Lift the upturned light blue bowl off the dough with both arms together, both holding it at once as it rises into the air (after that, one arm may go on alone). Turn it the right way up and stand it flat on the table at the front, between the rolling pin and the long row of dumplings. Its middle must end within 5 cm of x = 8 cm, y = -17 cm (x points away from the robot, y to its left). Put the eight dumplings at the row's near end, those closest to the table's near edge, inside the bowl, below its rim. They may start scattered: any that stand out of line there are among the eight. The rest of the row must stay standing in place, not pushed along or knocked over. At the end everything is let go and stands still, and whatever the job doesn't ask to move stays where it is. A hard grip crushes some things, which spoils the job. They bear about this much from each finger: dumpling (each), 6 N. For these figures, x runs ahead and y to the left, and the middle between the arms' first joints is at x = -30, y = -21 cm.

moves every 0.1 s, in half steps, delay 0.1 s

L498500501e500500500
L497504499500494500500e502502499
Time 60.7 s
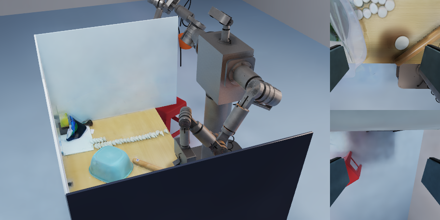C534 R470729760468594487411466470082e502686825 L524788542503600499465502594082e563761552

L488508500499490503500e502502499
L479512501500486504500e503502498
L473514503501482506500e502500496
L467514504503480508500e502500499
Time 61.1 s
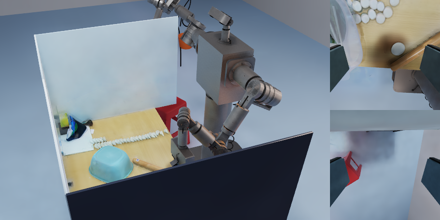C534 R470729760468594487411466470082e502686825 L519790543499600499457500590082e563761552

L462516503503476508500e501500497
L457520506502472511500e502500496
L450520507503470512500e502502496
L449520508507468512500e501498497
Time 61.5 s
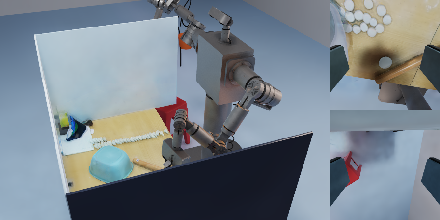C534 R470729760468594487411466470082e502686825 L508792544490599500440494580082e563761551

L445522511508464514500e501500497
L443524510508462514500e501500497
L441524511511460514500e500498496
L439524512513458513500e500498496
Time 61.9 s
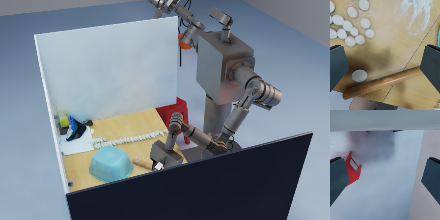C534 R470729760468594487411466470082e502686825 L494796547477597503422480559082e563760551

L439524512516458514500e500498496
L440524514518458514500e501498494
L444524512520458513500e501498494
L443524510520458513500e500498496
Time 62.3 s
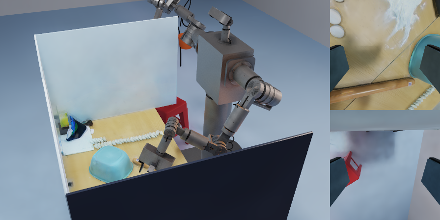C534 R470729760468594487411466470082e502686825 L479801551464593506411464527082e562760550

L443522510523458514500e501498497
L448522511525458513500e501500497
L450518507525458513500e501500494
L453518508526460512500e501498494
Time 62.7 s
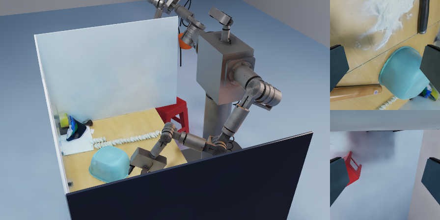C534 R470729760468594487411466470082e502686825 L465804555451586509413451490082e562759549

L458518505528462511500e501498497
L462516503528464511500e501500497
L464516503528466511500e502500496
L468514501527468509500e501500497
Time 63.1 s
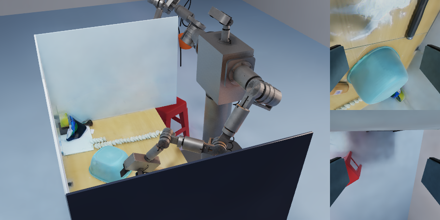C534 R470729760468594487411466470082e502686825 L454806557439578512427449455082e562758549

L473514498527470509500e501498497
L476512499526474507500e502500496
L480512498525476506500e501498497
L483510496523478507500e502500496
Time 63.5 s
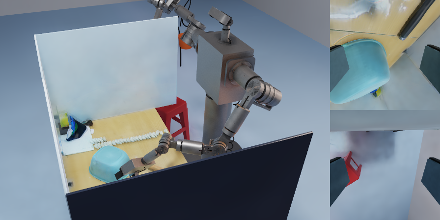C534 R470729760468594487411466470082e502686825 L447808558430571513443457430082e561758548

L485506495520482506500e503500498
L490508495519484504500e502500499
L492508495517486504500e502500499
L495506496511488503500e502500499
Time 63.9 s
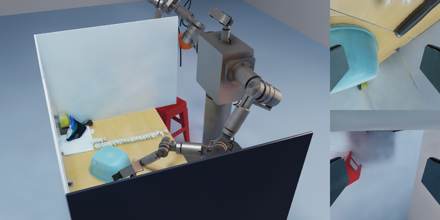C534 R470729760468594487411466470082e502686825 L443808558425564514456466417082e561758548

L497506495507492500500e502500499
L501508494e500500500
L504506495e502502499
L504506495
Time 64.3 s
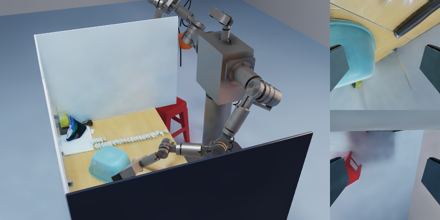C534 R470729760468594487411466470082e502686825 L442808557423563514460470413082e561758547

L504506495
L504504495
L503504498
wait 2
R498494501e503500501
R492480503497498502500e509496504
R483460503491496508500e518496510
R476440508489496512500e526494515
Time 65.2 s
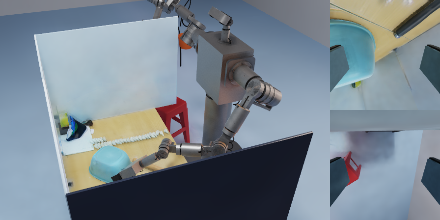C534 R468726760467593485412464470082e503686826 L442808557423563514460470413082e561758547

R475424513485496514500e531494516
R473412517481494519500e536498520
R474404523480492522500e539502521
R480398529477490524500e538506519
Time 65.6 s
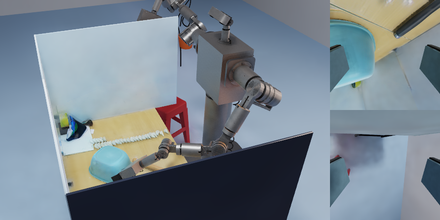C534 R463710763458587473418451471082e510685829 L442808557423563514460470413082e561758547

R487398532475490525500e538512519
R492402536476490526500e532514518
R496406538479490527500e528518515
R500420538482492523500e522516512
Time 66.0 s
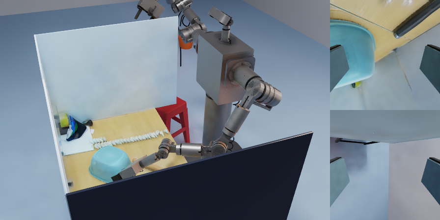C534 R460688770446571455431432474082e518687833 L442808557423563514460470413082e561758547

R502434534483494522500e518518510
R503452527487494517500e513516506
R502472515494496509500e507508503
R501490506e503502501
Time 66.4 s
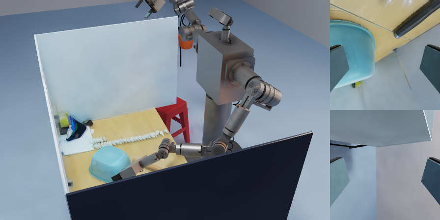C534 R460676776440558445443421479082e521690835 L442808557423563514460470413082e561758547

hold
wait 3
R500498500e500498500
R499492498506500501500e502484499
R501486497512502500500e504464495
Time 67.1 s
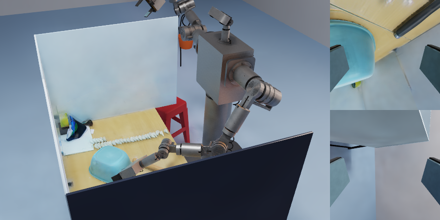C534 R460675777439557445443420479082e521689835 L442808557423563514460470413082e561758547

R504478495516502499500e505446490
R502470492521502499500e508432483
R503464489525504499500e511418476
R506460487529506501500e515408467
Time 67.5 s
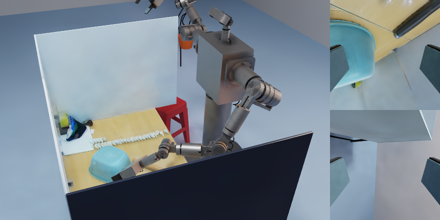C534 R461669776438564454443423470082e523677832 L442808557423563514460470413082e561758547

R508454483532506501500e518402458
R510448478535508499500e523394443
R513444471536508501500e527392429
R517442466537510503500e530398420
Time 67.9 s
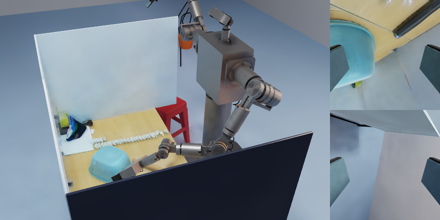C534 R463659772436573474441433455082e527656822 L442808557423563514460470413082e561758547

R521440458538510504500e534402408
R522442453539510506500e536412400
R527444448538512507500e538422391
R529446441536512508500e541434385
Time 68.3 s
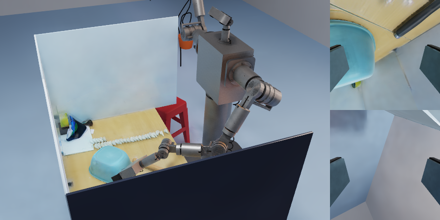C534 R467646763433574500439445443082e535637802 L442808557423563514460470413082e561758547

R531450436534512509500e540446383
R534454434534510509500e540458383
R533460432532508510500e541472387
R533468432529508513500e538482394
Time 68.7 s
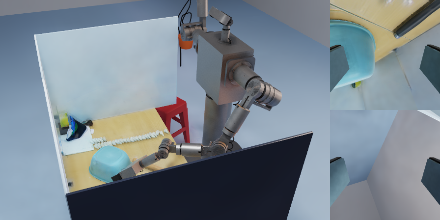C534 R474636750430567524437457435082e543626778 L442808557423563514460470413082e561758547

R534476437526508512500e537492404
R531482440522506510500e532498412
R527486445520504509500e526504425
R522490456516504507500e521506440
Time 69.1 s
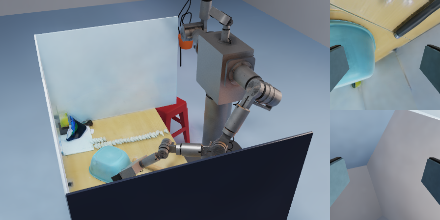C534 R481631736426555540437465431082e551624758 L442808557423563514460470413082e561758547

R516494469510504505500e516506457
R510496482505502504500e510504478
R505500492e503502493
hold
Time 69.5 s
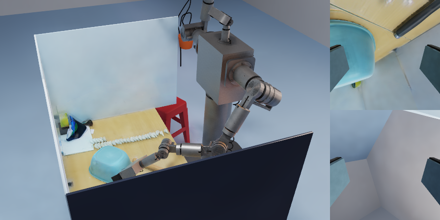C534 R484629731426550544436467430082e554625750 L442808557423563514460470413082e561758547

hold
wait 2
R495502496503498501500e496500498
R481508481504496500500e482500490
R465518463508494497500e465500477
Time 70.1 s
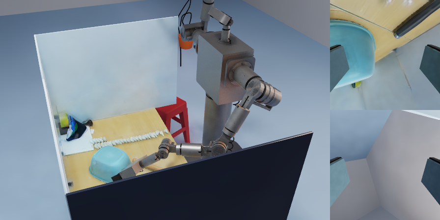C534 R483630730425549545437469429082e552625749 L442808557423563514460470413082e561758547

R447530446512490493500e448504469
R435542430514486492500e433508461
R429558412514480492500e423514456
R424576397514476489500e414522450
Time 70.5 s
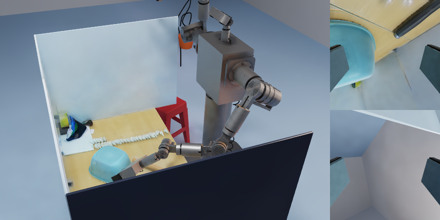C534 R471637717423549542442478421082e540626742 L442808557423563514460470413082e561758547

R421592389513476487500e405534442
R427610376511472484500e401548437
R438622374507470484500e404558437
R452636370502470480500e407572438
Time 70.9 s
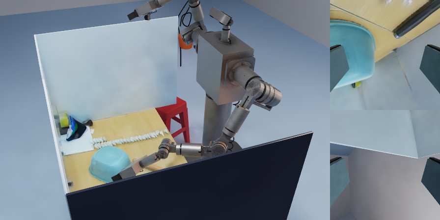C534 R455657692421552531458490410082e520635729 L442808557423563514460470413082e561758547

R465644369498472478500e412584435
R479650372492474476500e420594439
R492648382489476474500e431600446
R502648390485480472500e440606450
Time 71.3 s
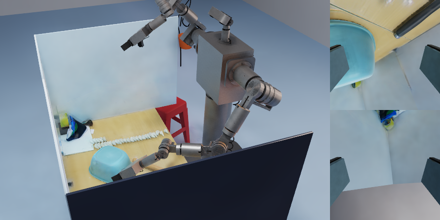C534 R447687664425565512476491403082e502653716 L442808557423563514460470413082e561758547

R512642403484486470500e453608454
R516630417483492473500e467604459
R520628431484496470500e474602466
R521614442483500473500e483596473
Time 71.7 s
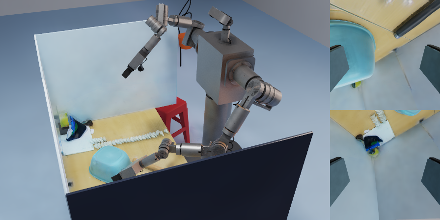C534 R449716644439579497483482403082e493675707 L442808557423563514460470413082e561758547

R521604454484502475500e491588478
R518592465488504477500e496576482
R515580474492506479500e502564485
R513564483494506483500e504550488
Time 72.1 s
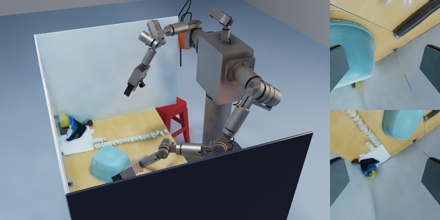C534 R452737634453588489477476406082e491692703 L442808557423563514460470413082e561758547

R510544489495504489500e501536494
R507526493496502493500e499522498
R503510498e500508500
hold
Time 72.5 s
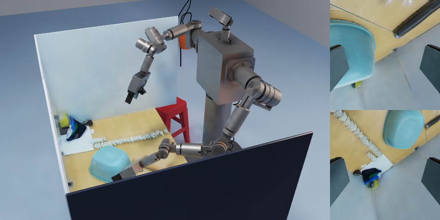C534 R454745632459591487473475407082e491699701 L442808557423563514460470413082e561758547

hold
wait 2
R501506494e502504499
R504520476491498496500e502518496
R509536454481496493500e500542500
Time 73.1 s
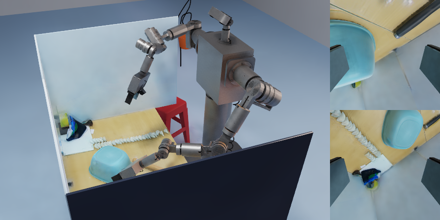C534 R454746631460590485473473408082e491701701 L442808557423563514460470413082e561758547

R516554438475496490500e505560497
R517562426465498486500e509576499
R516568419461502482500e514588500
R512572422458508482500e525596503
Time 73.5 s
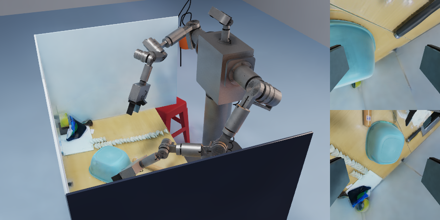C534 R457758616468587464472455415082e493715701 L442808557423563514460470413082e561758547

R503570432455516481500e533602508
R492574449453522482500e541608512
R478582472457528484500e551608518
R463588497460534485500e561600518
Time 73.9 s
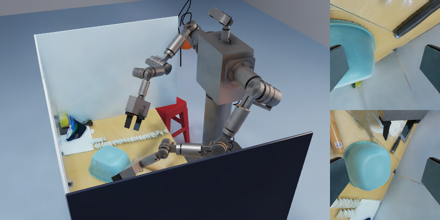C534 R455772602470574439455433441082e501736702 L442808557423563514460470413082e561758547

R457598522465538486500e568592521
R455604549475542490500e570580522
R456608570481542493500e571570524
R465604581488536496500e567556524
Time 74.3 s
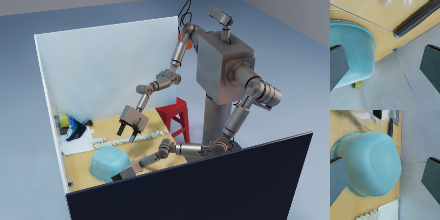C534 R444792609455560434438426475082e515755707 L442808557423563514460470413082e561758547

R476598586493534497500e561546523
R484584581496528498500e552536519
R493560561499520498500e539524513
R497536537500512500500e521512508
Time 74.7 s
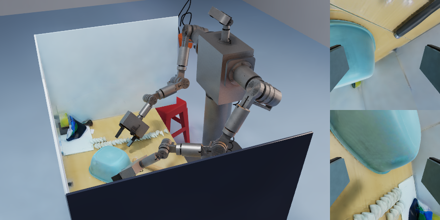C534 R439811626441558443433426494082e527764711 L442808557423563514460470413082e561758547

R501514513e509506504
R502504503
hold
hold
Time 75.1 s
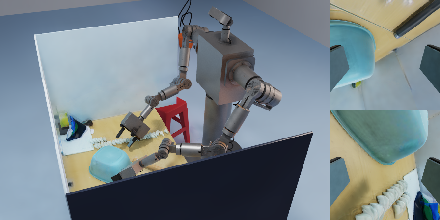C534 R439814629439557445433426497082e529766712 L442808557423563514460470413082e561758548

hold
R497504495501500497460 L492506505503498501460
R492508491501500497460 L486514511504498500460
R491508489499502498460 L485516514504498500460
R489508490499502498460e469498510 L483516515503498501460e481506545
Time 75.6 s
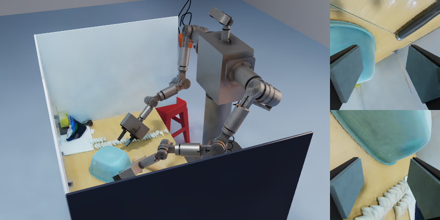C534 R438815628440558446432427497043e527765712 L440811558424563514461472412043e559757550

R492510491499500498464e463498516 L486518516503498498463e480506550
R487508494501500502481 L484516520506498499480
R489508490 L482514516504498500500
R493508488499502498500 L484516512
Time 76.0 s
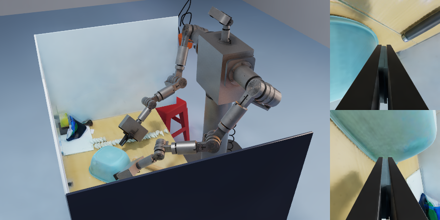C534 R436818626440558446432427498000e521764713 L437815561424563515462475411000e555757557

R491508489e471488502 L485514514503498501500
R491508489498500497500e465488505 L483516515504498500500e472478527
R489506490 L485516514e465468524
R490510492499502498500 L485514514504498500500
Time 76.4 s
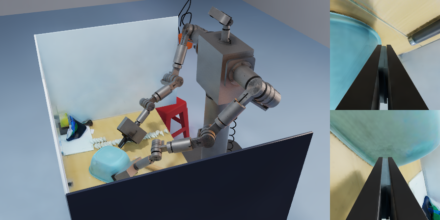C534 R434819624440559445430429500000e516760711 L434818564424563515463477410000e549752562

R491506489 L490508511
R494502487 L494498509
R494500487 L498498508
R494504487e469470489 L501500509
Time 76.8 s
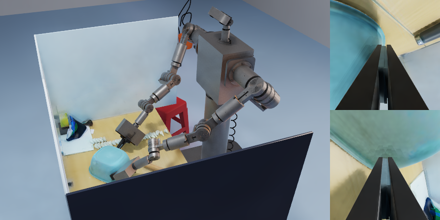C534 R432821622440559446430429500000e512756709 L432819566423562516464478409000e544746564

R497498488e479476492 L499500513
R497488492 L498502515
R502490492 L499498517
R503490489 L499498517e509514506
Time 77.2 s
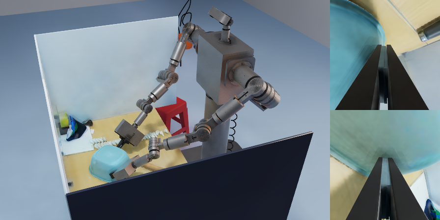C534 R431821620440559446429429501000e509752707 L431819568423562515464478409000e545748565

R502482492502498503500 L499490510494510501500
R501474494506496506500 L500480500488520503500
R502472492507496507500 L498476497486522504500
R501470490505496508500e499504506 L498476497486522504500
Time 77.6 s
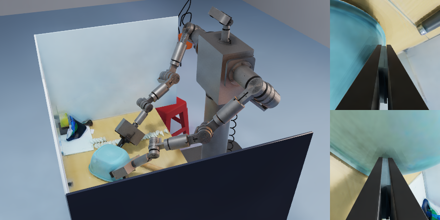C534 R432818620440561448431428497000e511753707 L431816568424562518457472414000e546748563

R502470492505496508500e495506510 L499476498485522507500
R500468496507494512500 L500474500485524507500
R503470493505494508500 L501478502489522505500
R503474493507494507500 L501478502489520505500
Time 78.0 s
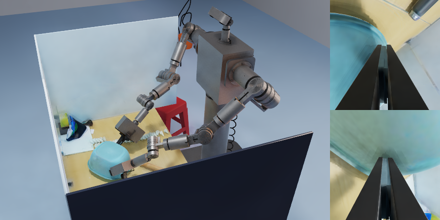C534 R432812619438559449435424491000e512754707 L431812567425562524445461426000e546745558

R503472493507496507500 L501478502487520506500
R506472491506494510500 L503478501488522507500
R506472491506494510500e486500511 L503476501488522507500
R506480494504496507500e480498513 L501480502490516506500
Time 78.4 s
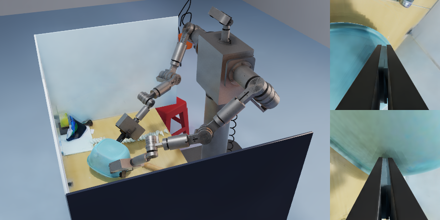C534 R433808619436559451440422484000e513755708 L432807566427561529436452440000e545743555

R500480496504496507500 L502486503493512504500
R501490494 L500494504497508502500
R501494494 L498498504
R502496496 L499498506
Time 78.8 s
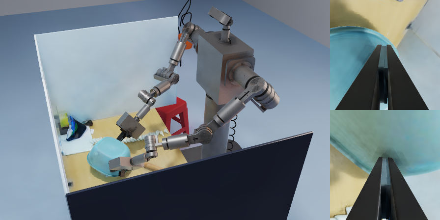C534 R433805618435558451443420481000e510754709 L432805566427561532433447448000e545741553

R501496497 L499498506
R501496497 L500500504
R501496497 L501500506
R501498497 L500500507
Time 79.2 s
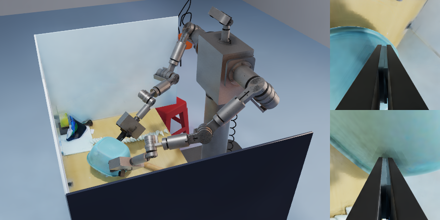C534 R433805618435558451443420481000e510754709 L432805566427561532433447448000e545741554

R502498496 L499500506
R501496497 L499498506
R501496497 L499498506
R502496496 L500498504
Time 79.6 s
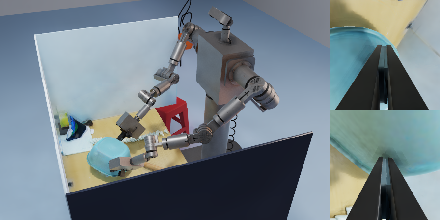C534 R433805618435558451443420481000e510754709 L432805566427561532433447448000e545741554

R500496496 L500498504
R500496496 L500500504
R502496496 L499500506
R502496496 L499500506
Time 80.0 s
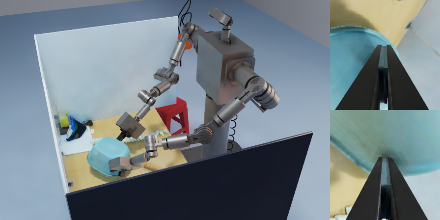C534 R433805618435558451443420481000e510754709 L432805566427561532433447448000e545741553

R501498497 L500498507
L500498504
R501496497 L500500504
R502496496 L499500506
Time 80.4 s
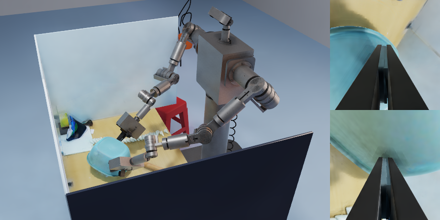C534 R433805618435558451443420481000e510754709 L432805566427561532433447448000e545741553

R502496496 L499500506
R501496497 L500498507
R500496496 L500498504
R501496497 L500500504
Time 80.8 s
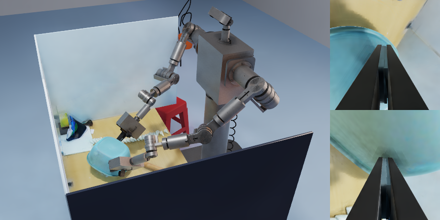C534 R433805618435558451443420481000e511754709 L432805566427561532433447448000e545741554

R501496497 L499500506
R502498496 L499500506
R502498496 L500498504
R501496497 L500498504
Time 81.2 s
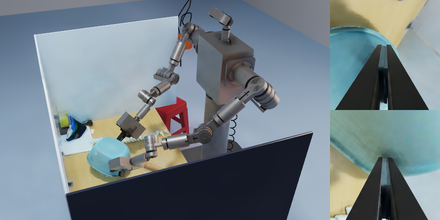C534 R433805618435558451443420481000e510754709 L432805566427561532433447448000e545741554

R501496497 L499500506
R500496496 L500500504
R501496497 L500498504
R501496497 L499500506
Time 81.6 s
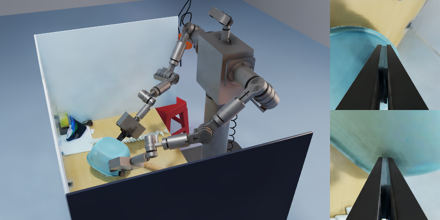C534 R433805618435558451443420481000e510754709 L432805566427561532433447448000e545741554

R502498496 L499500506
R502498496 L500498507
R501496497 L501498506
R501496497 L500500504
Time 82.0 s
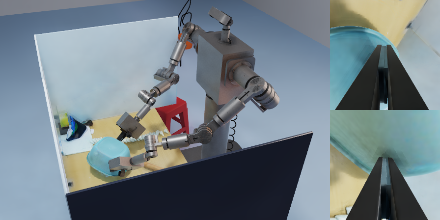C534 R433805618435558451443420481000e510754709 L432805566427561532433447448000e545741554

R501496497 L499500506
R500496496 L499500506
R501498497 L500498504
R501496497 L500498504
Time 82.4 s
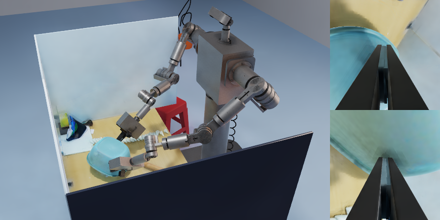C534 R433805618435558451443420481000e510754709 L432805566427561532433447448000e545741554

R502496496 L500500504
R501496497 L499500506
R501496497 L499500506
R501498497 L500500504
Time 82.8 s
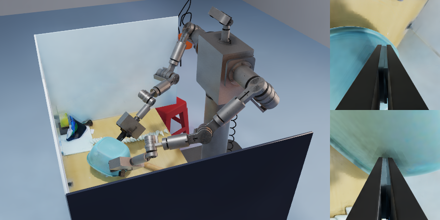C534 R433805618435558451443420481000e510754709 L432805566427561532433447448000e545741554

R501498497 L500498504
R502496496 L499498506
R501496497 L499500506
R500498496 L499500506
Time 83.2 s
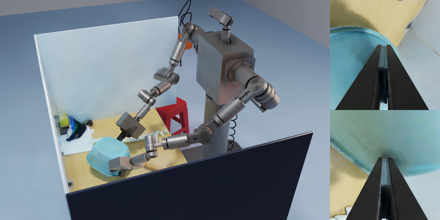C534 R433805618435558451443420481000e510754709 L432805566427561532433447448000e545741553

R500498496 L500498504
R501496497 L500498504
R501496497 L499500506
R501496497 L500500507
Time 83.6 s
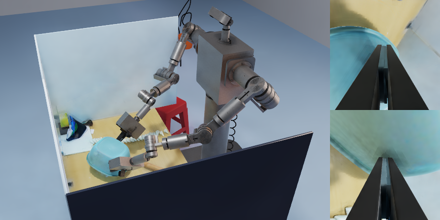C534 R433805618435558451443420481000e510754709 L432805566427561532433447448000e545741553

R502498496 L500498504
R502498496 L500500504
R501496497 L499500506
R501496497 L500500504
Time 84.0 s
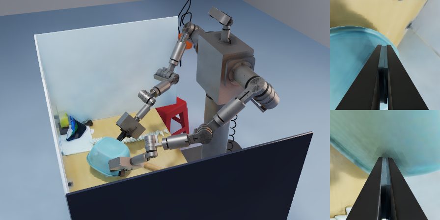C534 R433805618435558451443420481000e510754709 L432805566427561532433447448000e545741553

R501496497 L499498506
R501496497 L499500506
R501498497 L500500504
R501498497 L500498504
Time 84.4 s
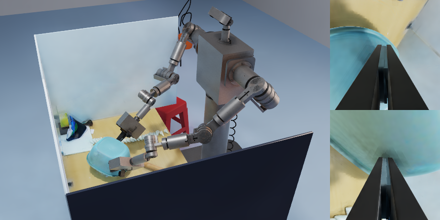C534 R433805618435558451443420481000e510754709 L432805566427561532433447448000e545741554

R502496496 L500498504
R507486496504494507500 L505490504493512504500
R510476494510490513500 L509480504486524511500
R512474493510490513500 L508478502486526511500
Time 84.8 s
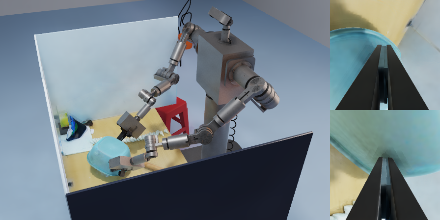C534 R433803618434558451446419477000e511755710 L433804566428560534431443455000e545741552

R512474493509492511500 L508480502487524510500e496486493
R514476492510490513500e485498510 L507478500487524513500
R516478492511488514500e481498514 L513482501485526514500
R513476494512488516500 L513480501485526514500
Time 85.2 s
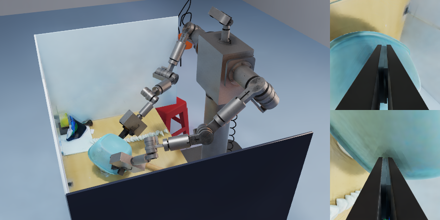C534 R436799617433556451455417467000e510755711 L436800565430559541430433477000e546740550

R516478492511488514500 L513482501485524514500
R520478490512488516500 L515482502485526517500
R521480492513486518500 L519486504486528518500
R521480492512486516500e483496511 L517486501487524517500
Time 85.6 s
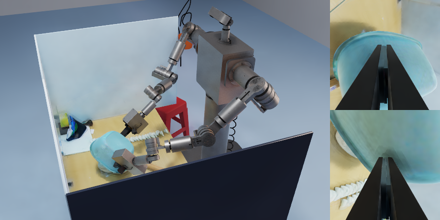C534 R439795616431553451468417454000e509756712 L439796565432556548436423499000e547740547

R519482493511488514500e479492508 L517486501486522516500
R518480491513486518500 L517488501486522516500
R522484491515486517500 L520488502489522516500
R524484492515486517500 L520486502490522518500
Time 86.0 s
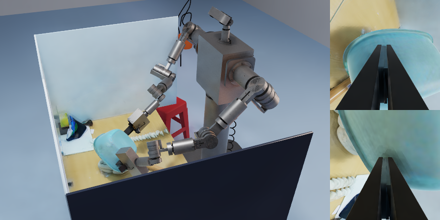C534 R443792615430551450483420442000e506755714 L443793565434553553447417518000e550740544

R524484492513484518500 L522488501490522518500
R525486491513484518500 L522488501489520516500
R525486491516484518500 L522488501488520519500
R525486491517484520500 L522490501490520518500
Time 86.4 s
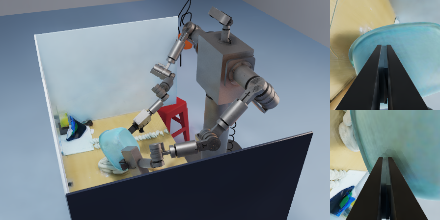C534 R448789614429548448501428431000e505755715 L448790564436550559463413534000e552741541

R526486493515484521500 L520490502490520518500
R528486492517484520500e485490502 L520486502491522520500
R528486492517484520500e486488500 L523486502491520520500
R525486494515484521500 L520488502490516518500e510506494
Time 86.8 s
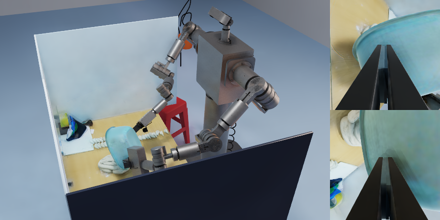C534 R453787614429545447519439423000e503754716 L453788564440546565483413546000e553741540

R526490496516484518500 L521494503492516517500
R525492499516486518500 L518490503493516516500
R525492499517486520500 L518490503493516516500
R526492496517484520500 L518492503495514515500
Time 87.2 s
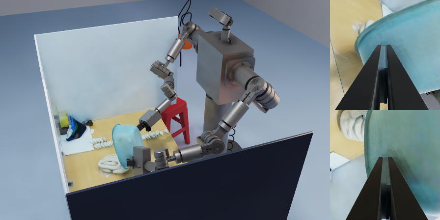C534 R458785614428542445535453419000e502754717 L457787564442544569500415553000e555742538

R526490496516484518500 L517490501496514517500
R527492497518484522500 L521490503493516519500
R528492499519482523500 L521490503492516521500
R529490501522482524500 L524492504494516520500
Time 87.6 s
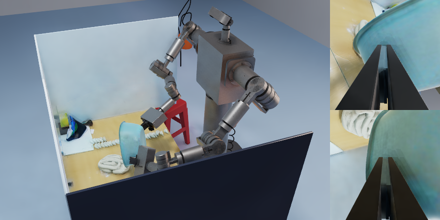C534 R463784614429540442550471418000e501753717 L461785564445540573519420557000e556742537

R528490499520482525500 L524492504494516520500
R529492498520482525500e500504504 L525492503494516520500
R528492499519484523500e502504503 L523494502494514520500
R528494499519484523500 L521494503495514522500
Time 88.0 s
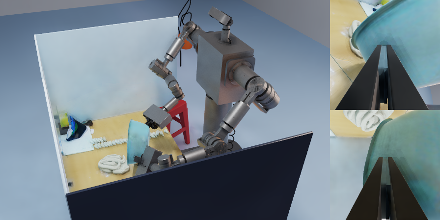C534 R469782614429537440563494423000e499752718 L467783564448536578539428558000e558742535

R528494499519482523500 L522494505495514522500
R526490500519482523500 L523494502496512519500
R524492501519484523500 L523496502496512519500
R523492500518484524500e502504503 L521496503496512519500
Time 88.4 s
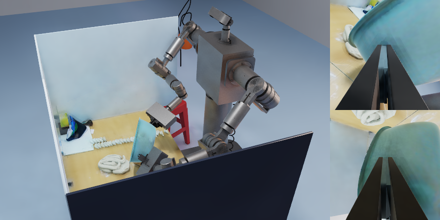C534 R474781614431534436571517432000e498751718 L472782564451531582556439556000e560743535

R523492500517484523500e503508505 L521498503496510519500
R525496503519486523500 L523498502496512519500
R527494502521484527500 L525500503495514522500
R526494500519482526500 L523496502495510522500
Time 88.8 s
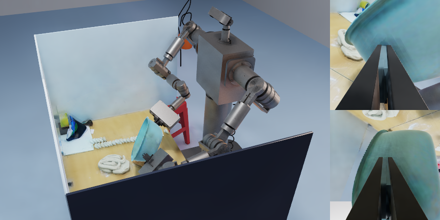C534 R480780615433532433574540446000e497751719 L477782565455527585570451552000e561744534

R522496501517484523500e497504507 L518498503496508519500
R523498502518484524500e500508507 L521502503497510521500e498500501
R524500504519484526500 L519500504498510523500
R525498503519482526500 L518500506497510521500
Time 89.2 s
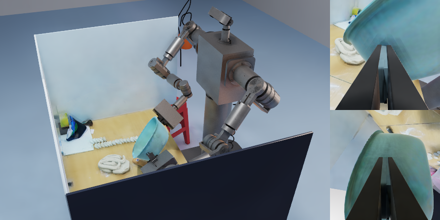C534 R485779615436530429570561463000e496750719 L481781565457522588580465548000e562745534

R526498505519482526500 L518500506495510522500
R523500507517482527500e490492504 L516502507495508522500
R523502507517480527500e488490503 L517504508497506521500
R521506508517482527500 L515506509498506520500
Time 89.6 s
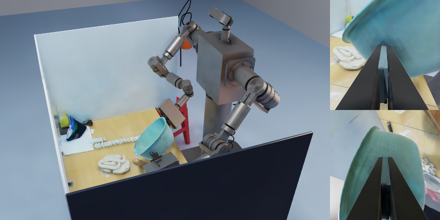C534 R490780617441528424560578482000e493747719 L485782567460519590588481544000e562745534

R520506509516482525500 L514508510498506520500
R519508512515480524500 L512508511498504520500
R517508513514480527500e478460490 L511510514497504521500
R515510512513480528500e477454486 L511514517496504519500
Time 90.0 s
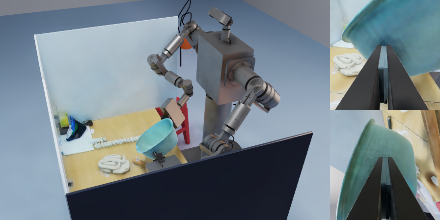C534 R495781619448526419544590500000e490744720 L488783569461514591592496540000e563748535

R515510512511478526500 L508514516497502518500
R514514515512478523500 L507518519497500518500
R510516515510478524500 L506518520496500517500
R505516516509478525500e482462494 L507518522493500516500
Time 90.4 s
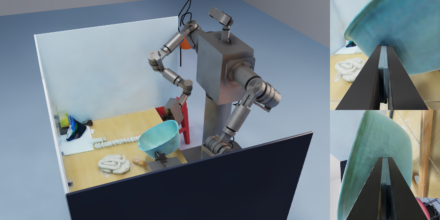C534 R499784622458525413526596515000e485736719 L489787572460511591591511539000e566753538

R506516517508478524500e485460491 L507518522493500516500
R506512517504476526500 L513518520491500520500
R503512517503478527500 L514514522486500523500
R503514520501488521500 L514514522493502519500
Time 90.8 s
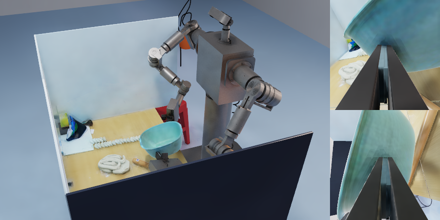C534 R501787625470522407503598522000e482731719 L490790576457512590588527538000e571760541

R505514523499494517500 L512512523499504517500
R507516522498496515500e507512496 L510508524501504516500
R506516520500496514500e507510493 L509508522500502514500
R504516518507492512500 L508514521492498510500
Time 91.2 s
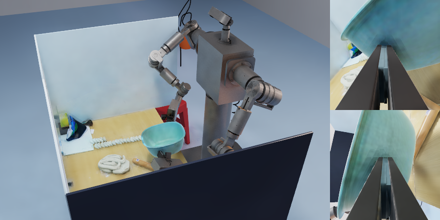C534 R502791630472518406489597522000e482732720 L493792581458508590585540536000e574764545

R498518520514490508500 L508520521486496504500
R494516520516488507500 L511520521485494502500
R493516516515490505500 L507520519486494500500
R493516511512494504500e497472488 L505520516488494500500
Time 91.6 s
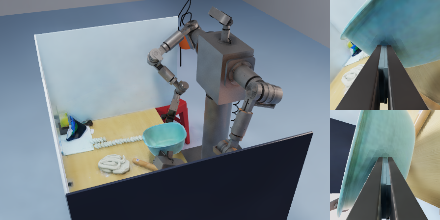C534 R502795635479526406481594530000e480728720 L494796585454516587582546534000e581770549

R495514510509496504500e500476486 L504518514490494499500
R498512508508494502500 L504516514492496498500
R497512507508496502500 L505514511493498500500
R496510505506498501500 L504512510493496500500
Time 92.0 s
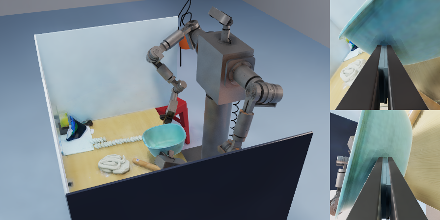C534 R501798637482533407478590537000e479724719 L494800587451523584580549534000e586774553

R498508504504498500500 L501510509494496499500
R496508505504498500500 L501510509496498498500
R496506505504498502500 L501510509496498498500
R496508505504498502500e504488488 L501508506
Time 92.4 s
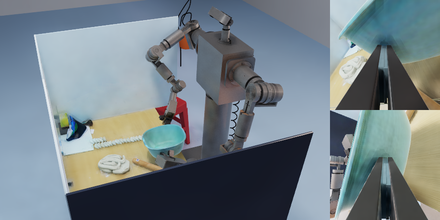C534 R501801639483537408477589540000e479722719 L494802588448527581580550534000e589775555

R498506501504498500500e504488488 L501508506497498499500
R498504501 L501508506e505508516
R497504502 L501506506497498499500
R499504503503500501500 L500504507
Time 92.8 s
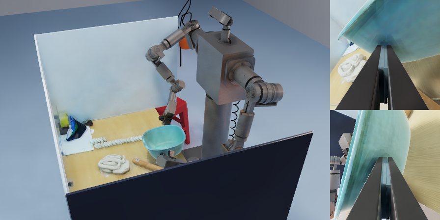C534 R501802640484539409476588542000e479720718 L494804589447529580579550535000e590776557

R498504501 L501504506499500498500
R498502501503498501500 L500504504499498498500
R498502501 L500504504
R497502499 L501504506497500499500
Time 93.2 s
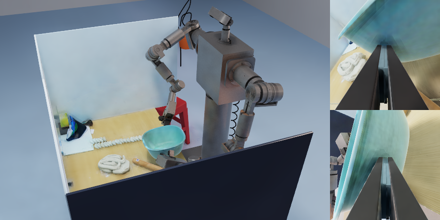C534 R500803640485541410475586544000e479720717 L494805590446531578579550535000e591777558

R498504501 L500504504
R498504501503500501500 L501504506
R498502501e504490491 L501504506499498498500
R500500500 L500504504
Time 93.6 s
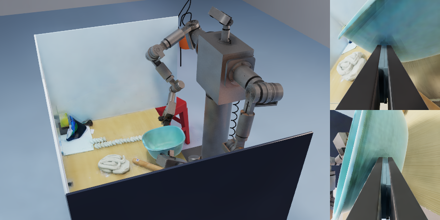C534 R500804641485543411475586545000e479720717 L494805590445532577579550535000e591777559

R500502500502498499500 L500504504497500499500
R498504501 L500504504
L501502506
R498502501503500501500 L501504506500498500500
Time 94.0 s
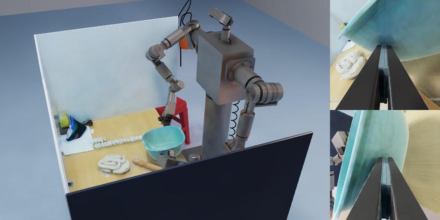C534 R500805641486544411475585546000e479719717 L494806590445534576579550535000e592778560

L502502503
hold
hold
hold
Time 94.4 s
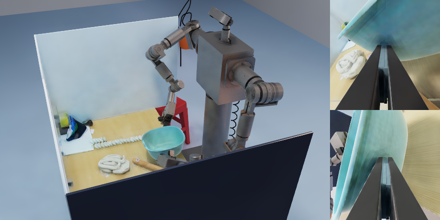C534 R500806642486545412475585547000e479718716 L494807591444534576579551535000e593779561

hold
R497510502502496503500 L501510506496496500500
R494520506504494507500 L504520510492492503500
R493524507506494506500 L507522515492490503500
R493524507506492506500 L507522515492490503500
R494522509506494506500 L507522515494490501500
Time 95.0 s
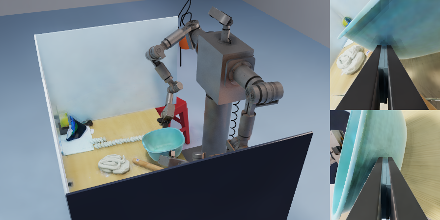C534 R498810643488548413470582549000e479719716 L495811592438538569575554537000e598781566

R494522509508496505500 L504522514493490500500
R494518506507496503500 L504520514494494499500
R496516505507496503500 L504516514494494499500
R498510508 L501508502
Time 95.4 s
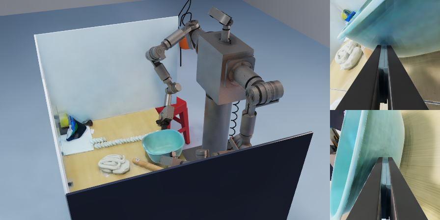C534 R497815646490552415466578552000e479719716 L496815594434541563572557539000e602782572

R499504510 L498500489
R499504510 L497498483
R500506512 L497498483
R502498518 L503492482500500500540
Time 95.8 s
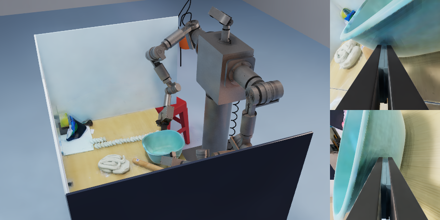C534 R497815646490552415465578552000e479719717 L496816593434541563573556539000e602782572

R500488523 L508486479500500500540
R499486522500500500540 L511486479500500500540
R499486522500500500540 L511486479500500500540
R500486523500500500540 L511486479500500500534
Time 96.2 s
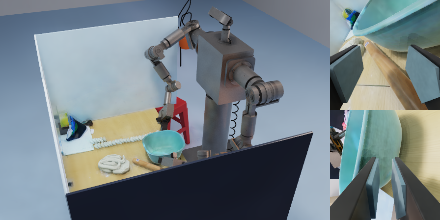C534 R497813651490552415465578552022e478718719 L497813589434541563573556539057e603782569

R499486524500500500534 L511486479500500500517e513496475
R500486523500500500517e499486498 L511486479e512496474
R499486522e500486496 L513488480
R500492512 L507492489
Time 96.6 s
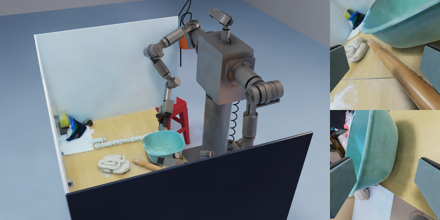C534 R497810656489552415464578552066e476716720 L500810585434541563573556539082e605781564

hold
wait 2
Re498500501
R497500499499502498500e500500500
R492500498500506496500e500500500
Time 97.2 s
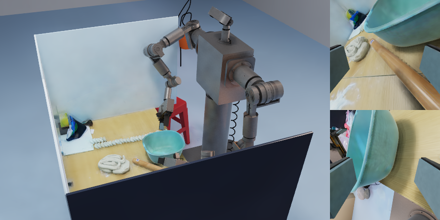C534 R497809657490552415465578552066e476715720 L500809583434541563573556539082e606781563

R489500497499510491500e500498500
R485498495498512489500e502498499
R482498494497516488500e502498499
R480496494498520485500e502498499
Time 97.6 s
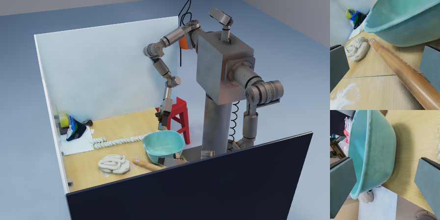C534 R495809657486552416474580554066e476715720 L500809583434541563573556539082e606781563

R477496493497520483500e502496499
R474496493494522480500e501498497
R472496494493526478500e501498497
R470496493493530478500e501498497
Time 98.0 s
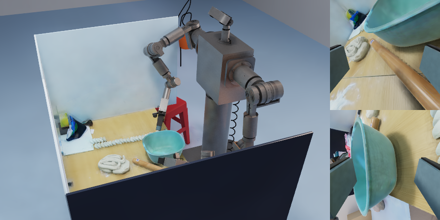C534 R489809655480552417496584554066e476714719 L500809583434541563573556539082e606781563

R468496494492532476500e501498497
R468494494490532473500e502496496
R466494495489534471500e502494496
R465494496488538470500e502496496
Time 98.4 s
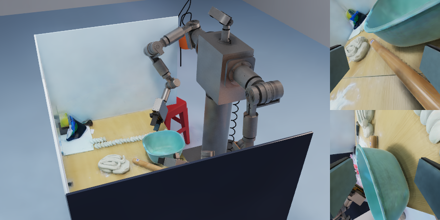C534 R483808654469552420525585546066e477713719 L500809583434541563573556539082e606781563

R466494498485538469500e502496496
R464494499484540470500e502496496
R464494499483542468500e502496496
R467494500481544465500e502494496
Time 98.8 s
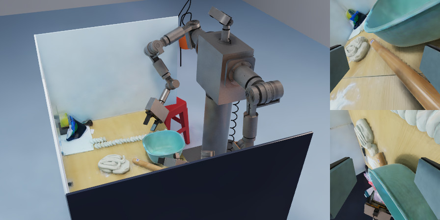C534 R475807654458552426557579524066e477712718 L500809583434541563573556539082e606781563

R467494504481546465500e502492496
R467492504479546466500e502494496
R468492506474548466500e502494496
R472494508473548465500e504494495
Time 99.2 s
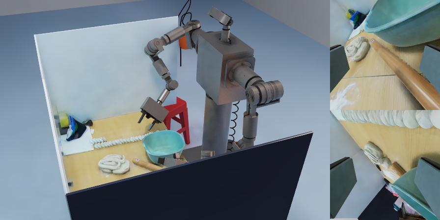C534 R467805655447554435578561487066e478711717 L500809583434541563573556539082e606781563

R475496509473548465500e502492496
R475494509472552466500e504494495
R480496510469552465500e504494495
R483496511468552468500e504494495
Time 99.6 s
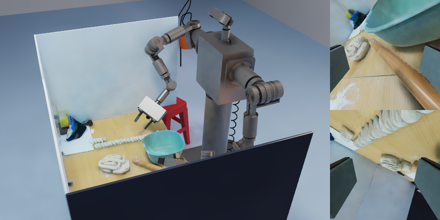C534 R462804657439557446578532445066e478709716 L500809583434541563573556539082e606781563

R484496512468554468500e504494495
R489496512465554467500e504492495
R491496513467556469500e504492495
R497498514468556471500e504494495
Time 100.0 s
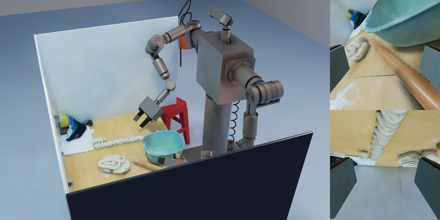C534 R459804660433562458550496414066e479708715 L500809583434541563573556539082e606781563

R499498513465556470500e504494495
R503498512464556473500e504492495
R506498513465556475500e506494494
R513500513467556473500e504492495
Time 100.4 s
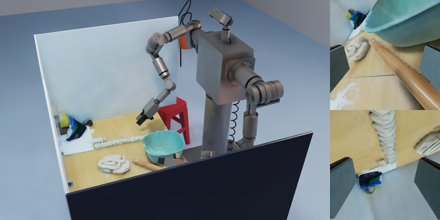C534 R459804663432567471505465406066e480706714 L500809583434541563573556539082e606781563

R515500512468558475500e504494495
R515500509467558478500e506494494
R519498507467556478500e504492495
R524498508470556479500e502492496
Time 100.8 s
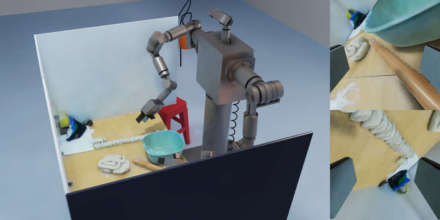C534 R463804666435575484458447426066e481705712 L500809583434541563573556539082e606781563

R526498507471556480500e504494495
R526498505472554482500e504494495
R529496505475554483500e504494495
R530496503476554484500e504494495
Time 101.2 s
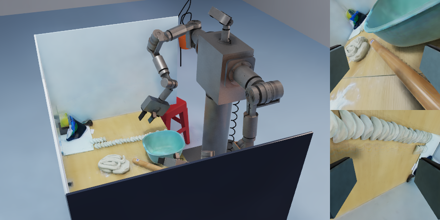C534 R469803668443582494425444464066e482703711 L500809583434541563573556539082e606781563

R532496501478554483500e504492495
R534496502479550485500e502492496
R532494499480548487500e502494496
R532494499483548487500e502494496
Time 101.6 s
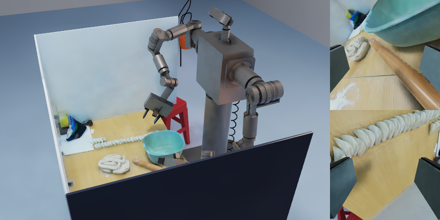C534 R476803669452588501413452507066e483702710 L500809583434541563573556539082e606781563

R532492499485546488500e502494496
R533492496485542488500e503494498
R531492497486540490500e502494499
R531492497489540490500e503496498
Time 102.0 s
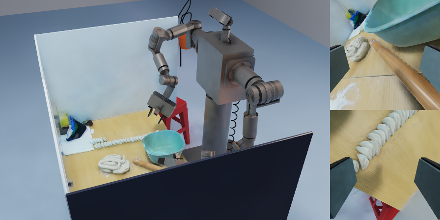C534 R484801668462592506417463542066e483701710 L500809583434541563573556539082e606781563

R527492495491536489500e502496496
R527492495492532491500e502496499
R524492497493530493500e503496498
R524492497495528492500e502496499
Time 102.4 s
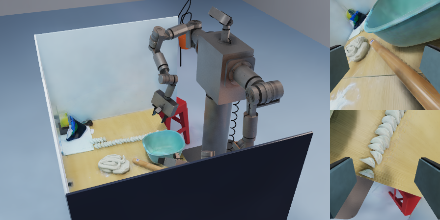C534 R490799667471595509429472565066e484700709 L500809583434541563573556539082e606781563

R518492496497524495500e503498498
R517494497495520496500e502498499
R515496498495516496500e500498500
R511496498498514497500e502498499
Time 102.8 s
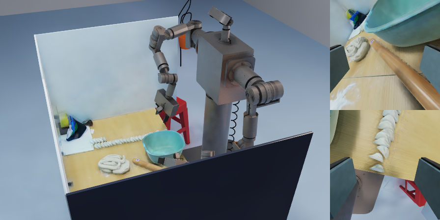C534 R495798667476597510441477577066e484699708 L500809583434541563573556539082e606781563

R506496499499510498500e502500499
Re500500500
Re500500500
hold
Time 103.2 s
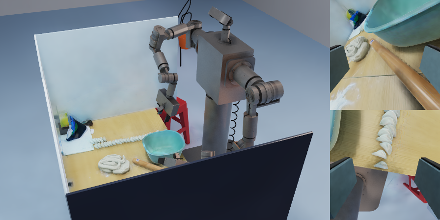C534 R496797666479597510444479580066e485699708 L500809583434541563573556539082e606781563

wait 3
R504506502499502498500e498502501
R510526505497506495500e497504502
R517548513494510490500e495506503
R522562520493512485500e493508507
R521568527493516485500e493510507
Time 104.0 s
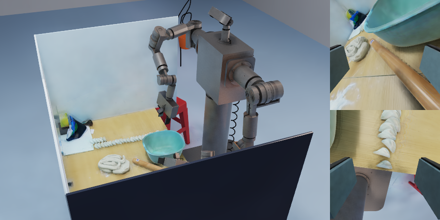C534 R498804668484598507449485585066e484700709 L500809583434541563573556539082e606781563

R522566531492522486500e493508507
R520562532493522485500e493508507
R513552528494520487500e493508507
R507538522495518492500e494504506
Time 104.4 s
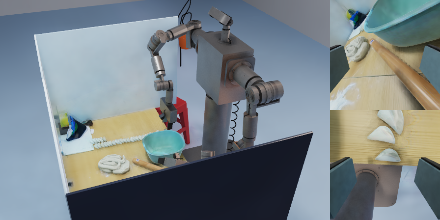C534 R503818673496600503462496592066e482702710 L500809583434541563573556539082e606781563

R502520515497510495500e497502502
R500508507e498500501
R499502503
hold
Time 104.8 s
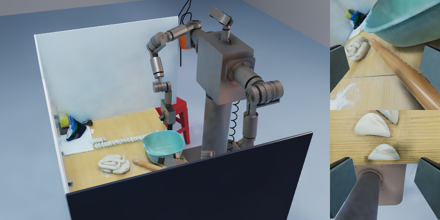C534 R504822676500600500468500595066e482702711 L500809583434541563573556539082e606781563

hold
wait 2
R500500500500500500492
R500500500500500500492
hold
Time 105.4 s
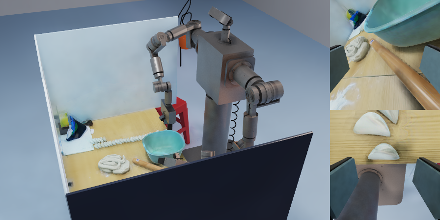C534 R504822676500600501468500595061e482702711 L500809583434541563573556539082e606781563

hold
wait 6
R503518498e500520500
R510550501e503554501
R515556502e504560502
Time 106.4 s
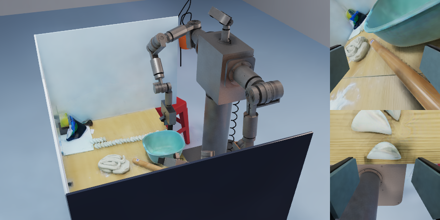C534 R505825676500600500467500594059e482705711 L500809583434541563573556539082e606781563

R511528503e503530501
R506506501
hold
hold
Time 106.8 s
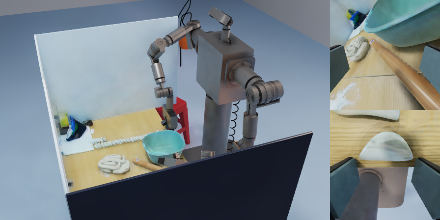C534 R507831676501600500467500595059e482712711 L500809583434541563573556539082e606781563

hold
R491500496
R482498494
R485498495500502500500
R493500497500502500484e490518518
R500500500500500500484e492518517
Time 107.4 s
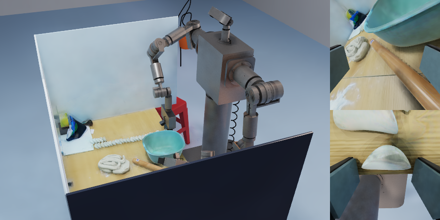C534 R504830675500600500468500595054e482712712 L500809583434541563573556539082e606781563

R502500499499500498494
hold
hold
hold
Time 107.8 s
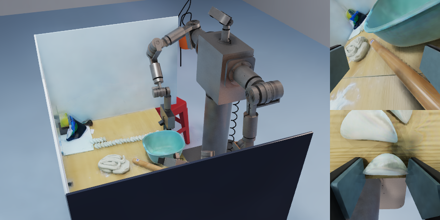C534 R503830675500600500469500595045e480713714 L500809583434541563573556539082e606781563

R501488502
R502478503
R504474502
R504472502e488498519
R502474503e486506523
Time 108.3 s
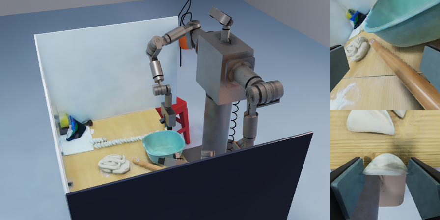C534 R504826675501600500468500595045e480711715 L500809583434541563573556539082e606781563

R504474502
R503484501
hold
hold
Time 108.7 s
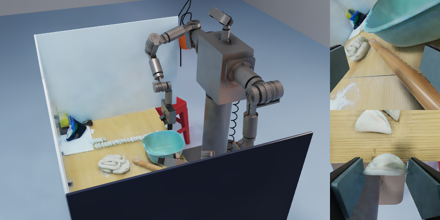C534 R505822676501600500468500595045e478709717 L500809583434541563573556539082e606781563

hold
R489474467498520501500e505488492
R472412402494558499500e514464477
R472362364493582493500e521446470
R489382396494562490500e518456477
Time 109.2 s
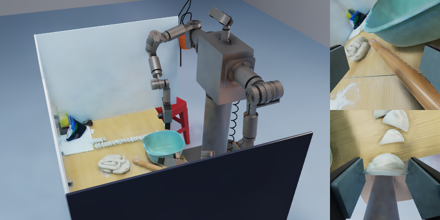C534 R502809663502600498498502600045e479706715 L500809583434541563573556539082e606781563

R496450455495524496500e508480490
R499492491
hold
hold
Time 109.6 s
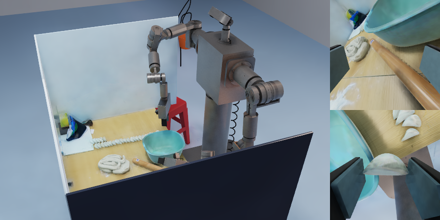C534 R500798653504600495518504598045e482702712 L500809583434541563573556539082e606781563

hold
R503504479494506499500e502512499
R508514426480526491500e506544494
R511526375468552482500e514582489
R501542358464572476500e529608486
R489560373468586468500e542620488
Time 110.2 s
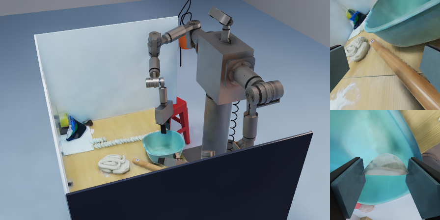C534 R501802634508597475545518587045e484713710 L500809583434541563573556539082e606781563

R479584414479590463500e551616492
R483600458490584466500e555600494
R493598493499566472500e548576498
R503568505502540480500e532546499
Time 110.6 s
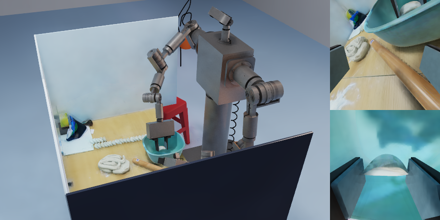C534 R496820617507590457592511538045e494735709 L500809583434541563573556539082e606781563

R506528506502514492500e512518500
R501504502
hold
hold
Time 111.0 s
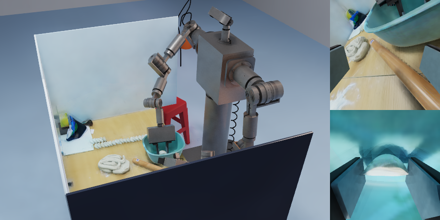C534 R497827618508590457596504527045e498740709 L500809583434541563573556539082e606781563

hold
hold
R500500500500500500512
R500500500500500500512
R500500500500500500505
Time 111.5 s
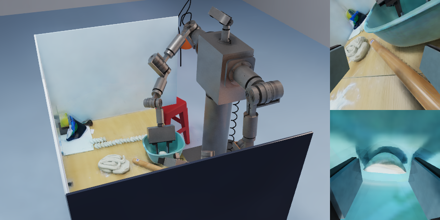C534 R497827618508590457596504527055e498740709 L500809583434541563573556539082e606781563

hold
hold
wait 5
R498488497499494503500e494492499
R497456495497474511500e478472502
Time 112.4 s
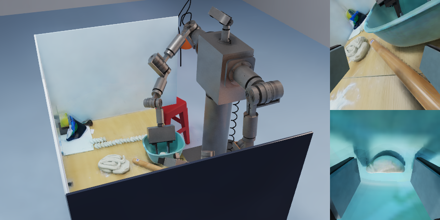C534 R497826618508590457596505527057e497739709 L500809583434541563573556539082e606781563

R500420500499452522500e458444505
R505404523505434530500e448416507
R507412560513424532500e444396512
R504426597522422531500e448384516
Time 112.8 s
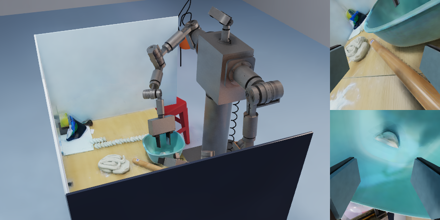C534 R499810621510592462575518563057e489726710 L500809583434541563573556539082e606781563

R493446632532428529500e460382518
R485456642535440523500e474390519
R477468625532456518500e485412517
R480480581521476511500e495446510
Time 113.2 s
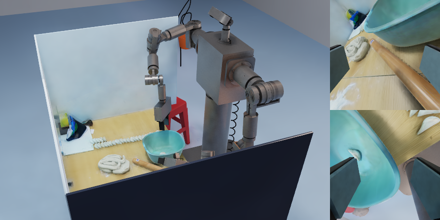C534 R498799649505599489531509595057e481704713 L500809583434541563573556539082e606781563

R492492529507492503500e498480504
R497498502
hold
hold
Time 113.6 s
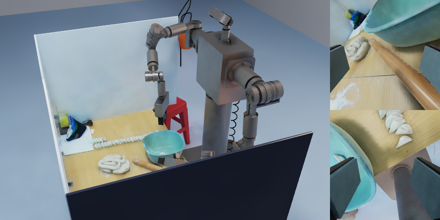C534 R496797656503600496525503597057e480698714 L500809583434541563573556539082e606781563

hold
R503516508501492502500e501504497
R507558526504470502500e505518492
R511598547505450504500e506530487
R517612560505440504500e508536486
R514598560507444503500e509532485
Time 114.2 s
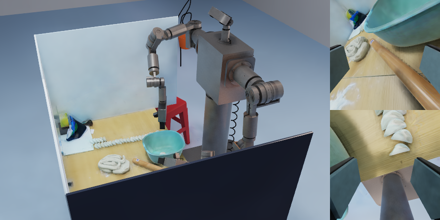C534 R497812663501600498497502600057e481701713 L500809583434541563573556539082e606781563

R509562541506464501500e507520489
R503522517503486501500e502508496
R500504504
hold
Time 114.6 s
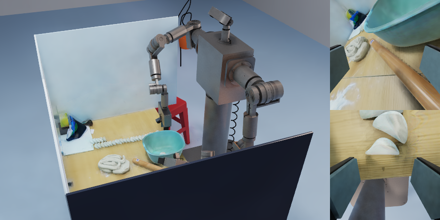C534 R499823671501600501475499597057e482706711 L500809583434541563573556539082e606781563

hold
hold
R500500500500500500505
R500500500500500500505
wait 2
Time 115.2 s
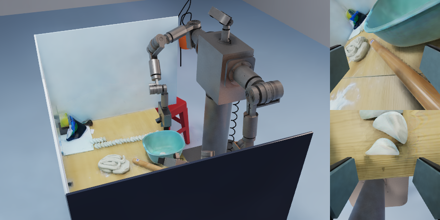C534 R499823671500600501475499597062e482706711 L500809583434541563573556539082e606781563

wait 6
R498516497499506498500e501516502
R495544492499512498500e503546501
R497548495500512500500e506552501
R503524501500506500500e503526501
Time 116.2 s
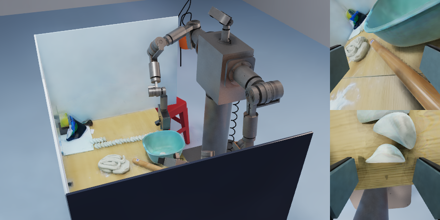C534 R498828669501600500479500598062e482711711 L500809583434541563573556539082e606781563

R503506501
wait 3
R494502501500502500500
R489506502500504500500
R494504501500502500478
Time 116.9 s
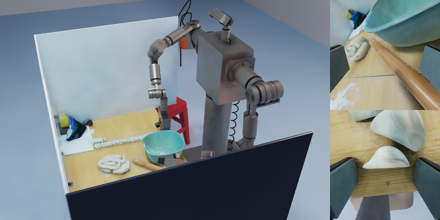C534 R498830669501600500481500598062e482714711 L500809583434541563573556539082e606781563

R498500501500500500478e495510508
R500500500500500500491e497510507
hold
hold
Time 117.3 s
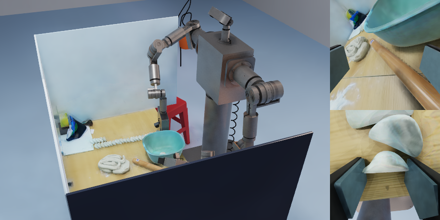C534 R497831669500600500482500598042e482715713 L500809583434541563573556539082e606781563

hold
R500488500
R503476501
R504474502
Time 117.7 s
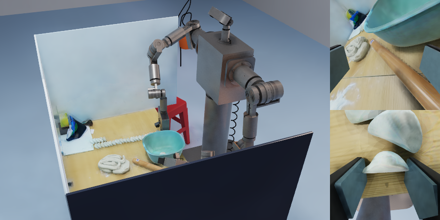C534 R498830669501600500482500598042e481714713 L500809583434541563573556539082e606781563

R502474503e487496517
R503474501e487502520
R507474500
R503484501
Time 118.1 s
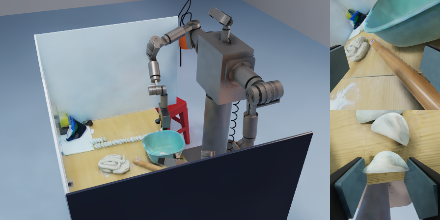C534 R499824670501600500482500598042e480712715 L500809583434541563573556539082e606781563

R497496499
hold
hold
R488454465497522499500e503476493
R474364405492560495500e509432485
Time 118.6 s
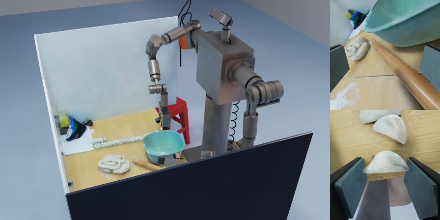C534 R498821669501600500485500599042e479709715 L500809583434541563573556539082e606781563

R478344396490562492500e511424484
R492424449495526496500e507462493
R496484490
hold
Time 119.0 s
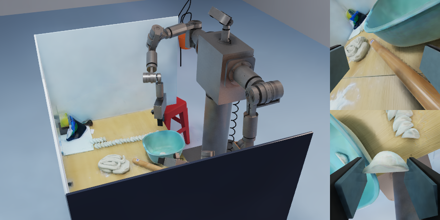C534 R494799654504600495517504598042e481699713 L500809583434541563573556539082e606781563

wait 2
R507504481493504497500e500510500
R523514431481518488500e504542495
R537524378467540478500e513580487
R539534351460558471500e525606484
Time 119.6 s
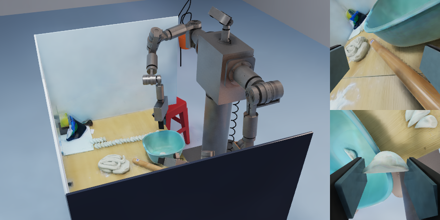C534 R497801644508598485527513595042e482706712 L500809583434541563573556539082e606781563

R533544352461572461500e540622485
R520560377470580455500e552626489
R507576418481580455500e563614491
R506590456491574456500e562596497
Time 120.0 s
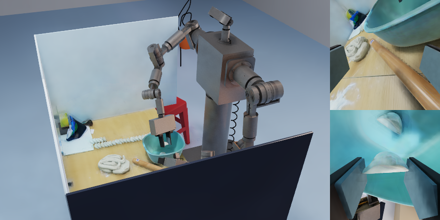C534 R502811614516586452578519560042e490729709 L500809583434541563573556539082e606781563

R506584487499556468500e553568498
R510556501502532480500e532540499
R507524503502512492500e512514500
R503504501
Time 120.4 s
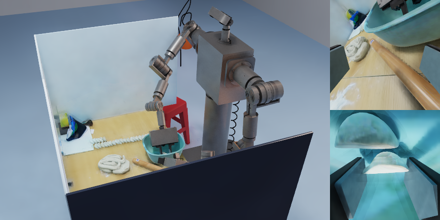C534 R503827611515583446596501528042e500743709 L500809583434541563573556539082e606781563

hold
hold
hold
hold
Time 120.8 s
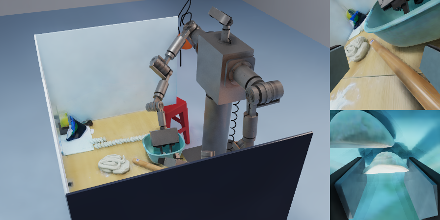C534 R503827611515582446596501528042e500743709 L500809583434541563573556539082e606781563

R499500498500500500531
R499500498500500500531
R500500500500500500516
hold
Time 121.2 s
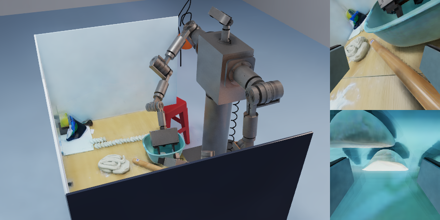C534 R503827611515582445596501527072e500743709 L500809583434541563573556539082e606781563

hold
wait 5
R497488499498492504500e492494503
R488456503499470517500e470472505
R479424515500444533500e449440506
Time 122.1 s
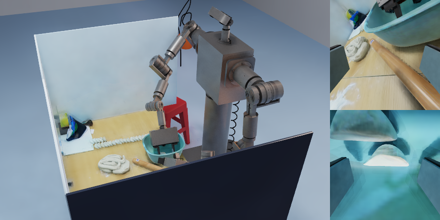C534 R503824611516582446594504533072e498741709 L500809583434541563573556539082e606781563

R476406541504424545500e432412512
R475410577514412548500e431390517
R463420615525408551500e436374521
R452434643533416545500e449370525
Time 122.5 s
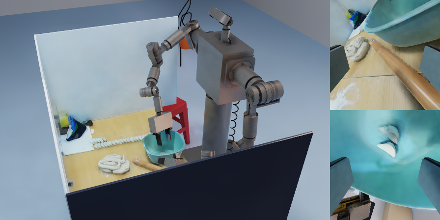C534 R499806624517591462553524581072e486722712 L500809583434541563573556539082e606781563

R450442647536428534500e465378527
R454456630532448525500e480404524
R468472581520472516500e489442516
R485486528507490507500e499478506
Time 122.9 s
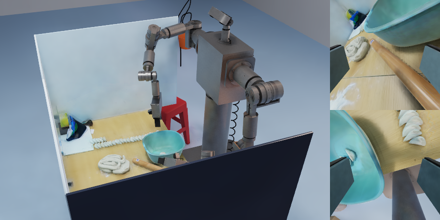C534 R490795653506599491504509600072e478700716 L500809583434541563573556539082e606781563

R496496505
hold
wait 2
R502510503502496499500e501504497
R504536514504486500500e503510493
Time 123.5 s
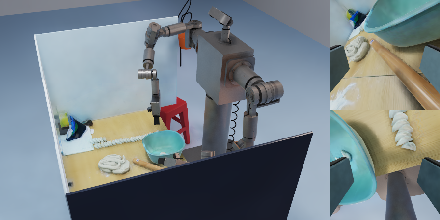C534 R488794655504600493500507600072e478698717 L500809583434541563573556539082e606781563

R504562526504474502500e505516490
R503580536504464502500e506520487
R498588542507458503500e510524482
R495584541507456503500e512524481
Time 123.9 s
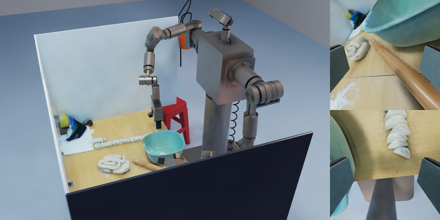C534 R489808661504600497478503597072e479701715 L500809583434541563573556539082e606781563

R489570535504460507500e510520482
R487552529503470505500e509514487
R493530516502482503500e506508491
R496512505501494502500e502504496
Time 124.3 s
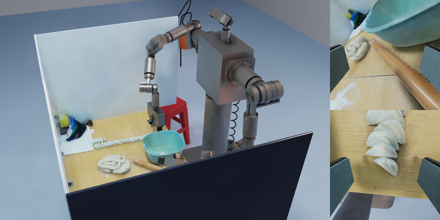C534 R486822668501600501452500588072e481705712 L500809583434541563573556539082e606781563

hold
hold
hold
hold
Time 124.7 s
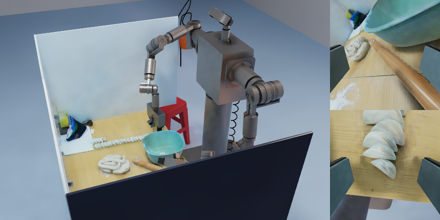C534 R486823669501600501451499587072e481705711 L500809583434541563573556539082e606781563

R500500500500500500505
R498500501500500500505
hold
hold
hold
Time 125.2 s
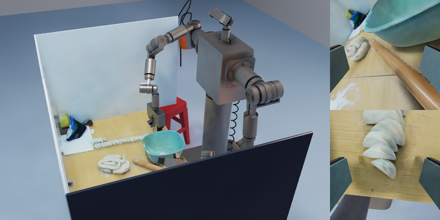C534 R486823669501600501451499587077e481705711 L500809583434541563573556539082e606781563

hold
R500500500500500500490
R500500500500500500490
hold
hold
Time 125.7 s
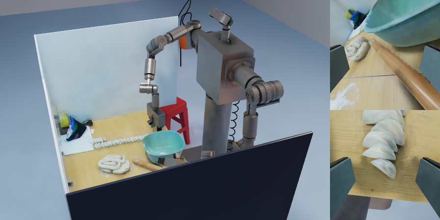C534 R486823669501600501451499587069e481706711 L500809583434541563573556539082e606781563

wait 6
R503514498e502514499
R507542496498498501500e504544500
R509548499e504552502
R507526500e503528501
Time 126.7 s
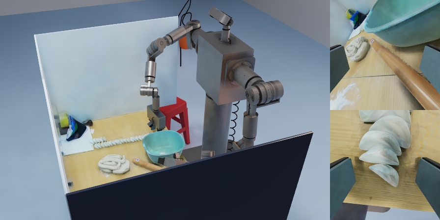C534 R487828668500600500450500586068e482710711 L500809583434541563573556539082e606781563

R504506500
hold
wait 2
R492500498
R485502495
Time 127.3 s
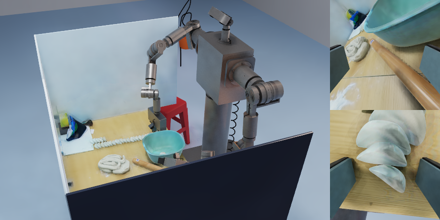C534 R487830668501600500450500587068e482713712 L500809583434541563573556539082e606781563

R491502496500502500475
R500500500502502499475
R500500500502500499489
hold
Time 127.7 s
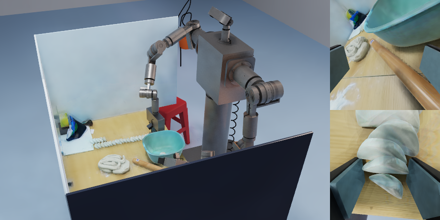C534 R485830667500600501451500587046e482714712 L500809583434541563573556539082e606781563

hold
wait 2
R500488500
R501476502
R500474500e487490517
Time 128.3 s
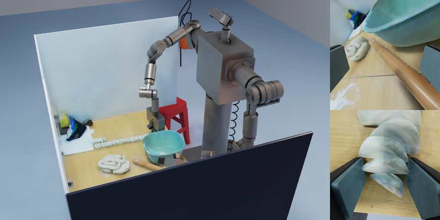C534 R486829667501600501451500587045e482713712 L500809583434541563573556539082e606781563

R498474501e487494520
R500474500
R498474501
R498484501
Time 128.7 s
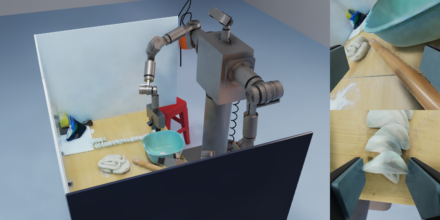C534 R486824667501600501450500587045e480710714 L500809583434541563573556539082e606781563

R498496501
hold
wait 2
R512470481498478504500e505482492
R537404442497428514500e518444477
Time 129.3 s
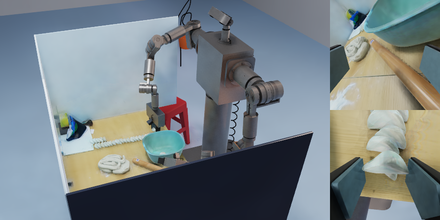C534 R486821667500600500448500585045e480707714 L500809583434541563573556539082e606781563

R549356413495396526500e531420467
R538378425493418526500e528434473
R517444466496466512500e514470489
R503490493
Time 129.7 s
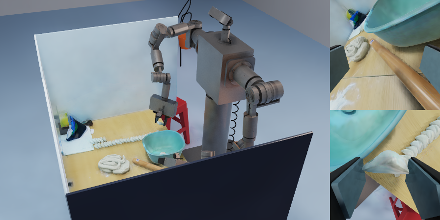C534 R493798653486599493410491543045e484695709 L500809583434541563573556539082e606781563

hold
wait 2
R507506489497496499500e501510497
R524518455490488495500e501540494
R539530419481482488500e503576493
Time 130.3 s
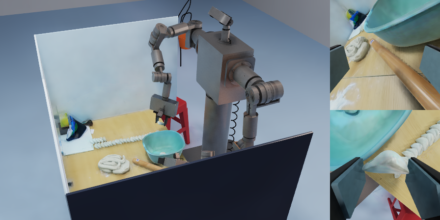C534 R494798650487599491409491540045e485698709 L500809583434541563573556539082e606781563

R550542398476482484500e510602494
R545552399473484484500e520616494
R540564414476488484500e532620499
R529572444485492488500e540612501
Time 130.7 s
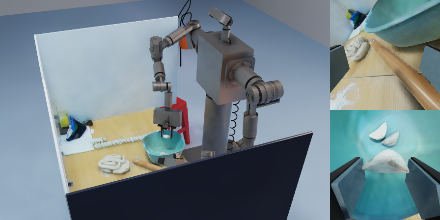C534 R503808629498596472404506526045e488718708 L500809583434541563573556539082e606781563

R524578471492496491500e544598503
R521568489496500490500e538572504
R514546500500500493500e525544503
R508518502e510516501
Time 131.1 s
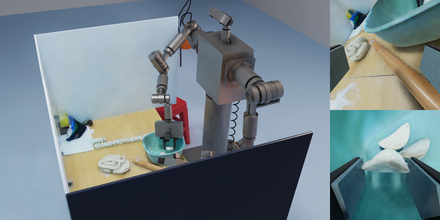C534 R507822623505594466404514523045e495737708 L500809583434541563573556539082e606781563

R503504501
hold
hold
hold
R500500500498500501512
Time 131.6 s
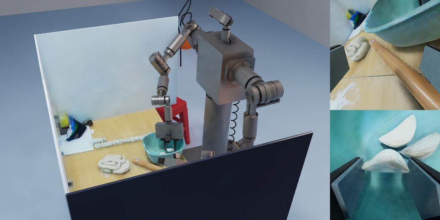C534 R508824623506594467404515523045e497739708 L500809583434541563573556539082e606781563

R500500500500500500512
R500500500500500500505
hold
hold
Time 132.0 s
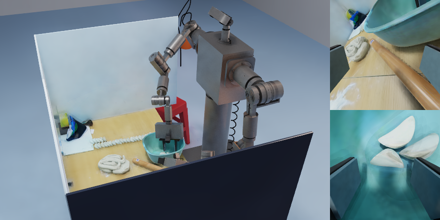C534 R507824623506594466404514523057e497738708 L500809583434541563573556539082e606781563

hold
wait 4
R499492498e498492497
R498472497499500503500e488476496
R496450500500502504500e476456496
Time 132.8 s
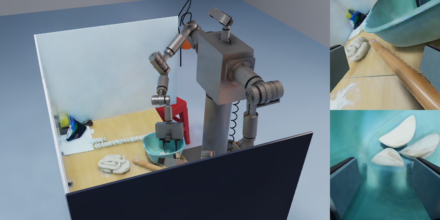C534 R507823623506594466404514523057e495737708 L500809583434541563573556539082e606781563

R493436511503502508500e469438496
R491434527506502510500e465422496
R487438548512506511500e466408498
R480448569516508514500e471402502
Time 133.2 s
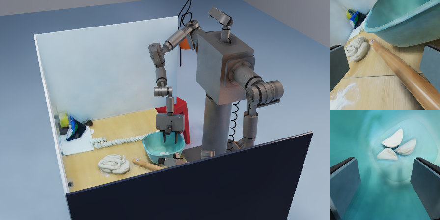C534 R507809627500595469404509526057e489723708 L500809583434541563573556539082e606781563

R472458588520510516500e477400505
R464464598522514517500e484404505
R458472595521514515500e491416508
R463476577516512514500e495436508
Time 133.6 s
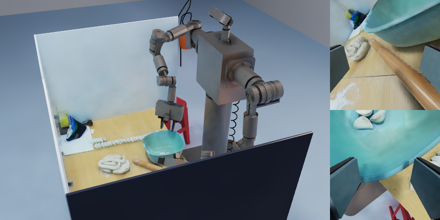C534 R501801647488598485407494535057e485704708 L500809583434541563573556539082e606781563

R475486546508508509500e499464506
R490494518e501486502
hold
hold
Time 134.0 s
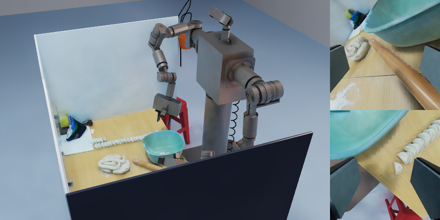C534 R497799656482598492409487539057e484696709 L500809583434541563573556539082e606781563

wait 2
R501504502502504499500e502502499
R500512507501514494500e500506500
R500522514500528493500e497508502
R499532522499540491500e497510502
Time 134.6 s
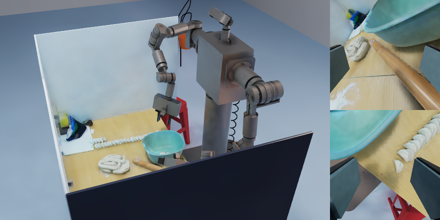C534 R497800657484598493412488546057e484696709 L500809583434541563573556539082e606781563

R500538526500550488500e495512503
R496544528501558487500e495514503
R495546526500562488500e495516503
R493544526500566488500e493516504
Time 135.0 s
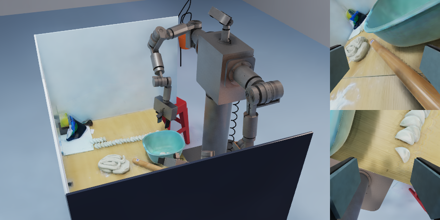C534 R497808662491600498438496578057e483699710 L500809583434541563573556539082e606781563

R491544527500568488500e494516506
R484540524500566493500e495514503
R486536518501560494500e497514502
R486530516500552496500e497514502
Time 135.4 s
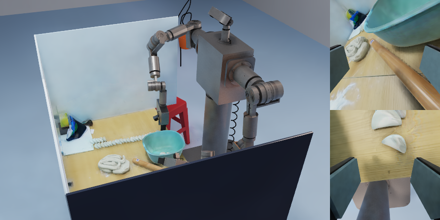C534 R495817667498600501485499599057e482702711 L500809583434541563573556539082e606781563

R487524513499544498500e498510504
R489518509501532497500e498508501
R495510503501518497500e500506500
R498504501500506500500e500502500
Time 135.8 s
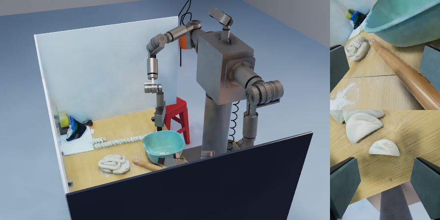C534 R492822669501600501514499599057e481704711 L500809583434541563573556539082e606781563

hold
hold
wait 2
R501516497500504500500e500516500
R504544495500508500500e503550501
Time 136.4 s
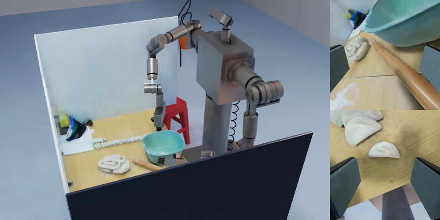C534 R492823669501600501517499599057e481705711 L500809583434541563573556539082e606781563

R508550497500506500500e506554501
R507526500e503526501
R503506501
hold
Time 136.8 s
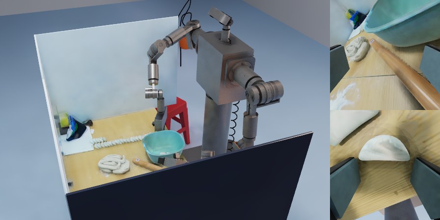C534 R494831669501600500520499598057e482713711 L500809583434541563573556539082e606781563

hold
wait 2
R491500501
R482500502
R488500503
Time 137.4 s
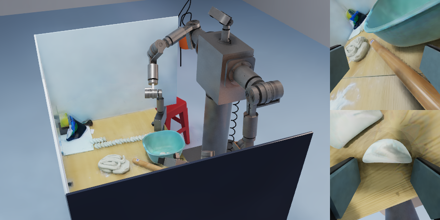C534 R492830668501600500520500598057e482713712 L500809583434541563573556539082e606781563

R497500502500502500483e493512511
R500500500500502500483e495512510
R499500498500500500493
hold
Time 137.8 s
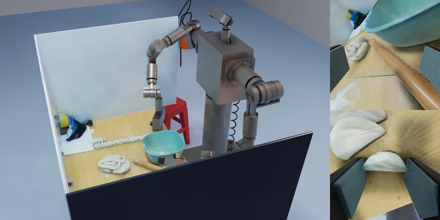C534 R490830668500600500521500598042e481714713 L500809583434541563573556539082e606781563

hold
hold
R503488501
R504476500
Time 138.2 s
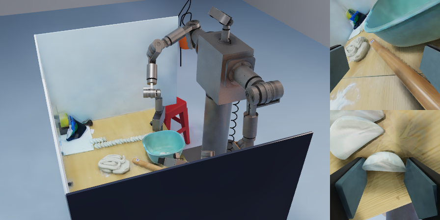C534 R491830669501600500521500598041e481714714 L500809583434541563573556539082e606781563

R504474500
R503474501e488492515
R503474501e488496519
R503474498
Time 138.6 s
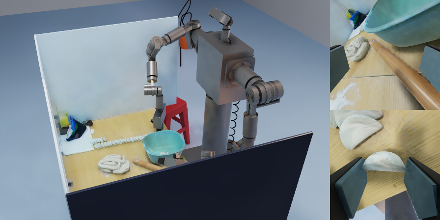C534 R492825669501600500520499598041e480711715 L500809583434541563573556539082e606781563

R502484499
R497496499
hold
hold
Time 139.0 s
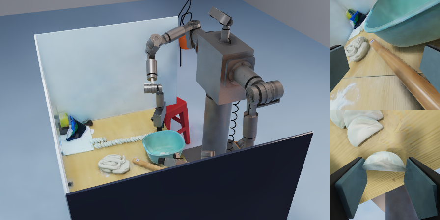C534 R492822669501600500520500598041e479709715 L500809583434541563573556539082e606781563

hold
R497472476498504504500e502488496
R489408426490510511500e509460485
R486360395485516517500e517438478
R488382420486514516500e516450480
R497448464494504506500e507478493
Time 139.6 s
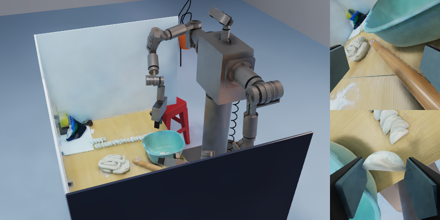C534 R489802654491599493529509595041e481702713 L500809583434541563573556539082e606781563

R499490491
hold
hold
hold
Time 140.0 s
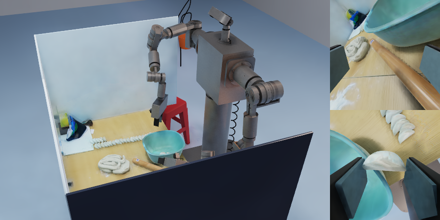C534 R489797651490599492530511595041e482700712 L500809583434541563573556539082e606781563

R504504483494502499500e502510499
R511514439481512493500e505540492
R520528396470524486500e513576487
R520542377466536479500e525602484
R512556391468546475500e537610484
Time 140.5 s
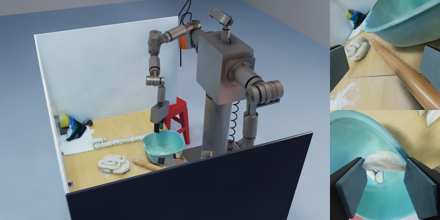C534 R491802635494597477543523587041e484710710 L500809583434541563573556539082e606781563

R503574422476552473500e545608489
R501588457486550473500e549596491
R507584489494540480500e542570495
R510558501499524487500e528544499
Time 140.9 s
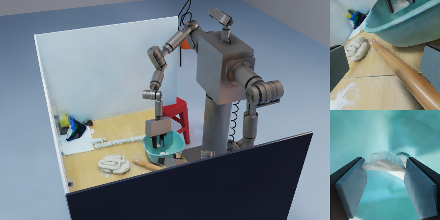C534 R491817620499593463575525561041e492731708 L500809583434541563573556539082e606781563

R507524503501508494500e512518500
R503504501
hold
hold
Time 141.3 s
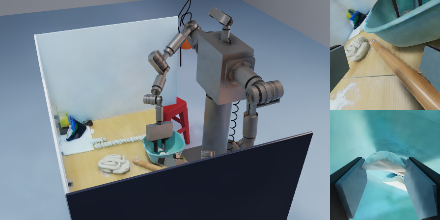C534 R492823620501593463580521555041e496736707 L500809583434541563573556539082e606781563

hold
R500500500500500500519
R500500500500500500519
R500500500500500500506
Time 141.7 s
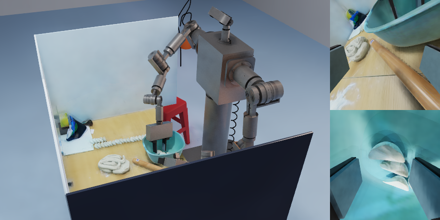C534 R492823620501593463580521555056e496736707 L500809583434541563573556539082e606781563

hold
hold
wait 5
R499488498498494504500e492494503
R495460496500474514500e479472504
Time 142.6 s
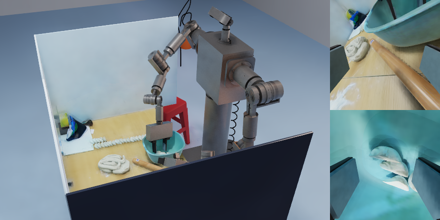C534 R492823620501593463580522556060e495735707 L500809583434541563573556539082e606781563

R492430498503450527500e468442501
R492414514507432533500e457416503
R491418546515422540500e455398507
R483432582525420541500e460386511
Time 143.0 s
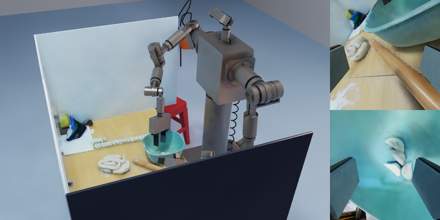C534 R492808622497594465544532584060e489722708 L500809583434541563573556539082e606781563

R474444606535426537500e472384513
R463460618536442532500e482396513
R463470603531458523500e491418513
R471480567523476514500e498450508
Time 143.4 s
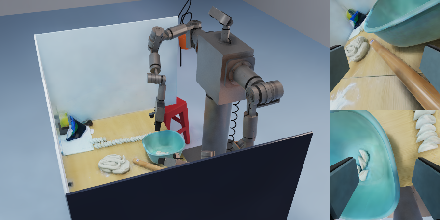C534 R487798645487598485490513599060e483700710 L500809583434541563573556539082e606781563

R487490525509492506500e501480502
R498498504
hold
hold
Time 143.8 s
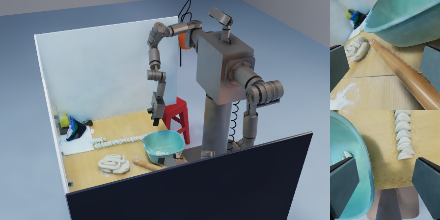C534 R484796651483598491482505598060e483695711 L500809583434541563573556539082e606781563

hold
R501514509502498496500e498506501
R506552529509494487500e496522500
R509586549513490483500e496538500
R507602557513486483500e496546500
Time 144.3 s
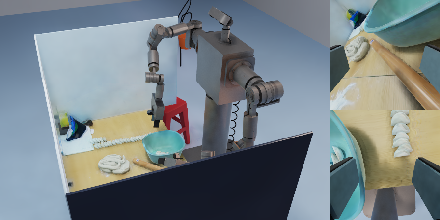C534 R485803656489599495479503598060e482697711 L500809583434541563573556539082e606781563

R501598554509486485500e497548499
R496582543507490489500e499542498
R495550526503494493500e502526499
R495518510e500508500
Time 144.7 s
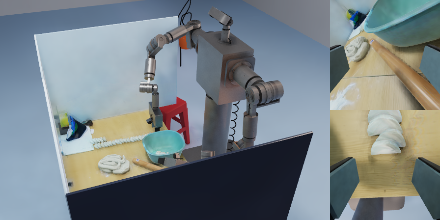C534 R486821666500600501470499595060e481706711 L500809583434541563573556539082e606781563

R499504503
hold
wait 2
R500500500500500500506
R500500500500500500506
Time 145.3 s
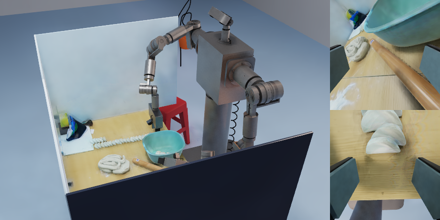C534 R486823667501600501469500595062e481707711 L500809583434541563573556539082e606781563

hold
hold
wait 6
R496514498e502516499
R492544495e506548501
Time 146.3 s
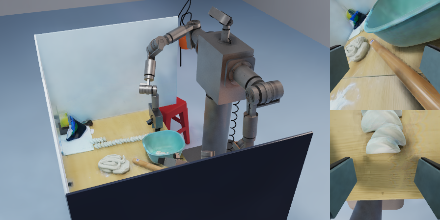C534 R485823666501600500470500595065e482708711 L500809583434541563573556539082e606781563

R494550499e507554503
R503526501e504528502
R502506499
R500500500
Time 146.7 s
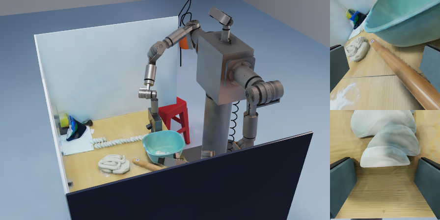C534 R485831666501600500469500595065e482715711 L500809583434541563573556539082e606781563

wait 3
R496500500500498500500
R489500502
R493502500500498500473
R497500499500498500473
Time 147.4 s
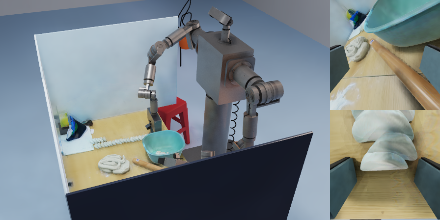C534 R483830665501600500468500595058e482715712 L500809583434541563573556539082e606781563

R501500502500500500487
hold
hold
hold
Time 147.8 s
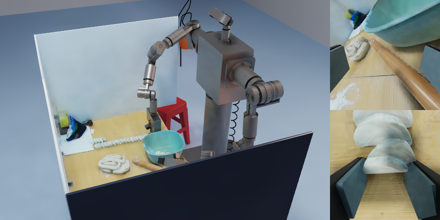C534 R483830665500600500468500595040e482715712 L500809583434541563573556539082e606781563

hold
R501488502
R504476502
R504474502e490488514
R501474502e487492517
R504472500
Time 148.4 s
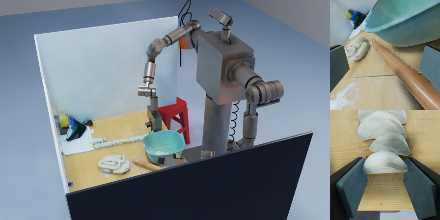C534 R484826666501600500467500594040e481713713 L500809583434541563573556539082e606781563

R502472503
R501486502
R500498500
R500500500
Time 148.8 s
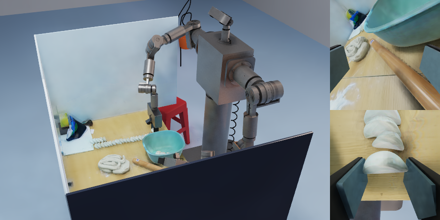C534 R484822666500600500467500594040e479709714 L500809583434541563573556539082e606781563

hold
R502498499500496500500e502500499
R504492495500486500500e501498497
R511486491501474502500e502496496
R516480488501462502500e502494496
R518472484499452503500e502492496
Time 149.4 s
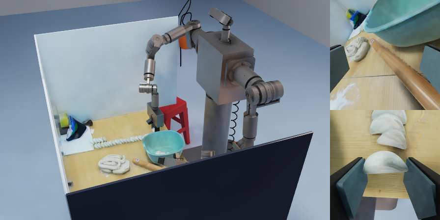C534 R486820665500600501455499589040e480709714 L500809583434541563573556539082e606781563

R518466479499444503500e502490496
R517462475500440504500e504490495
R515462474500440507500e506490494
R513458471498438508500e504488495
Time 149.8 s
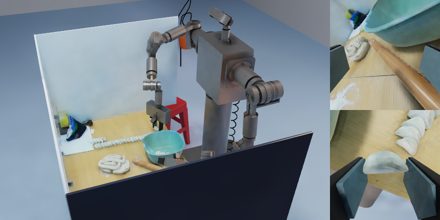C534 R489813661496600500422497562040e480707713 L500809583434541563573556539082e606781563

R510458470498442508500e504488495
R509460473498446508500e504488495
R506462475498452508500e504490495
R503466479500460507500e504492495
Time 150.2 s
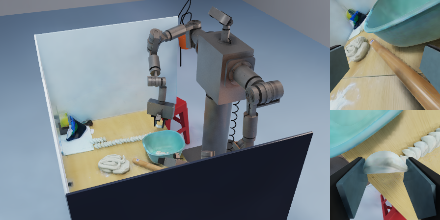C534 R491804655491600496403492523040e481705712 L500809583434541563573556539082e606781563

R502476485500472507500e504494495
R501486490500484504500e502498496
R501494494501494502500e502500499
hold
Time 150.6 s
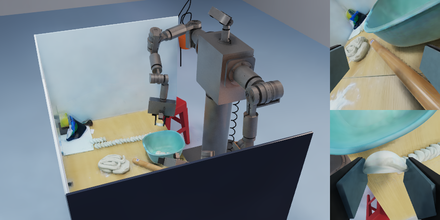C534 R491799652488599494401488505040e482704712 L500809583434541563573556539082e606781563

hold
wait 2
R505504490496496498500e500510500
R517512459490490495500e505536497
R527522426486484492500e516566488
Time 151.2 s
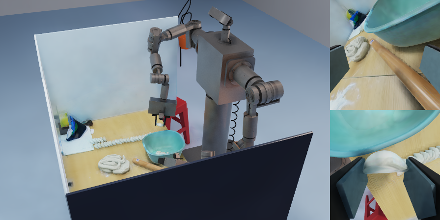C534 R492799650488599492401488502040e483706711 L500809583434541563573556539082e606781563

R535532412483482487500e527590486
R530546420484484486500e535600488
R531562440489488486500e546602490
R531572467495492484500e550592493
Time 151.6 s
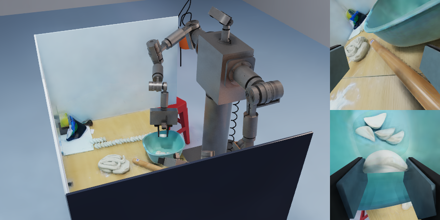C534 R497808633497598479401495490040e488724709 L500809583434541563573556539082e606781563

R530578491500494486500e551580494
R529570508504494488500e541560498
R522546510504496491500e528536499
R510520505e510514501
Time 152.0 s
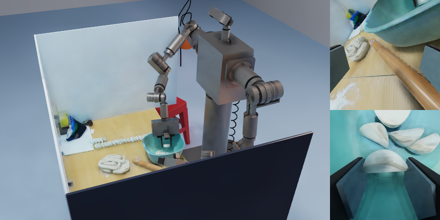C534 R502822631507598480401504485040e497739708 L500809583434541563573556539082e606781563

R504504502
hold
hold
hold
R500500500500500500516
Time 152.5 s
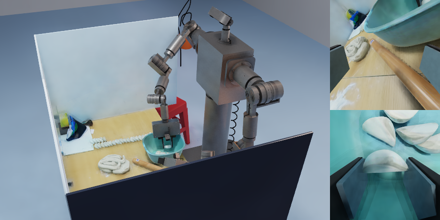C534 R503824631509598480401506484040e499740708 L500809583434541563573556539082e606781563

R500500500500500500516
R500500500501500502506
hold
hold
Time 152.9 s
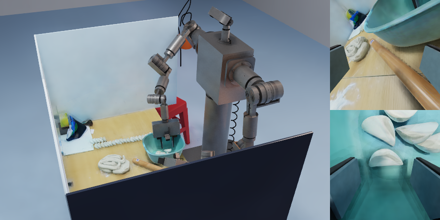C534 R503824631508598480401505484056e499740707 L500809583434541563573556539082e606781563

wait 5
R498492497e496496500
R490474492498502504500e484482501
R483452487494506509500e471462502
R479438492496506512500e462444503
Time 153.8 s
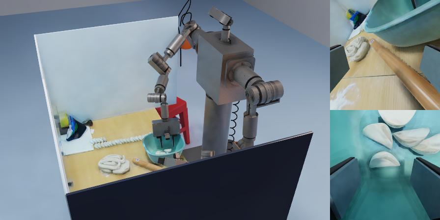C534 R503820630506598479401503486056e497737707 L500809583434541563573556539082e606781563

R477434505500506512500e461428501
R473438524504510514500e459416502
R473448547508512514500e461410506
R464458567514514515500e468406508
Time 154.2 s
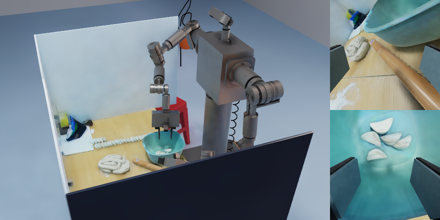C534 R499807633497598480400495493056e489722708 L500809583434541563573556539082e606781563

R457468579517518515500e476410508
R456474577516518514500e485420510
R462480564512516511500e491438508
R474486542507510507500e494462506
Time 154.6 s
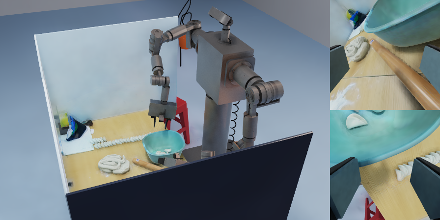C534 R491800649485599493401486505056e484705709 L500809583434541563573556539082e606781563

R490494514e499488503
hold
hold
hold
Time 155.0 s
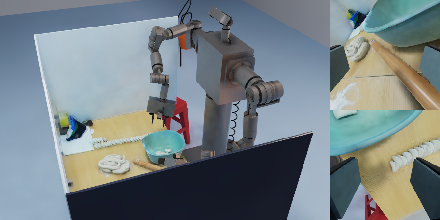C534 R489799653483598495402483508056e483700710 L500809583434541563573556539082e606781563

hold
R500504504502504499500e502502499
R503516512501516494500e500504500
R504532521499532491500e497506502
R502542529500546488500e497510502
R498550534501556487500e497512502
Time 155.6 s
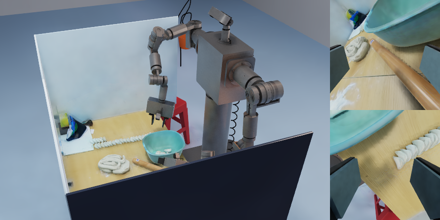C534 R489803656487599498404488526056e483701710 L500809583434541563573556539082e606781563

R493552535501564487500e497514502
R490550532500570488500e495514503
R483548529499572491500e495514503
R480542524500568496500e497512502
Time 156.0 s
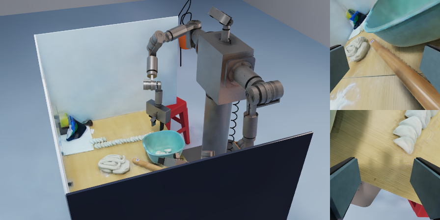C534 R488814663497600502429497570056e482704711 L500809583434541563573556539082e606781563

R476534518498562497500e498512501
R477528512498552497500e498510501
R480522510499540498500e500508500
R487512506500522500500e500504500
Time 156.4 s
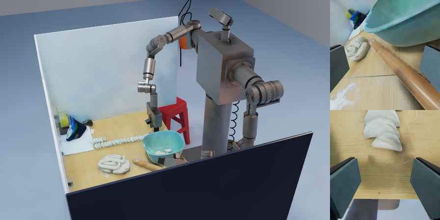C534 R483821667501600501467499594056e481706712 L500809583434541563573556539082e606781563

R494504501500508500500e500502500
hold
hold
hold
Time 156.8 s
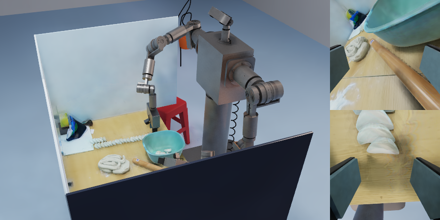C534 R482823667501600501473500596056e481707712 L500809583434541563573556539082e606781563

hold
R500514496500496500500e502518499
R497544492500490500500e506552501
R500550496500490500500e508558502
R503526501e504528502
R502506499
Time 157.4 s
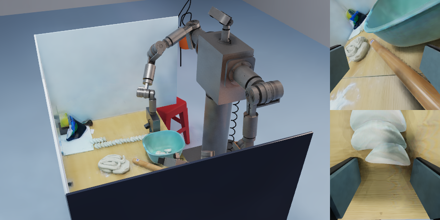C534 R482830666501600500469500595056e482715712 L500809583434541563573556539082e606781563

hold
hold
hold
R493500500
R486500500
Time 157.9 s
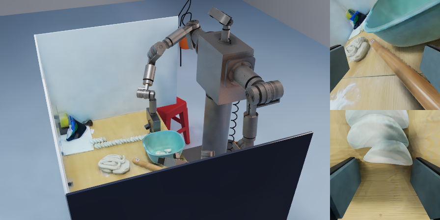C534 R482831666501600500468500595056e482716712 L500809583434541563573556539082e606781563

R490500499500500500479
R497500499500500500479
R500500500500500500491
hold
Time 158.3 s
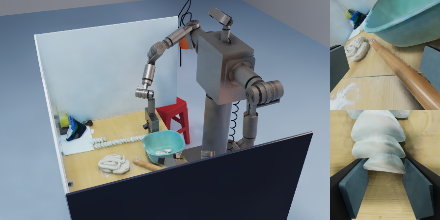C534 R480830665500600500468500595037e482716712 L500809583434541563573556539082e606781563

hold
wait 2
R501488502
R504476502
R504474502e488486515
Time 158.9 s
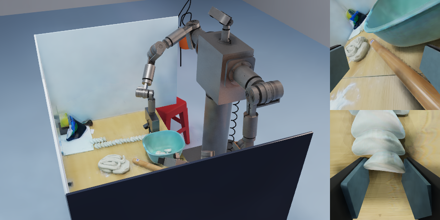C534 R481829666501600500468500595036e482715712 L500809583434541563573556539082e606781563

R501474502e487490517
R504474502
R502472503
R500484500
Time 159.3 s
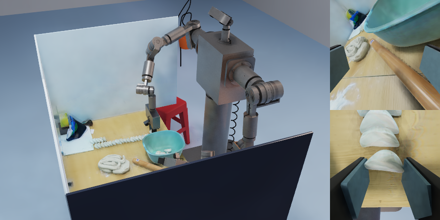C534 R481823666501600500468500595036e480711714 L500809583434541563573556539082e606781563

hold
hold
hold
hold
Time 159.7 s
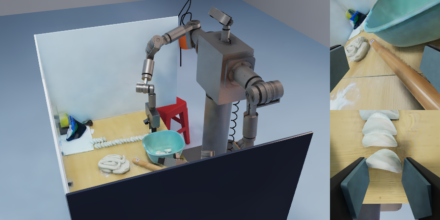C534 R481822666500600500467500595036e479709714 L500809583434541563573556539082e606781563

hold
hold
hold
R500500500500500500531
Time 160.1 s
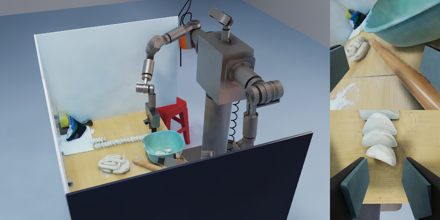C534 R481822666500600500467500595036e479709714 L500809583434541563573556539082e606781563

R500500500500500500531
R500500500500500500516
hold
hold
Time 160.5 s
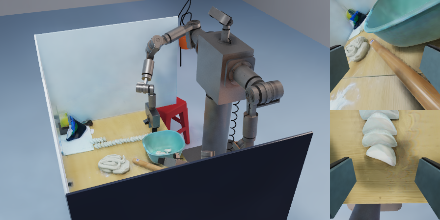C534 R481822666500600500467500595067e480710714 L500809583434541563573556539082e606781563

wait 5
R503512501500508500500e502508499
R510536501500530500500e508528495
R514552500500544500500e512542493
R514542500500534500500e512534493
R510518501502514499500e505516497
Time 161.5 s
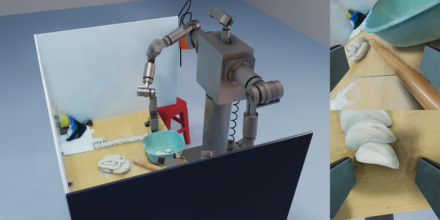C534 R483829667501600501490499599067e481715714 L500809583434541563573556539082e606781563

R503502501
hold
hold
hold
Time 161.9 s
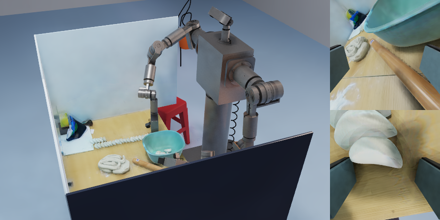C534 R484830666501600501494499600067e481717713 L500809583434541563573556539082e606781563

R499500498500502500500
R496500498498504501500
R494500499498504501500
R494500499500504500500
R496502498500506500500e497518511
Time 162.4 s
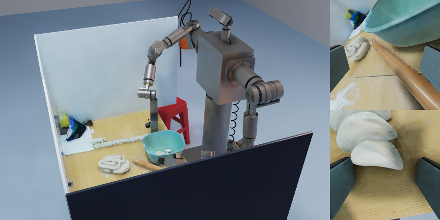C534 R483830666500600500495500600067e481717713 L500809583434541563573556539082e606781563

R496500498e496520512
R499500498501506497500
R496500498
R494500499500504500500
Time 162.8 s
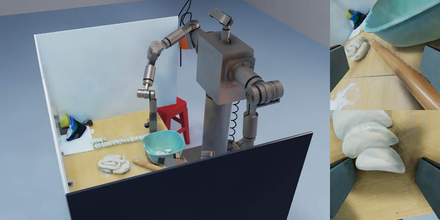C534 R482830665500600500499500600067e481719715 L500809583434541563573556539082e606781563

R496500498500504500500
R497500499500504500468
R500500500500502500468e498508508
R500500500500500500483e497508507
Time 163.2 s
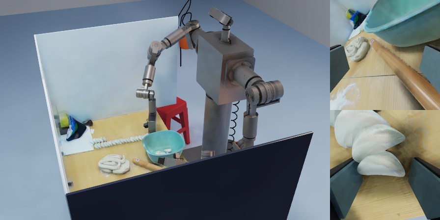C534 R481830665500600500501500600046e481719715 L500809583434541563573556539082e606781563

hold
hold
hold
hold
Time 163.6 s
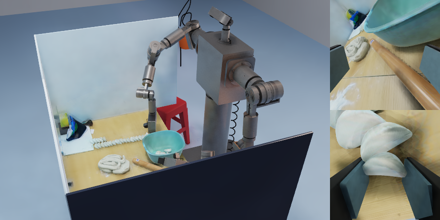C534 R481830665500600500502500600037e481720716 L500809583434541563573556539082e606781563

hold
hold
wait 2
R500490500
R503478501
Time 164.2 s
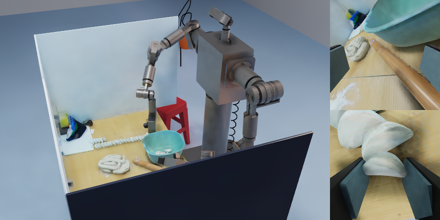C534 R481830665501600500501500600037e481720716 L500809583434541563573556539082e606781563

R504474502
R501472502
R501474502
R501474502e489492516
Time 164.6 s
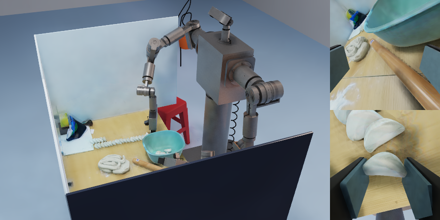C534 R482825666501600501501499600037e479716716 L500809583434541563573556539082e606781563

R501484502e492502514
R502496499
hold
hold
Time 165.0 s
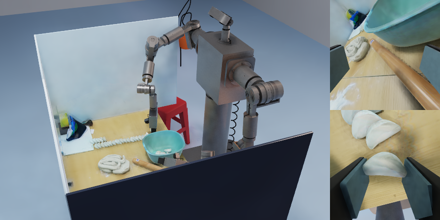C534 R483822666501600500501500600037e478715718 L500809583434541563573556539082e606781563

R500494493498504501500e500500500
R503478479498514501500e503500498
R504458462497524502500e505500492
R501442450495534503500e508498490
R498432444493542504500e509498487
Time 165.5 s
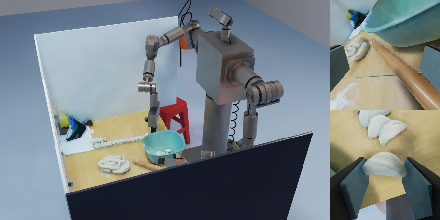C534 R483816660499600499516501599037e479715717 L500809583434541563573556539082e606781563

R493428448493544504500e509496487
R490430454492542503500e507496489
R490442466492534503500e505496492
R494464480497520502500e504496495
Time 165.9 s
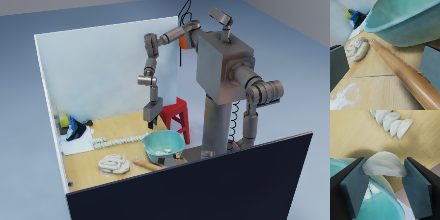C534 R481801650495600495546506588037e481715715 L500809583434541563573556539082e606781563

R497488495500506500500e502498496
hold
hold
hold
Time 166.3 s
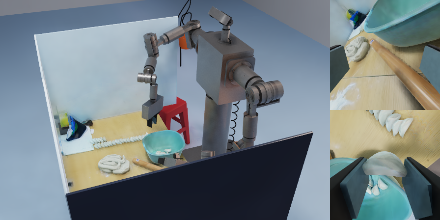C534 R481798648495600495552507585037e481715714 L500809583434541563573556539082e606781563

hold
R502504485494506499500e503508498
R509514447483520496500e513528490
R518524408470536490500e526552481
R524536388463548483500e538570478
R523550389463560478500e552578474
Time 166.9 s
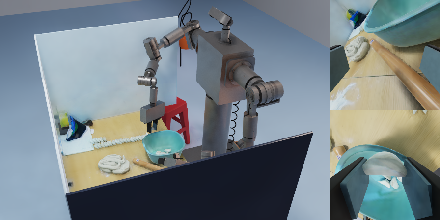C534 R482801634496598479568518571037e485722711 L500809583434541563573556539082e606781563

R523562408469566472500e559578477
R526570432476562470500e562570478
R531574455483556473500e558560483
R530564476490544476500e546544490
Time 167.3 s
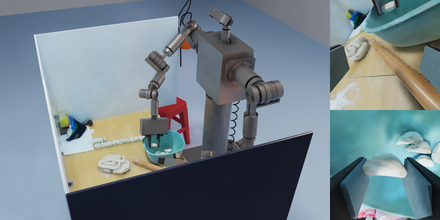C534 R485814615498591459595514526037e497737707 L500809583434541563573556539082e606781563

R521540492495526484500e527524495
R512516500499508494500e511510498
R503502498
hold
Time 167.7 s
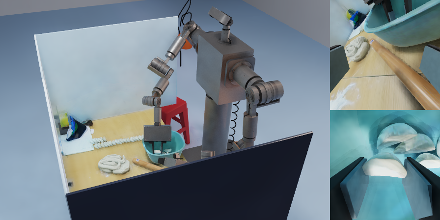C534 R489822614500590457599505509037e502742706 L500809583434541563573556539082e606781563

hold
hold
hold
R500500500500500500522
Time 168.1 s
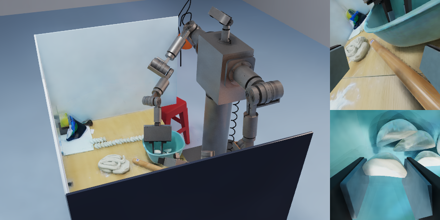C534 R489822613500590457599505510037e503742706 L500809583434541563573556539082e606781563

R500500500500500500522
R500500500500500500510
hold
hold
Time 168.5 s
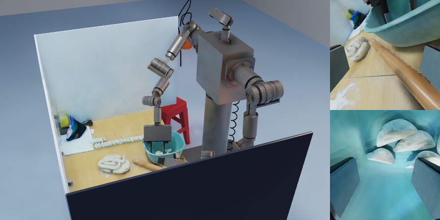C534 R489822613500590457599505510059e503742706 L500809583434541563573556539082e606781563

hold
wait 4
R498496501501496502500e497496499
R497482499503484508500e490488499
R499466498502470515500e481478500
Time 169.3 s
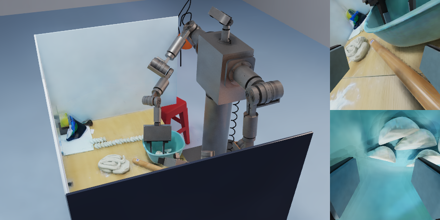C534 R489821613500590457599506513059e502741705 L500809583434541563573556539082e606781563

R499456503504456521500e472468504
R497450514507444526500e466456502
R495450526513436528500e463448504
R493454542519432531500e463438504
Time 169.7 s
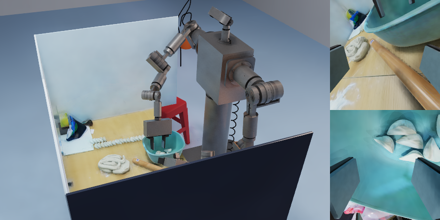C534 R490811615501592461585520549059e496733706 L500809583434541563573556539082e606781563

R489458559522430531500e462432507
R483462574526432526500e461428510
R473470590532436525500e469428510
R468472596533442522500e473428510
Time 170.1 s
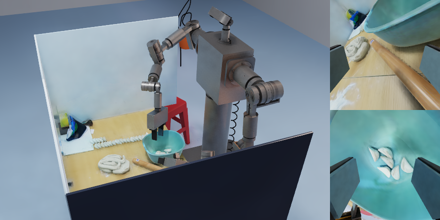C534 R489803630498598479543520588059e488719707 L500809583434541563573556539082e606781563

R465472591531452516500e480434510
R466476582528462511500e486444508
R470480566521474508500e490456506
R481488538513486506500e495476503
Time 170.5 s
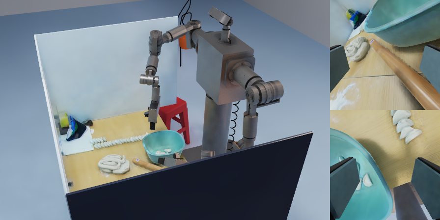C534 R482798649492600499509502600059e484707709 L500809583434541563573556539082e606781563

R492494514506494501500e500492500
hold
hold
hold
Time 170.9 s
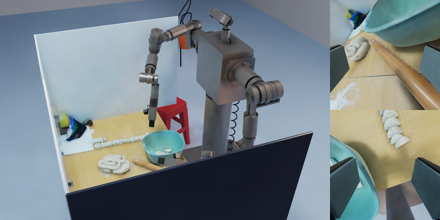C534 R481797652491600503504498600059e484704709 L500809583434541563573556539082e606781563

hold
R501506502500498500500e500500500
R505520508501488497500e498502501
R508536516503478493500e497506502
R508550524504470491500e497510502
R506560529504466491500e494510506
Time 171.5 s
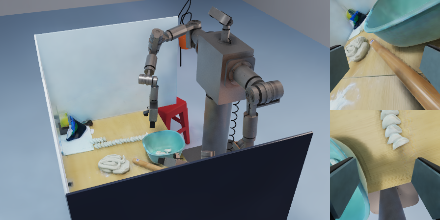C534 R481802655494600503491496600059e483704710 L500809583434541563573556539082e606781563

R500562533502464492500e494508506
R494558536499464491500e493506507
R484554538500466496500e493506507
R481546531499472498500e497506502
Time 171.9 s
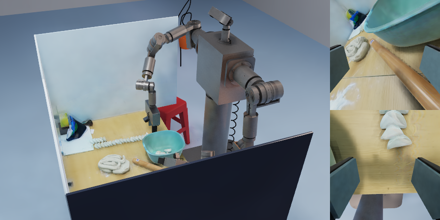C534 R481815661500600502464498593059e482706711 L500809583434541563573556539082e606781563

R479540527499476498500e497506502
R480528522498482501500e497504502
R489516512499490503500e498502501
R496506505e500502500
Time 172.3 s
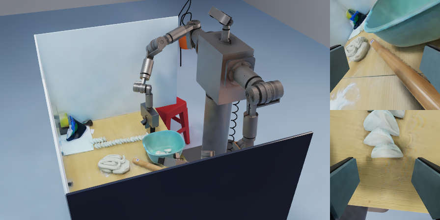C534 R477822666500600501450499587059e481707712 L500809583434541563573556539082e606781563

hold
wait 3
R502516499e501516502
R506544501499502498500e504544502
R509550504e506548501
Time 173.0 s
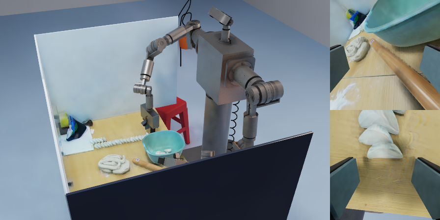C534 R477825667500600501449499586059e481709712 L500809583434541563573556539082e606781563

R507526503e504526500
R503506501
hold
hold
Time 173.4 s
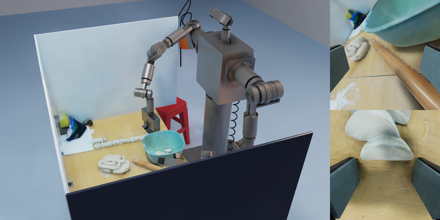C534 R478830667501600501449500586059e482715712 L500809583434541563573556539082e606781563

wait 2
R492500495
R486502492
R487502494
R497502499500500500482
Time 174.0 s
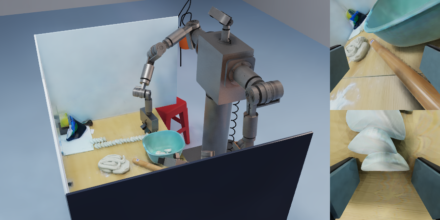C534 R476830666500600500449500586059e482716712 L500809583434541563573556539082e606781563

R500500500500500500482
R500500500500500500492
hold
hold
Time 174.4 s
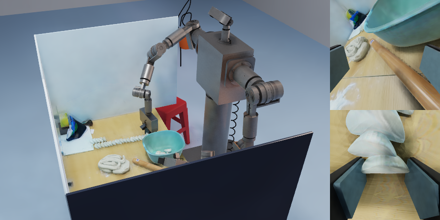C534 R475830666500600500449500586043e482716712 L500809583434541563573556539082e606781563

hold
R503488501
R504476502
R502474503e490486514
R499474503e489488516
R502474503
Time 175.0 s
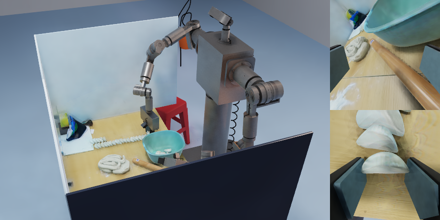C534 R477826666501600500448500586043e481713713 L500809583434541563573556539082e606781563

R502472503
R501484502
hold
hold
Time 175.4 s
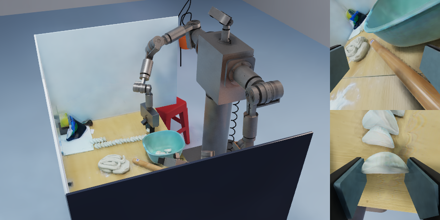C534 R477822667500600500448500586043e479709714 L500809583434541563573556539082e606781563

hold
R506496499501494502500e502498496
R518484491501474502500e505492492
R532470480502450503500e508488490
R538456469503432508500e510484486
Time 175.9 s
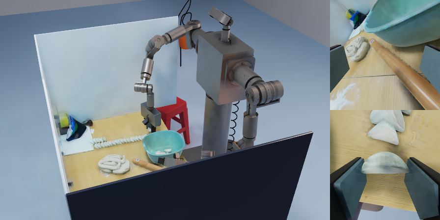C534 R479820666499600501437499578043e480708714 L500809583434541563573556539082e606781563

R540446458501422509500e512478485
R536436452499418513500e514474484
R528432447497422518500e512474485
R523434446496430519500e513478487
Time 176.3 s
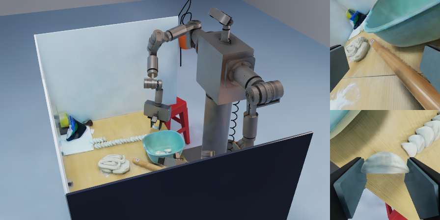C534 R486808657490599498405491528043e482703711 L500809583434541563573556539082e606781563

R517446456498448515500e510482489
R509466473499470510500e507490493
R503488489498488504500e502496499
hold
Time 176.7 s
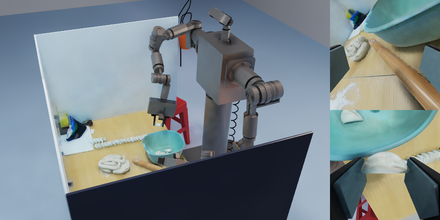C534 R489798649482598492402481496043e484700709 L500809583434541563573556539082e606781563

hold
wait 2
R505504490499498498500e502512496
R516516462493494493500e506540494
R527532434487490487500e510574494
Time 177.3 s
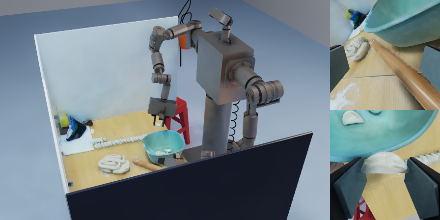C534 R490798647482598490402481493043e485703708 L500809583434541563573556539082e606781563

R532548426486490485500e519598493
R532564438489494483500e529608494
R528580466496498482500e536606497
R527586490500500481500e539592502
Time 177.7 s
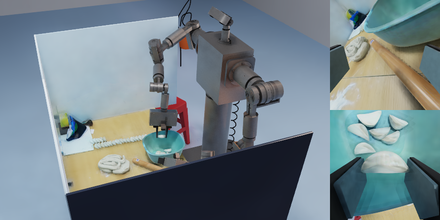C534 R494810633493598480401490488043e489721707 L500809583434541563573556539082e606781563

R526578507504500483500e534572502
R519550512504500491500e523542502
R511522507e510516501
R503504501
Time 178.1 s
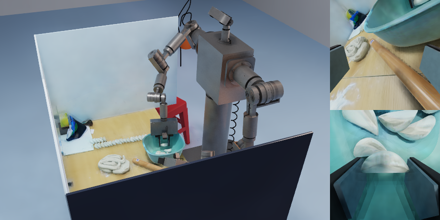C534 R498823634502598483401500488043e495735707 L500809583434541563573556539082e606781563

hold
hold
hold
R500500500500500500513
R500500500500500500513
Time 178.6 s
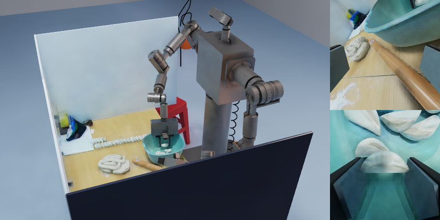C534 R499823634502598483401500488046e495735707 L500809583434541563573556539082e606781563

R500500500500500500505
hold
hold
hold
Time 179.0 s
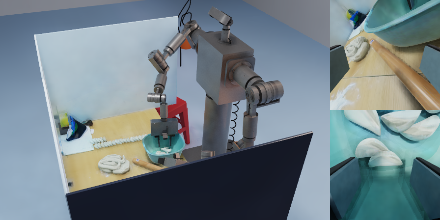C534 R499823634502598483401500488055e495735707 L500809583434541563573556539082e606781563

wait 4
R498490497e497492499
R487466487494502506500e485472498
R478438483491502513500e469444500
R475422494493502516500e462418500
R472422515499506517500e461400501
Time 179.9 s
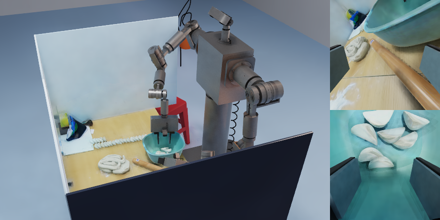C534 R497814631497598479401495489055e491726707 L500809583434541563573556539082e606781563

R466434545504508518500e467390504
R461448567509512518500e475390509
R457460581512516516500e485398510
R461470574512514511500e492418510
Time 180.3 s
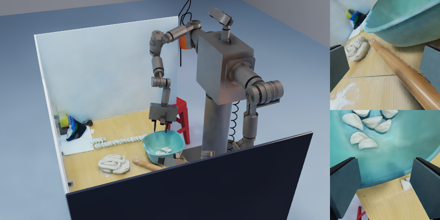C534 R491801642484597484401483497055e485705708 L500809583434541563573556539082e606781563

R470480550508510509500e497450507
R486492518502504503500e499482503
R497498502
hold
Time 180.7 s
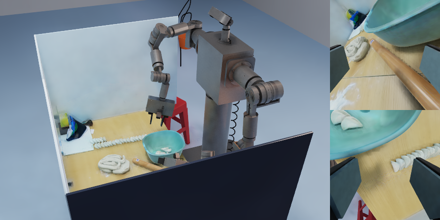C534 R486798651478597489402479502055e484695709 L500809583434541563573556539082e606781563

hold
hold
R497510507501510497500e500504500
R492532521503534489500e497518499
R485556536502564480500e494532501
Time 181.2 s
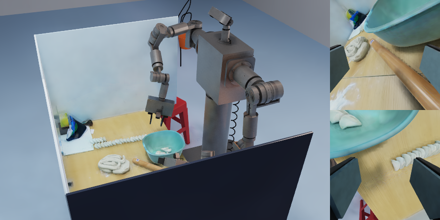C534 R485799652480598491402481509055e484696710 L500809583434541563573556539082e606781563

R477572543502586477500e493544504
R470576542503596479500e493550504
R465572534500596481500e496550505
R466560521498588485500e496546505
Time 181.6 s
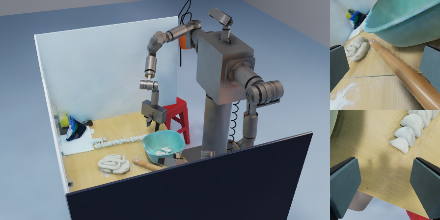C534 R480814661494600501427495569055e482704711 L500809583434541563573556539082e606781563

R468546513497570492500e499538503
R482526504498542497500e501524502
R495512503502512499500e500510500
hold
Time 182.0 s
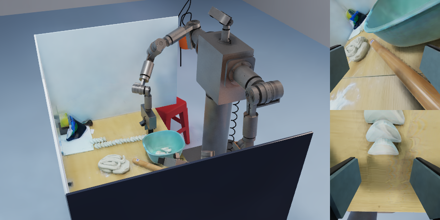C534 R475822663500600501463500593055e482711711 L500809583434541563573556539082e606781563

hold
hold
hold
R502514499e501514502
R503544498500496500500e508544502
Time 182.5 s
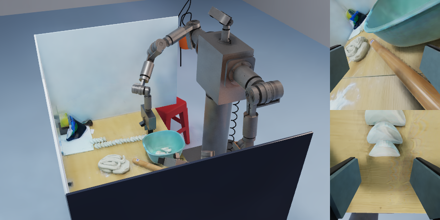C534 R475823663500600501464499593055e482713711 L500809583434541563573556539082e606781563

R504550500499494498500e510550501
R507526503e504524502
R503506501
hold
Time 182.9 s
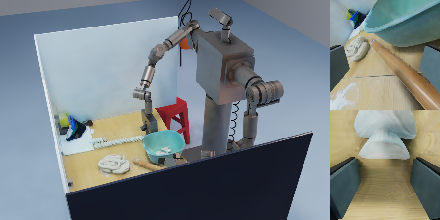C534 R477831663502600501461500592055e484720711 L500809583434541563573556539082e606781563

hold
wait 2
R492500495
R486498492
R490500495
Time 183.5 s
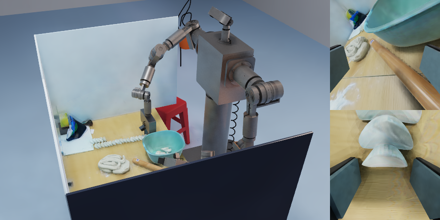C534 R474830662500600500461500592055e484720711 L500809583434541563573556539082e606781563

R496500498500500500481
R500500500500500500481
R502500499500500500492
hold
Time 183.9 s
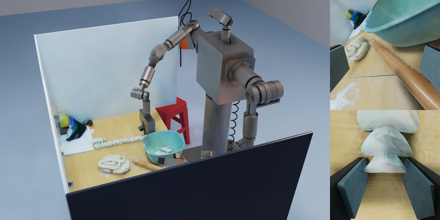C534 R473830662500600500461500592039e484721711 L500809583434541563573556539082e606781563

hold
hold
R501490502
R502478503
R504472502
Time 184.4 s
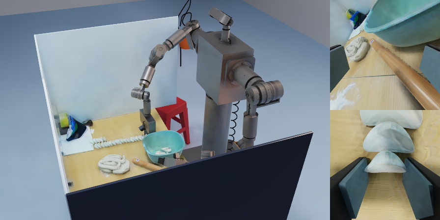C534 R474829662501600501460500592038e484720711 L500809583434541563573556539082e606781563

R501472502
R502474503e486488516
R502474503e486490518
R503484501
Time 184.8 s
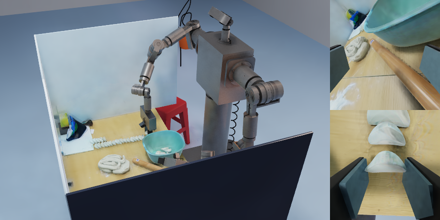C534 R475823662501600500460500592038e482715713 L500809583434541563573556539082e606781563

hold
hold
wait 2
R505492492500504500500e500496500
R517468478496514498500e497488502
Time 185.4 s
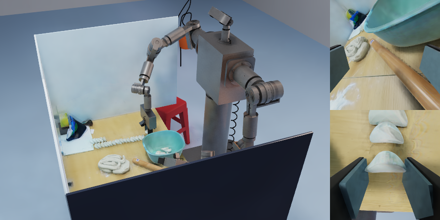C534 R475822662501600500461500592038e481714714 L500809583434541563573556539082e606781563

R528438459491524494500e493476507
R529416444487530494500e491470508
R524406440485530495500e492468510
R517412447486524497500e494470506
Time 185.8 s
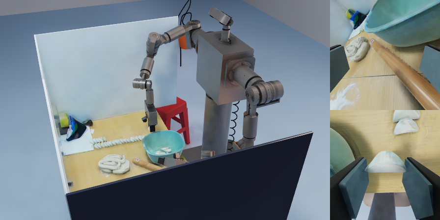C534 R481807653504600493480508598038e480709715 L500809583434541563573556539082e606781563

R508442464490516499500e498480504
R501478487496506500500e498492501
R501496497
hold
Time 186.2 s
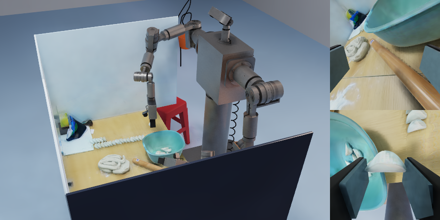C534 R482797646503599487489514598038e479706716 L500809583434541563573556539082e606781563

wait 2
R508504483495506496500e504512495
R531518440484524486500e513544487
R555536400476546473500e528580478
R568550379472566459500e544602472
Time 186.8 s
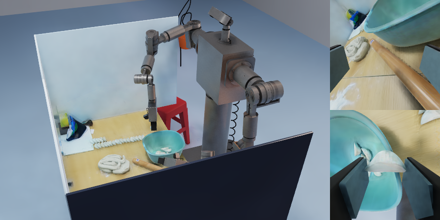C534 R486799638508597478504522598038e481712714 L500809583434541563573556539082e606781563

R572558382475580449500e557610474
R570570409485582446500e566606478
R567578437492578446500e568594484
R557570467500560455500e557568490
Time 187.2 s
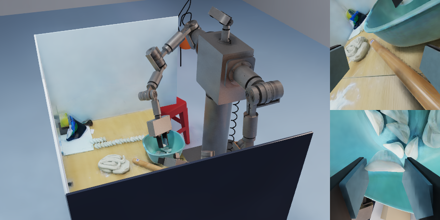C534 R500813614521586454566523572038e493733709 L500809583434541563573556539082e606781563

R540546485503538470500e538540493
R518518496501514490500e513514499
hold
hold
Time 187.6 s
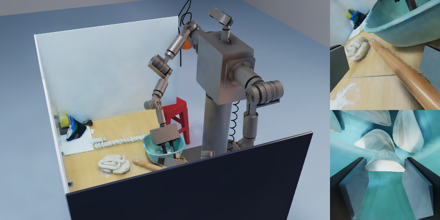C534 R507821612524583449584509553038e500742708 L500809583434541563573556539082e606781563

hold
hold
R500500500500500500509
R500500500500500500509
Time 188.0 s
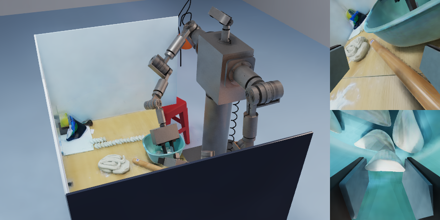C534 R507821612524583449584509553040e500742708 L500809583434541563573556539082e606781563

hold
hold
hold
hold
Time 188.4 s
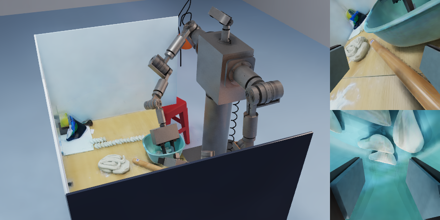C534 R507821612524583449584509553046e500741708 L500809583434541563573556539082e606781563

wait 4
R493446481494504490500e486484500
R484338448482510471500e460456504
R481316451480510472500e457450506
R486410478491504489500e479474504
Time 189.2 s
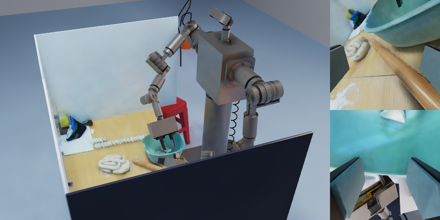C534 R505799604531574441587502549046e496737708 L500809583434541563573556539082e606781563

R493484497
hold
hold
hold
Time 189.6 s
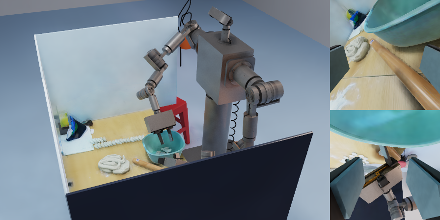C534 R503792603533572439588500547046e493734708 L500809583434541563573556539082e606781563

hold
hold
hold
hold
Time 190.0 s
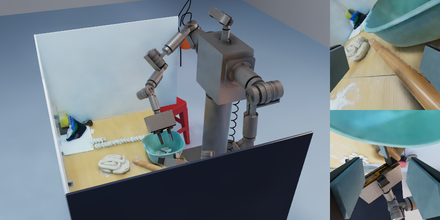C534 R503792603533572439588500548046e493734708 L500809583434541563573556539082e606781563

hold
hold
hold
hold
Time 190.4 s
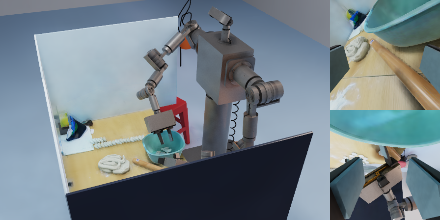C534 R503792603533572439588500548046e493734708 L500809583434541563573556539082e606781563

hold
hold
hold
hold
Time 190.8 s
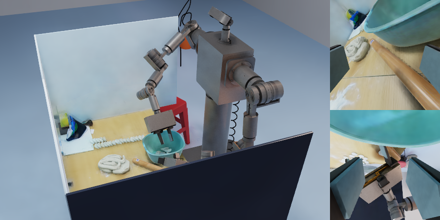C534 R503792603533572439588500548046e493734708 L500809583434541563573556539082e606781563

done
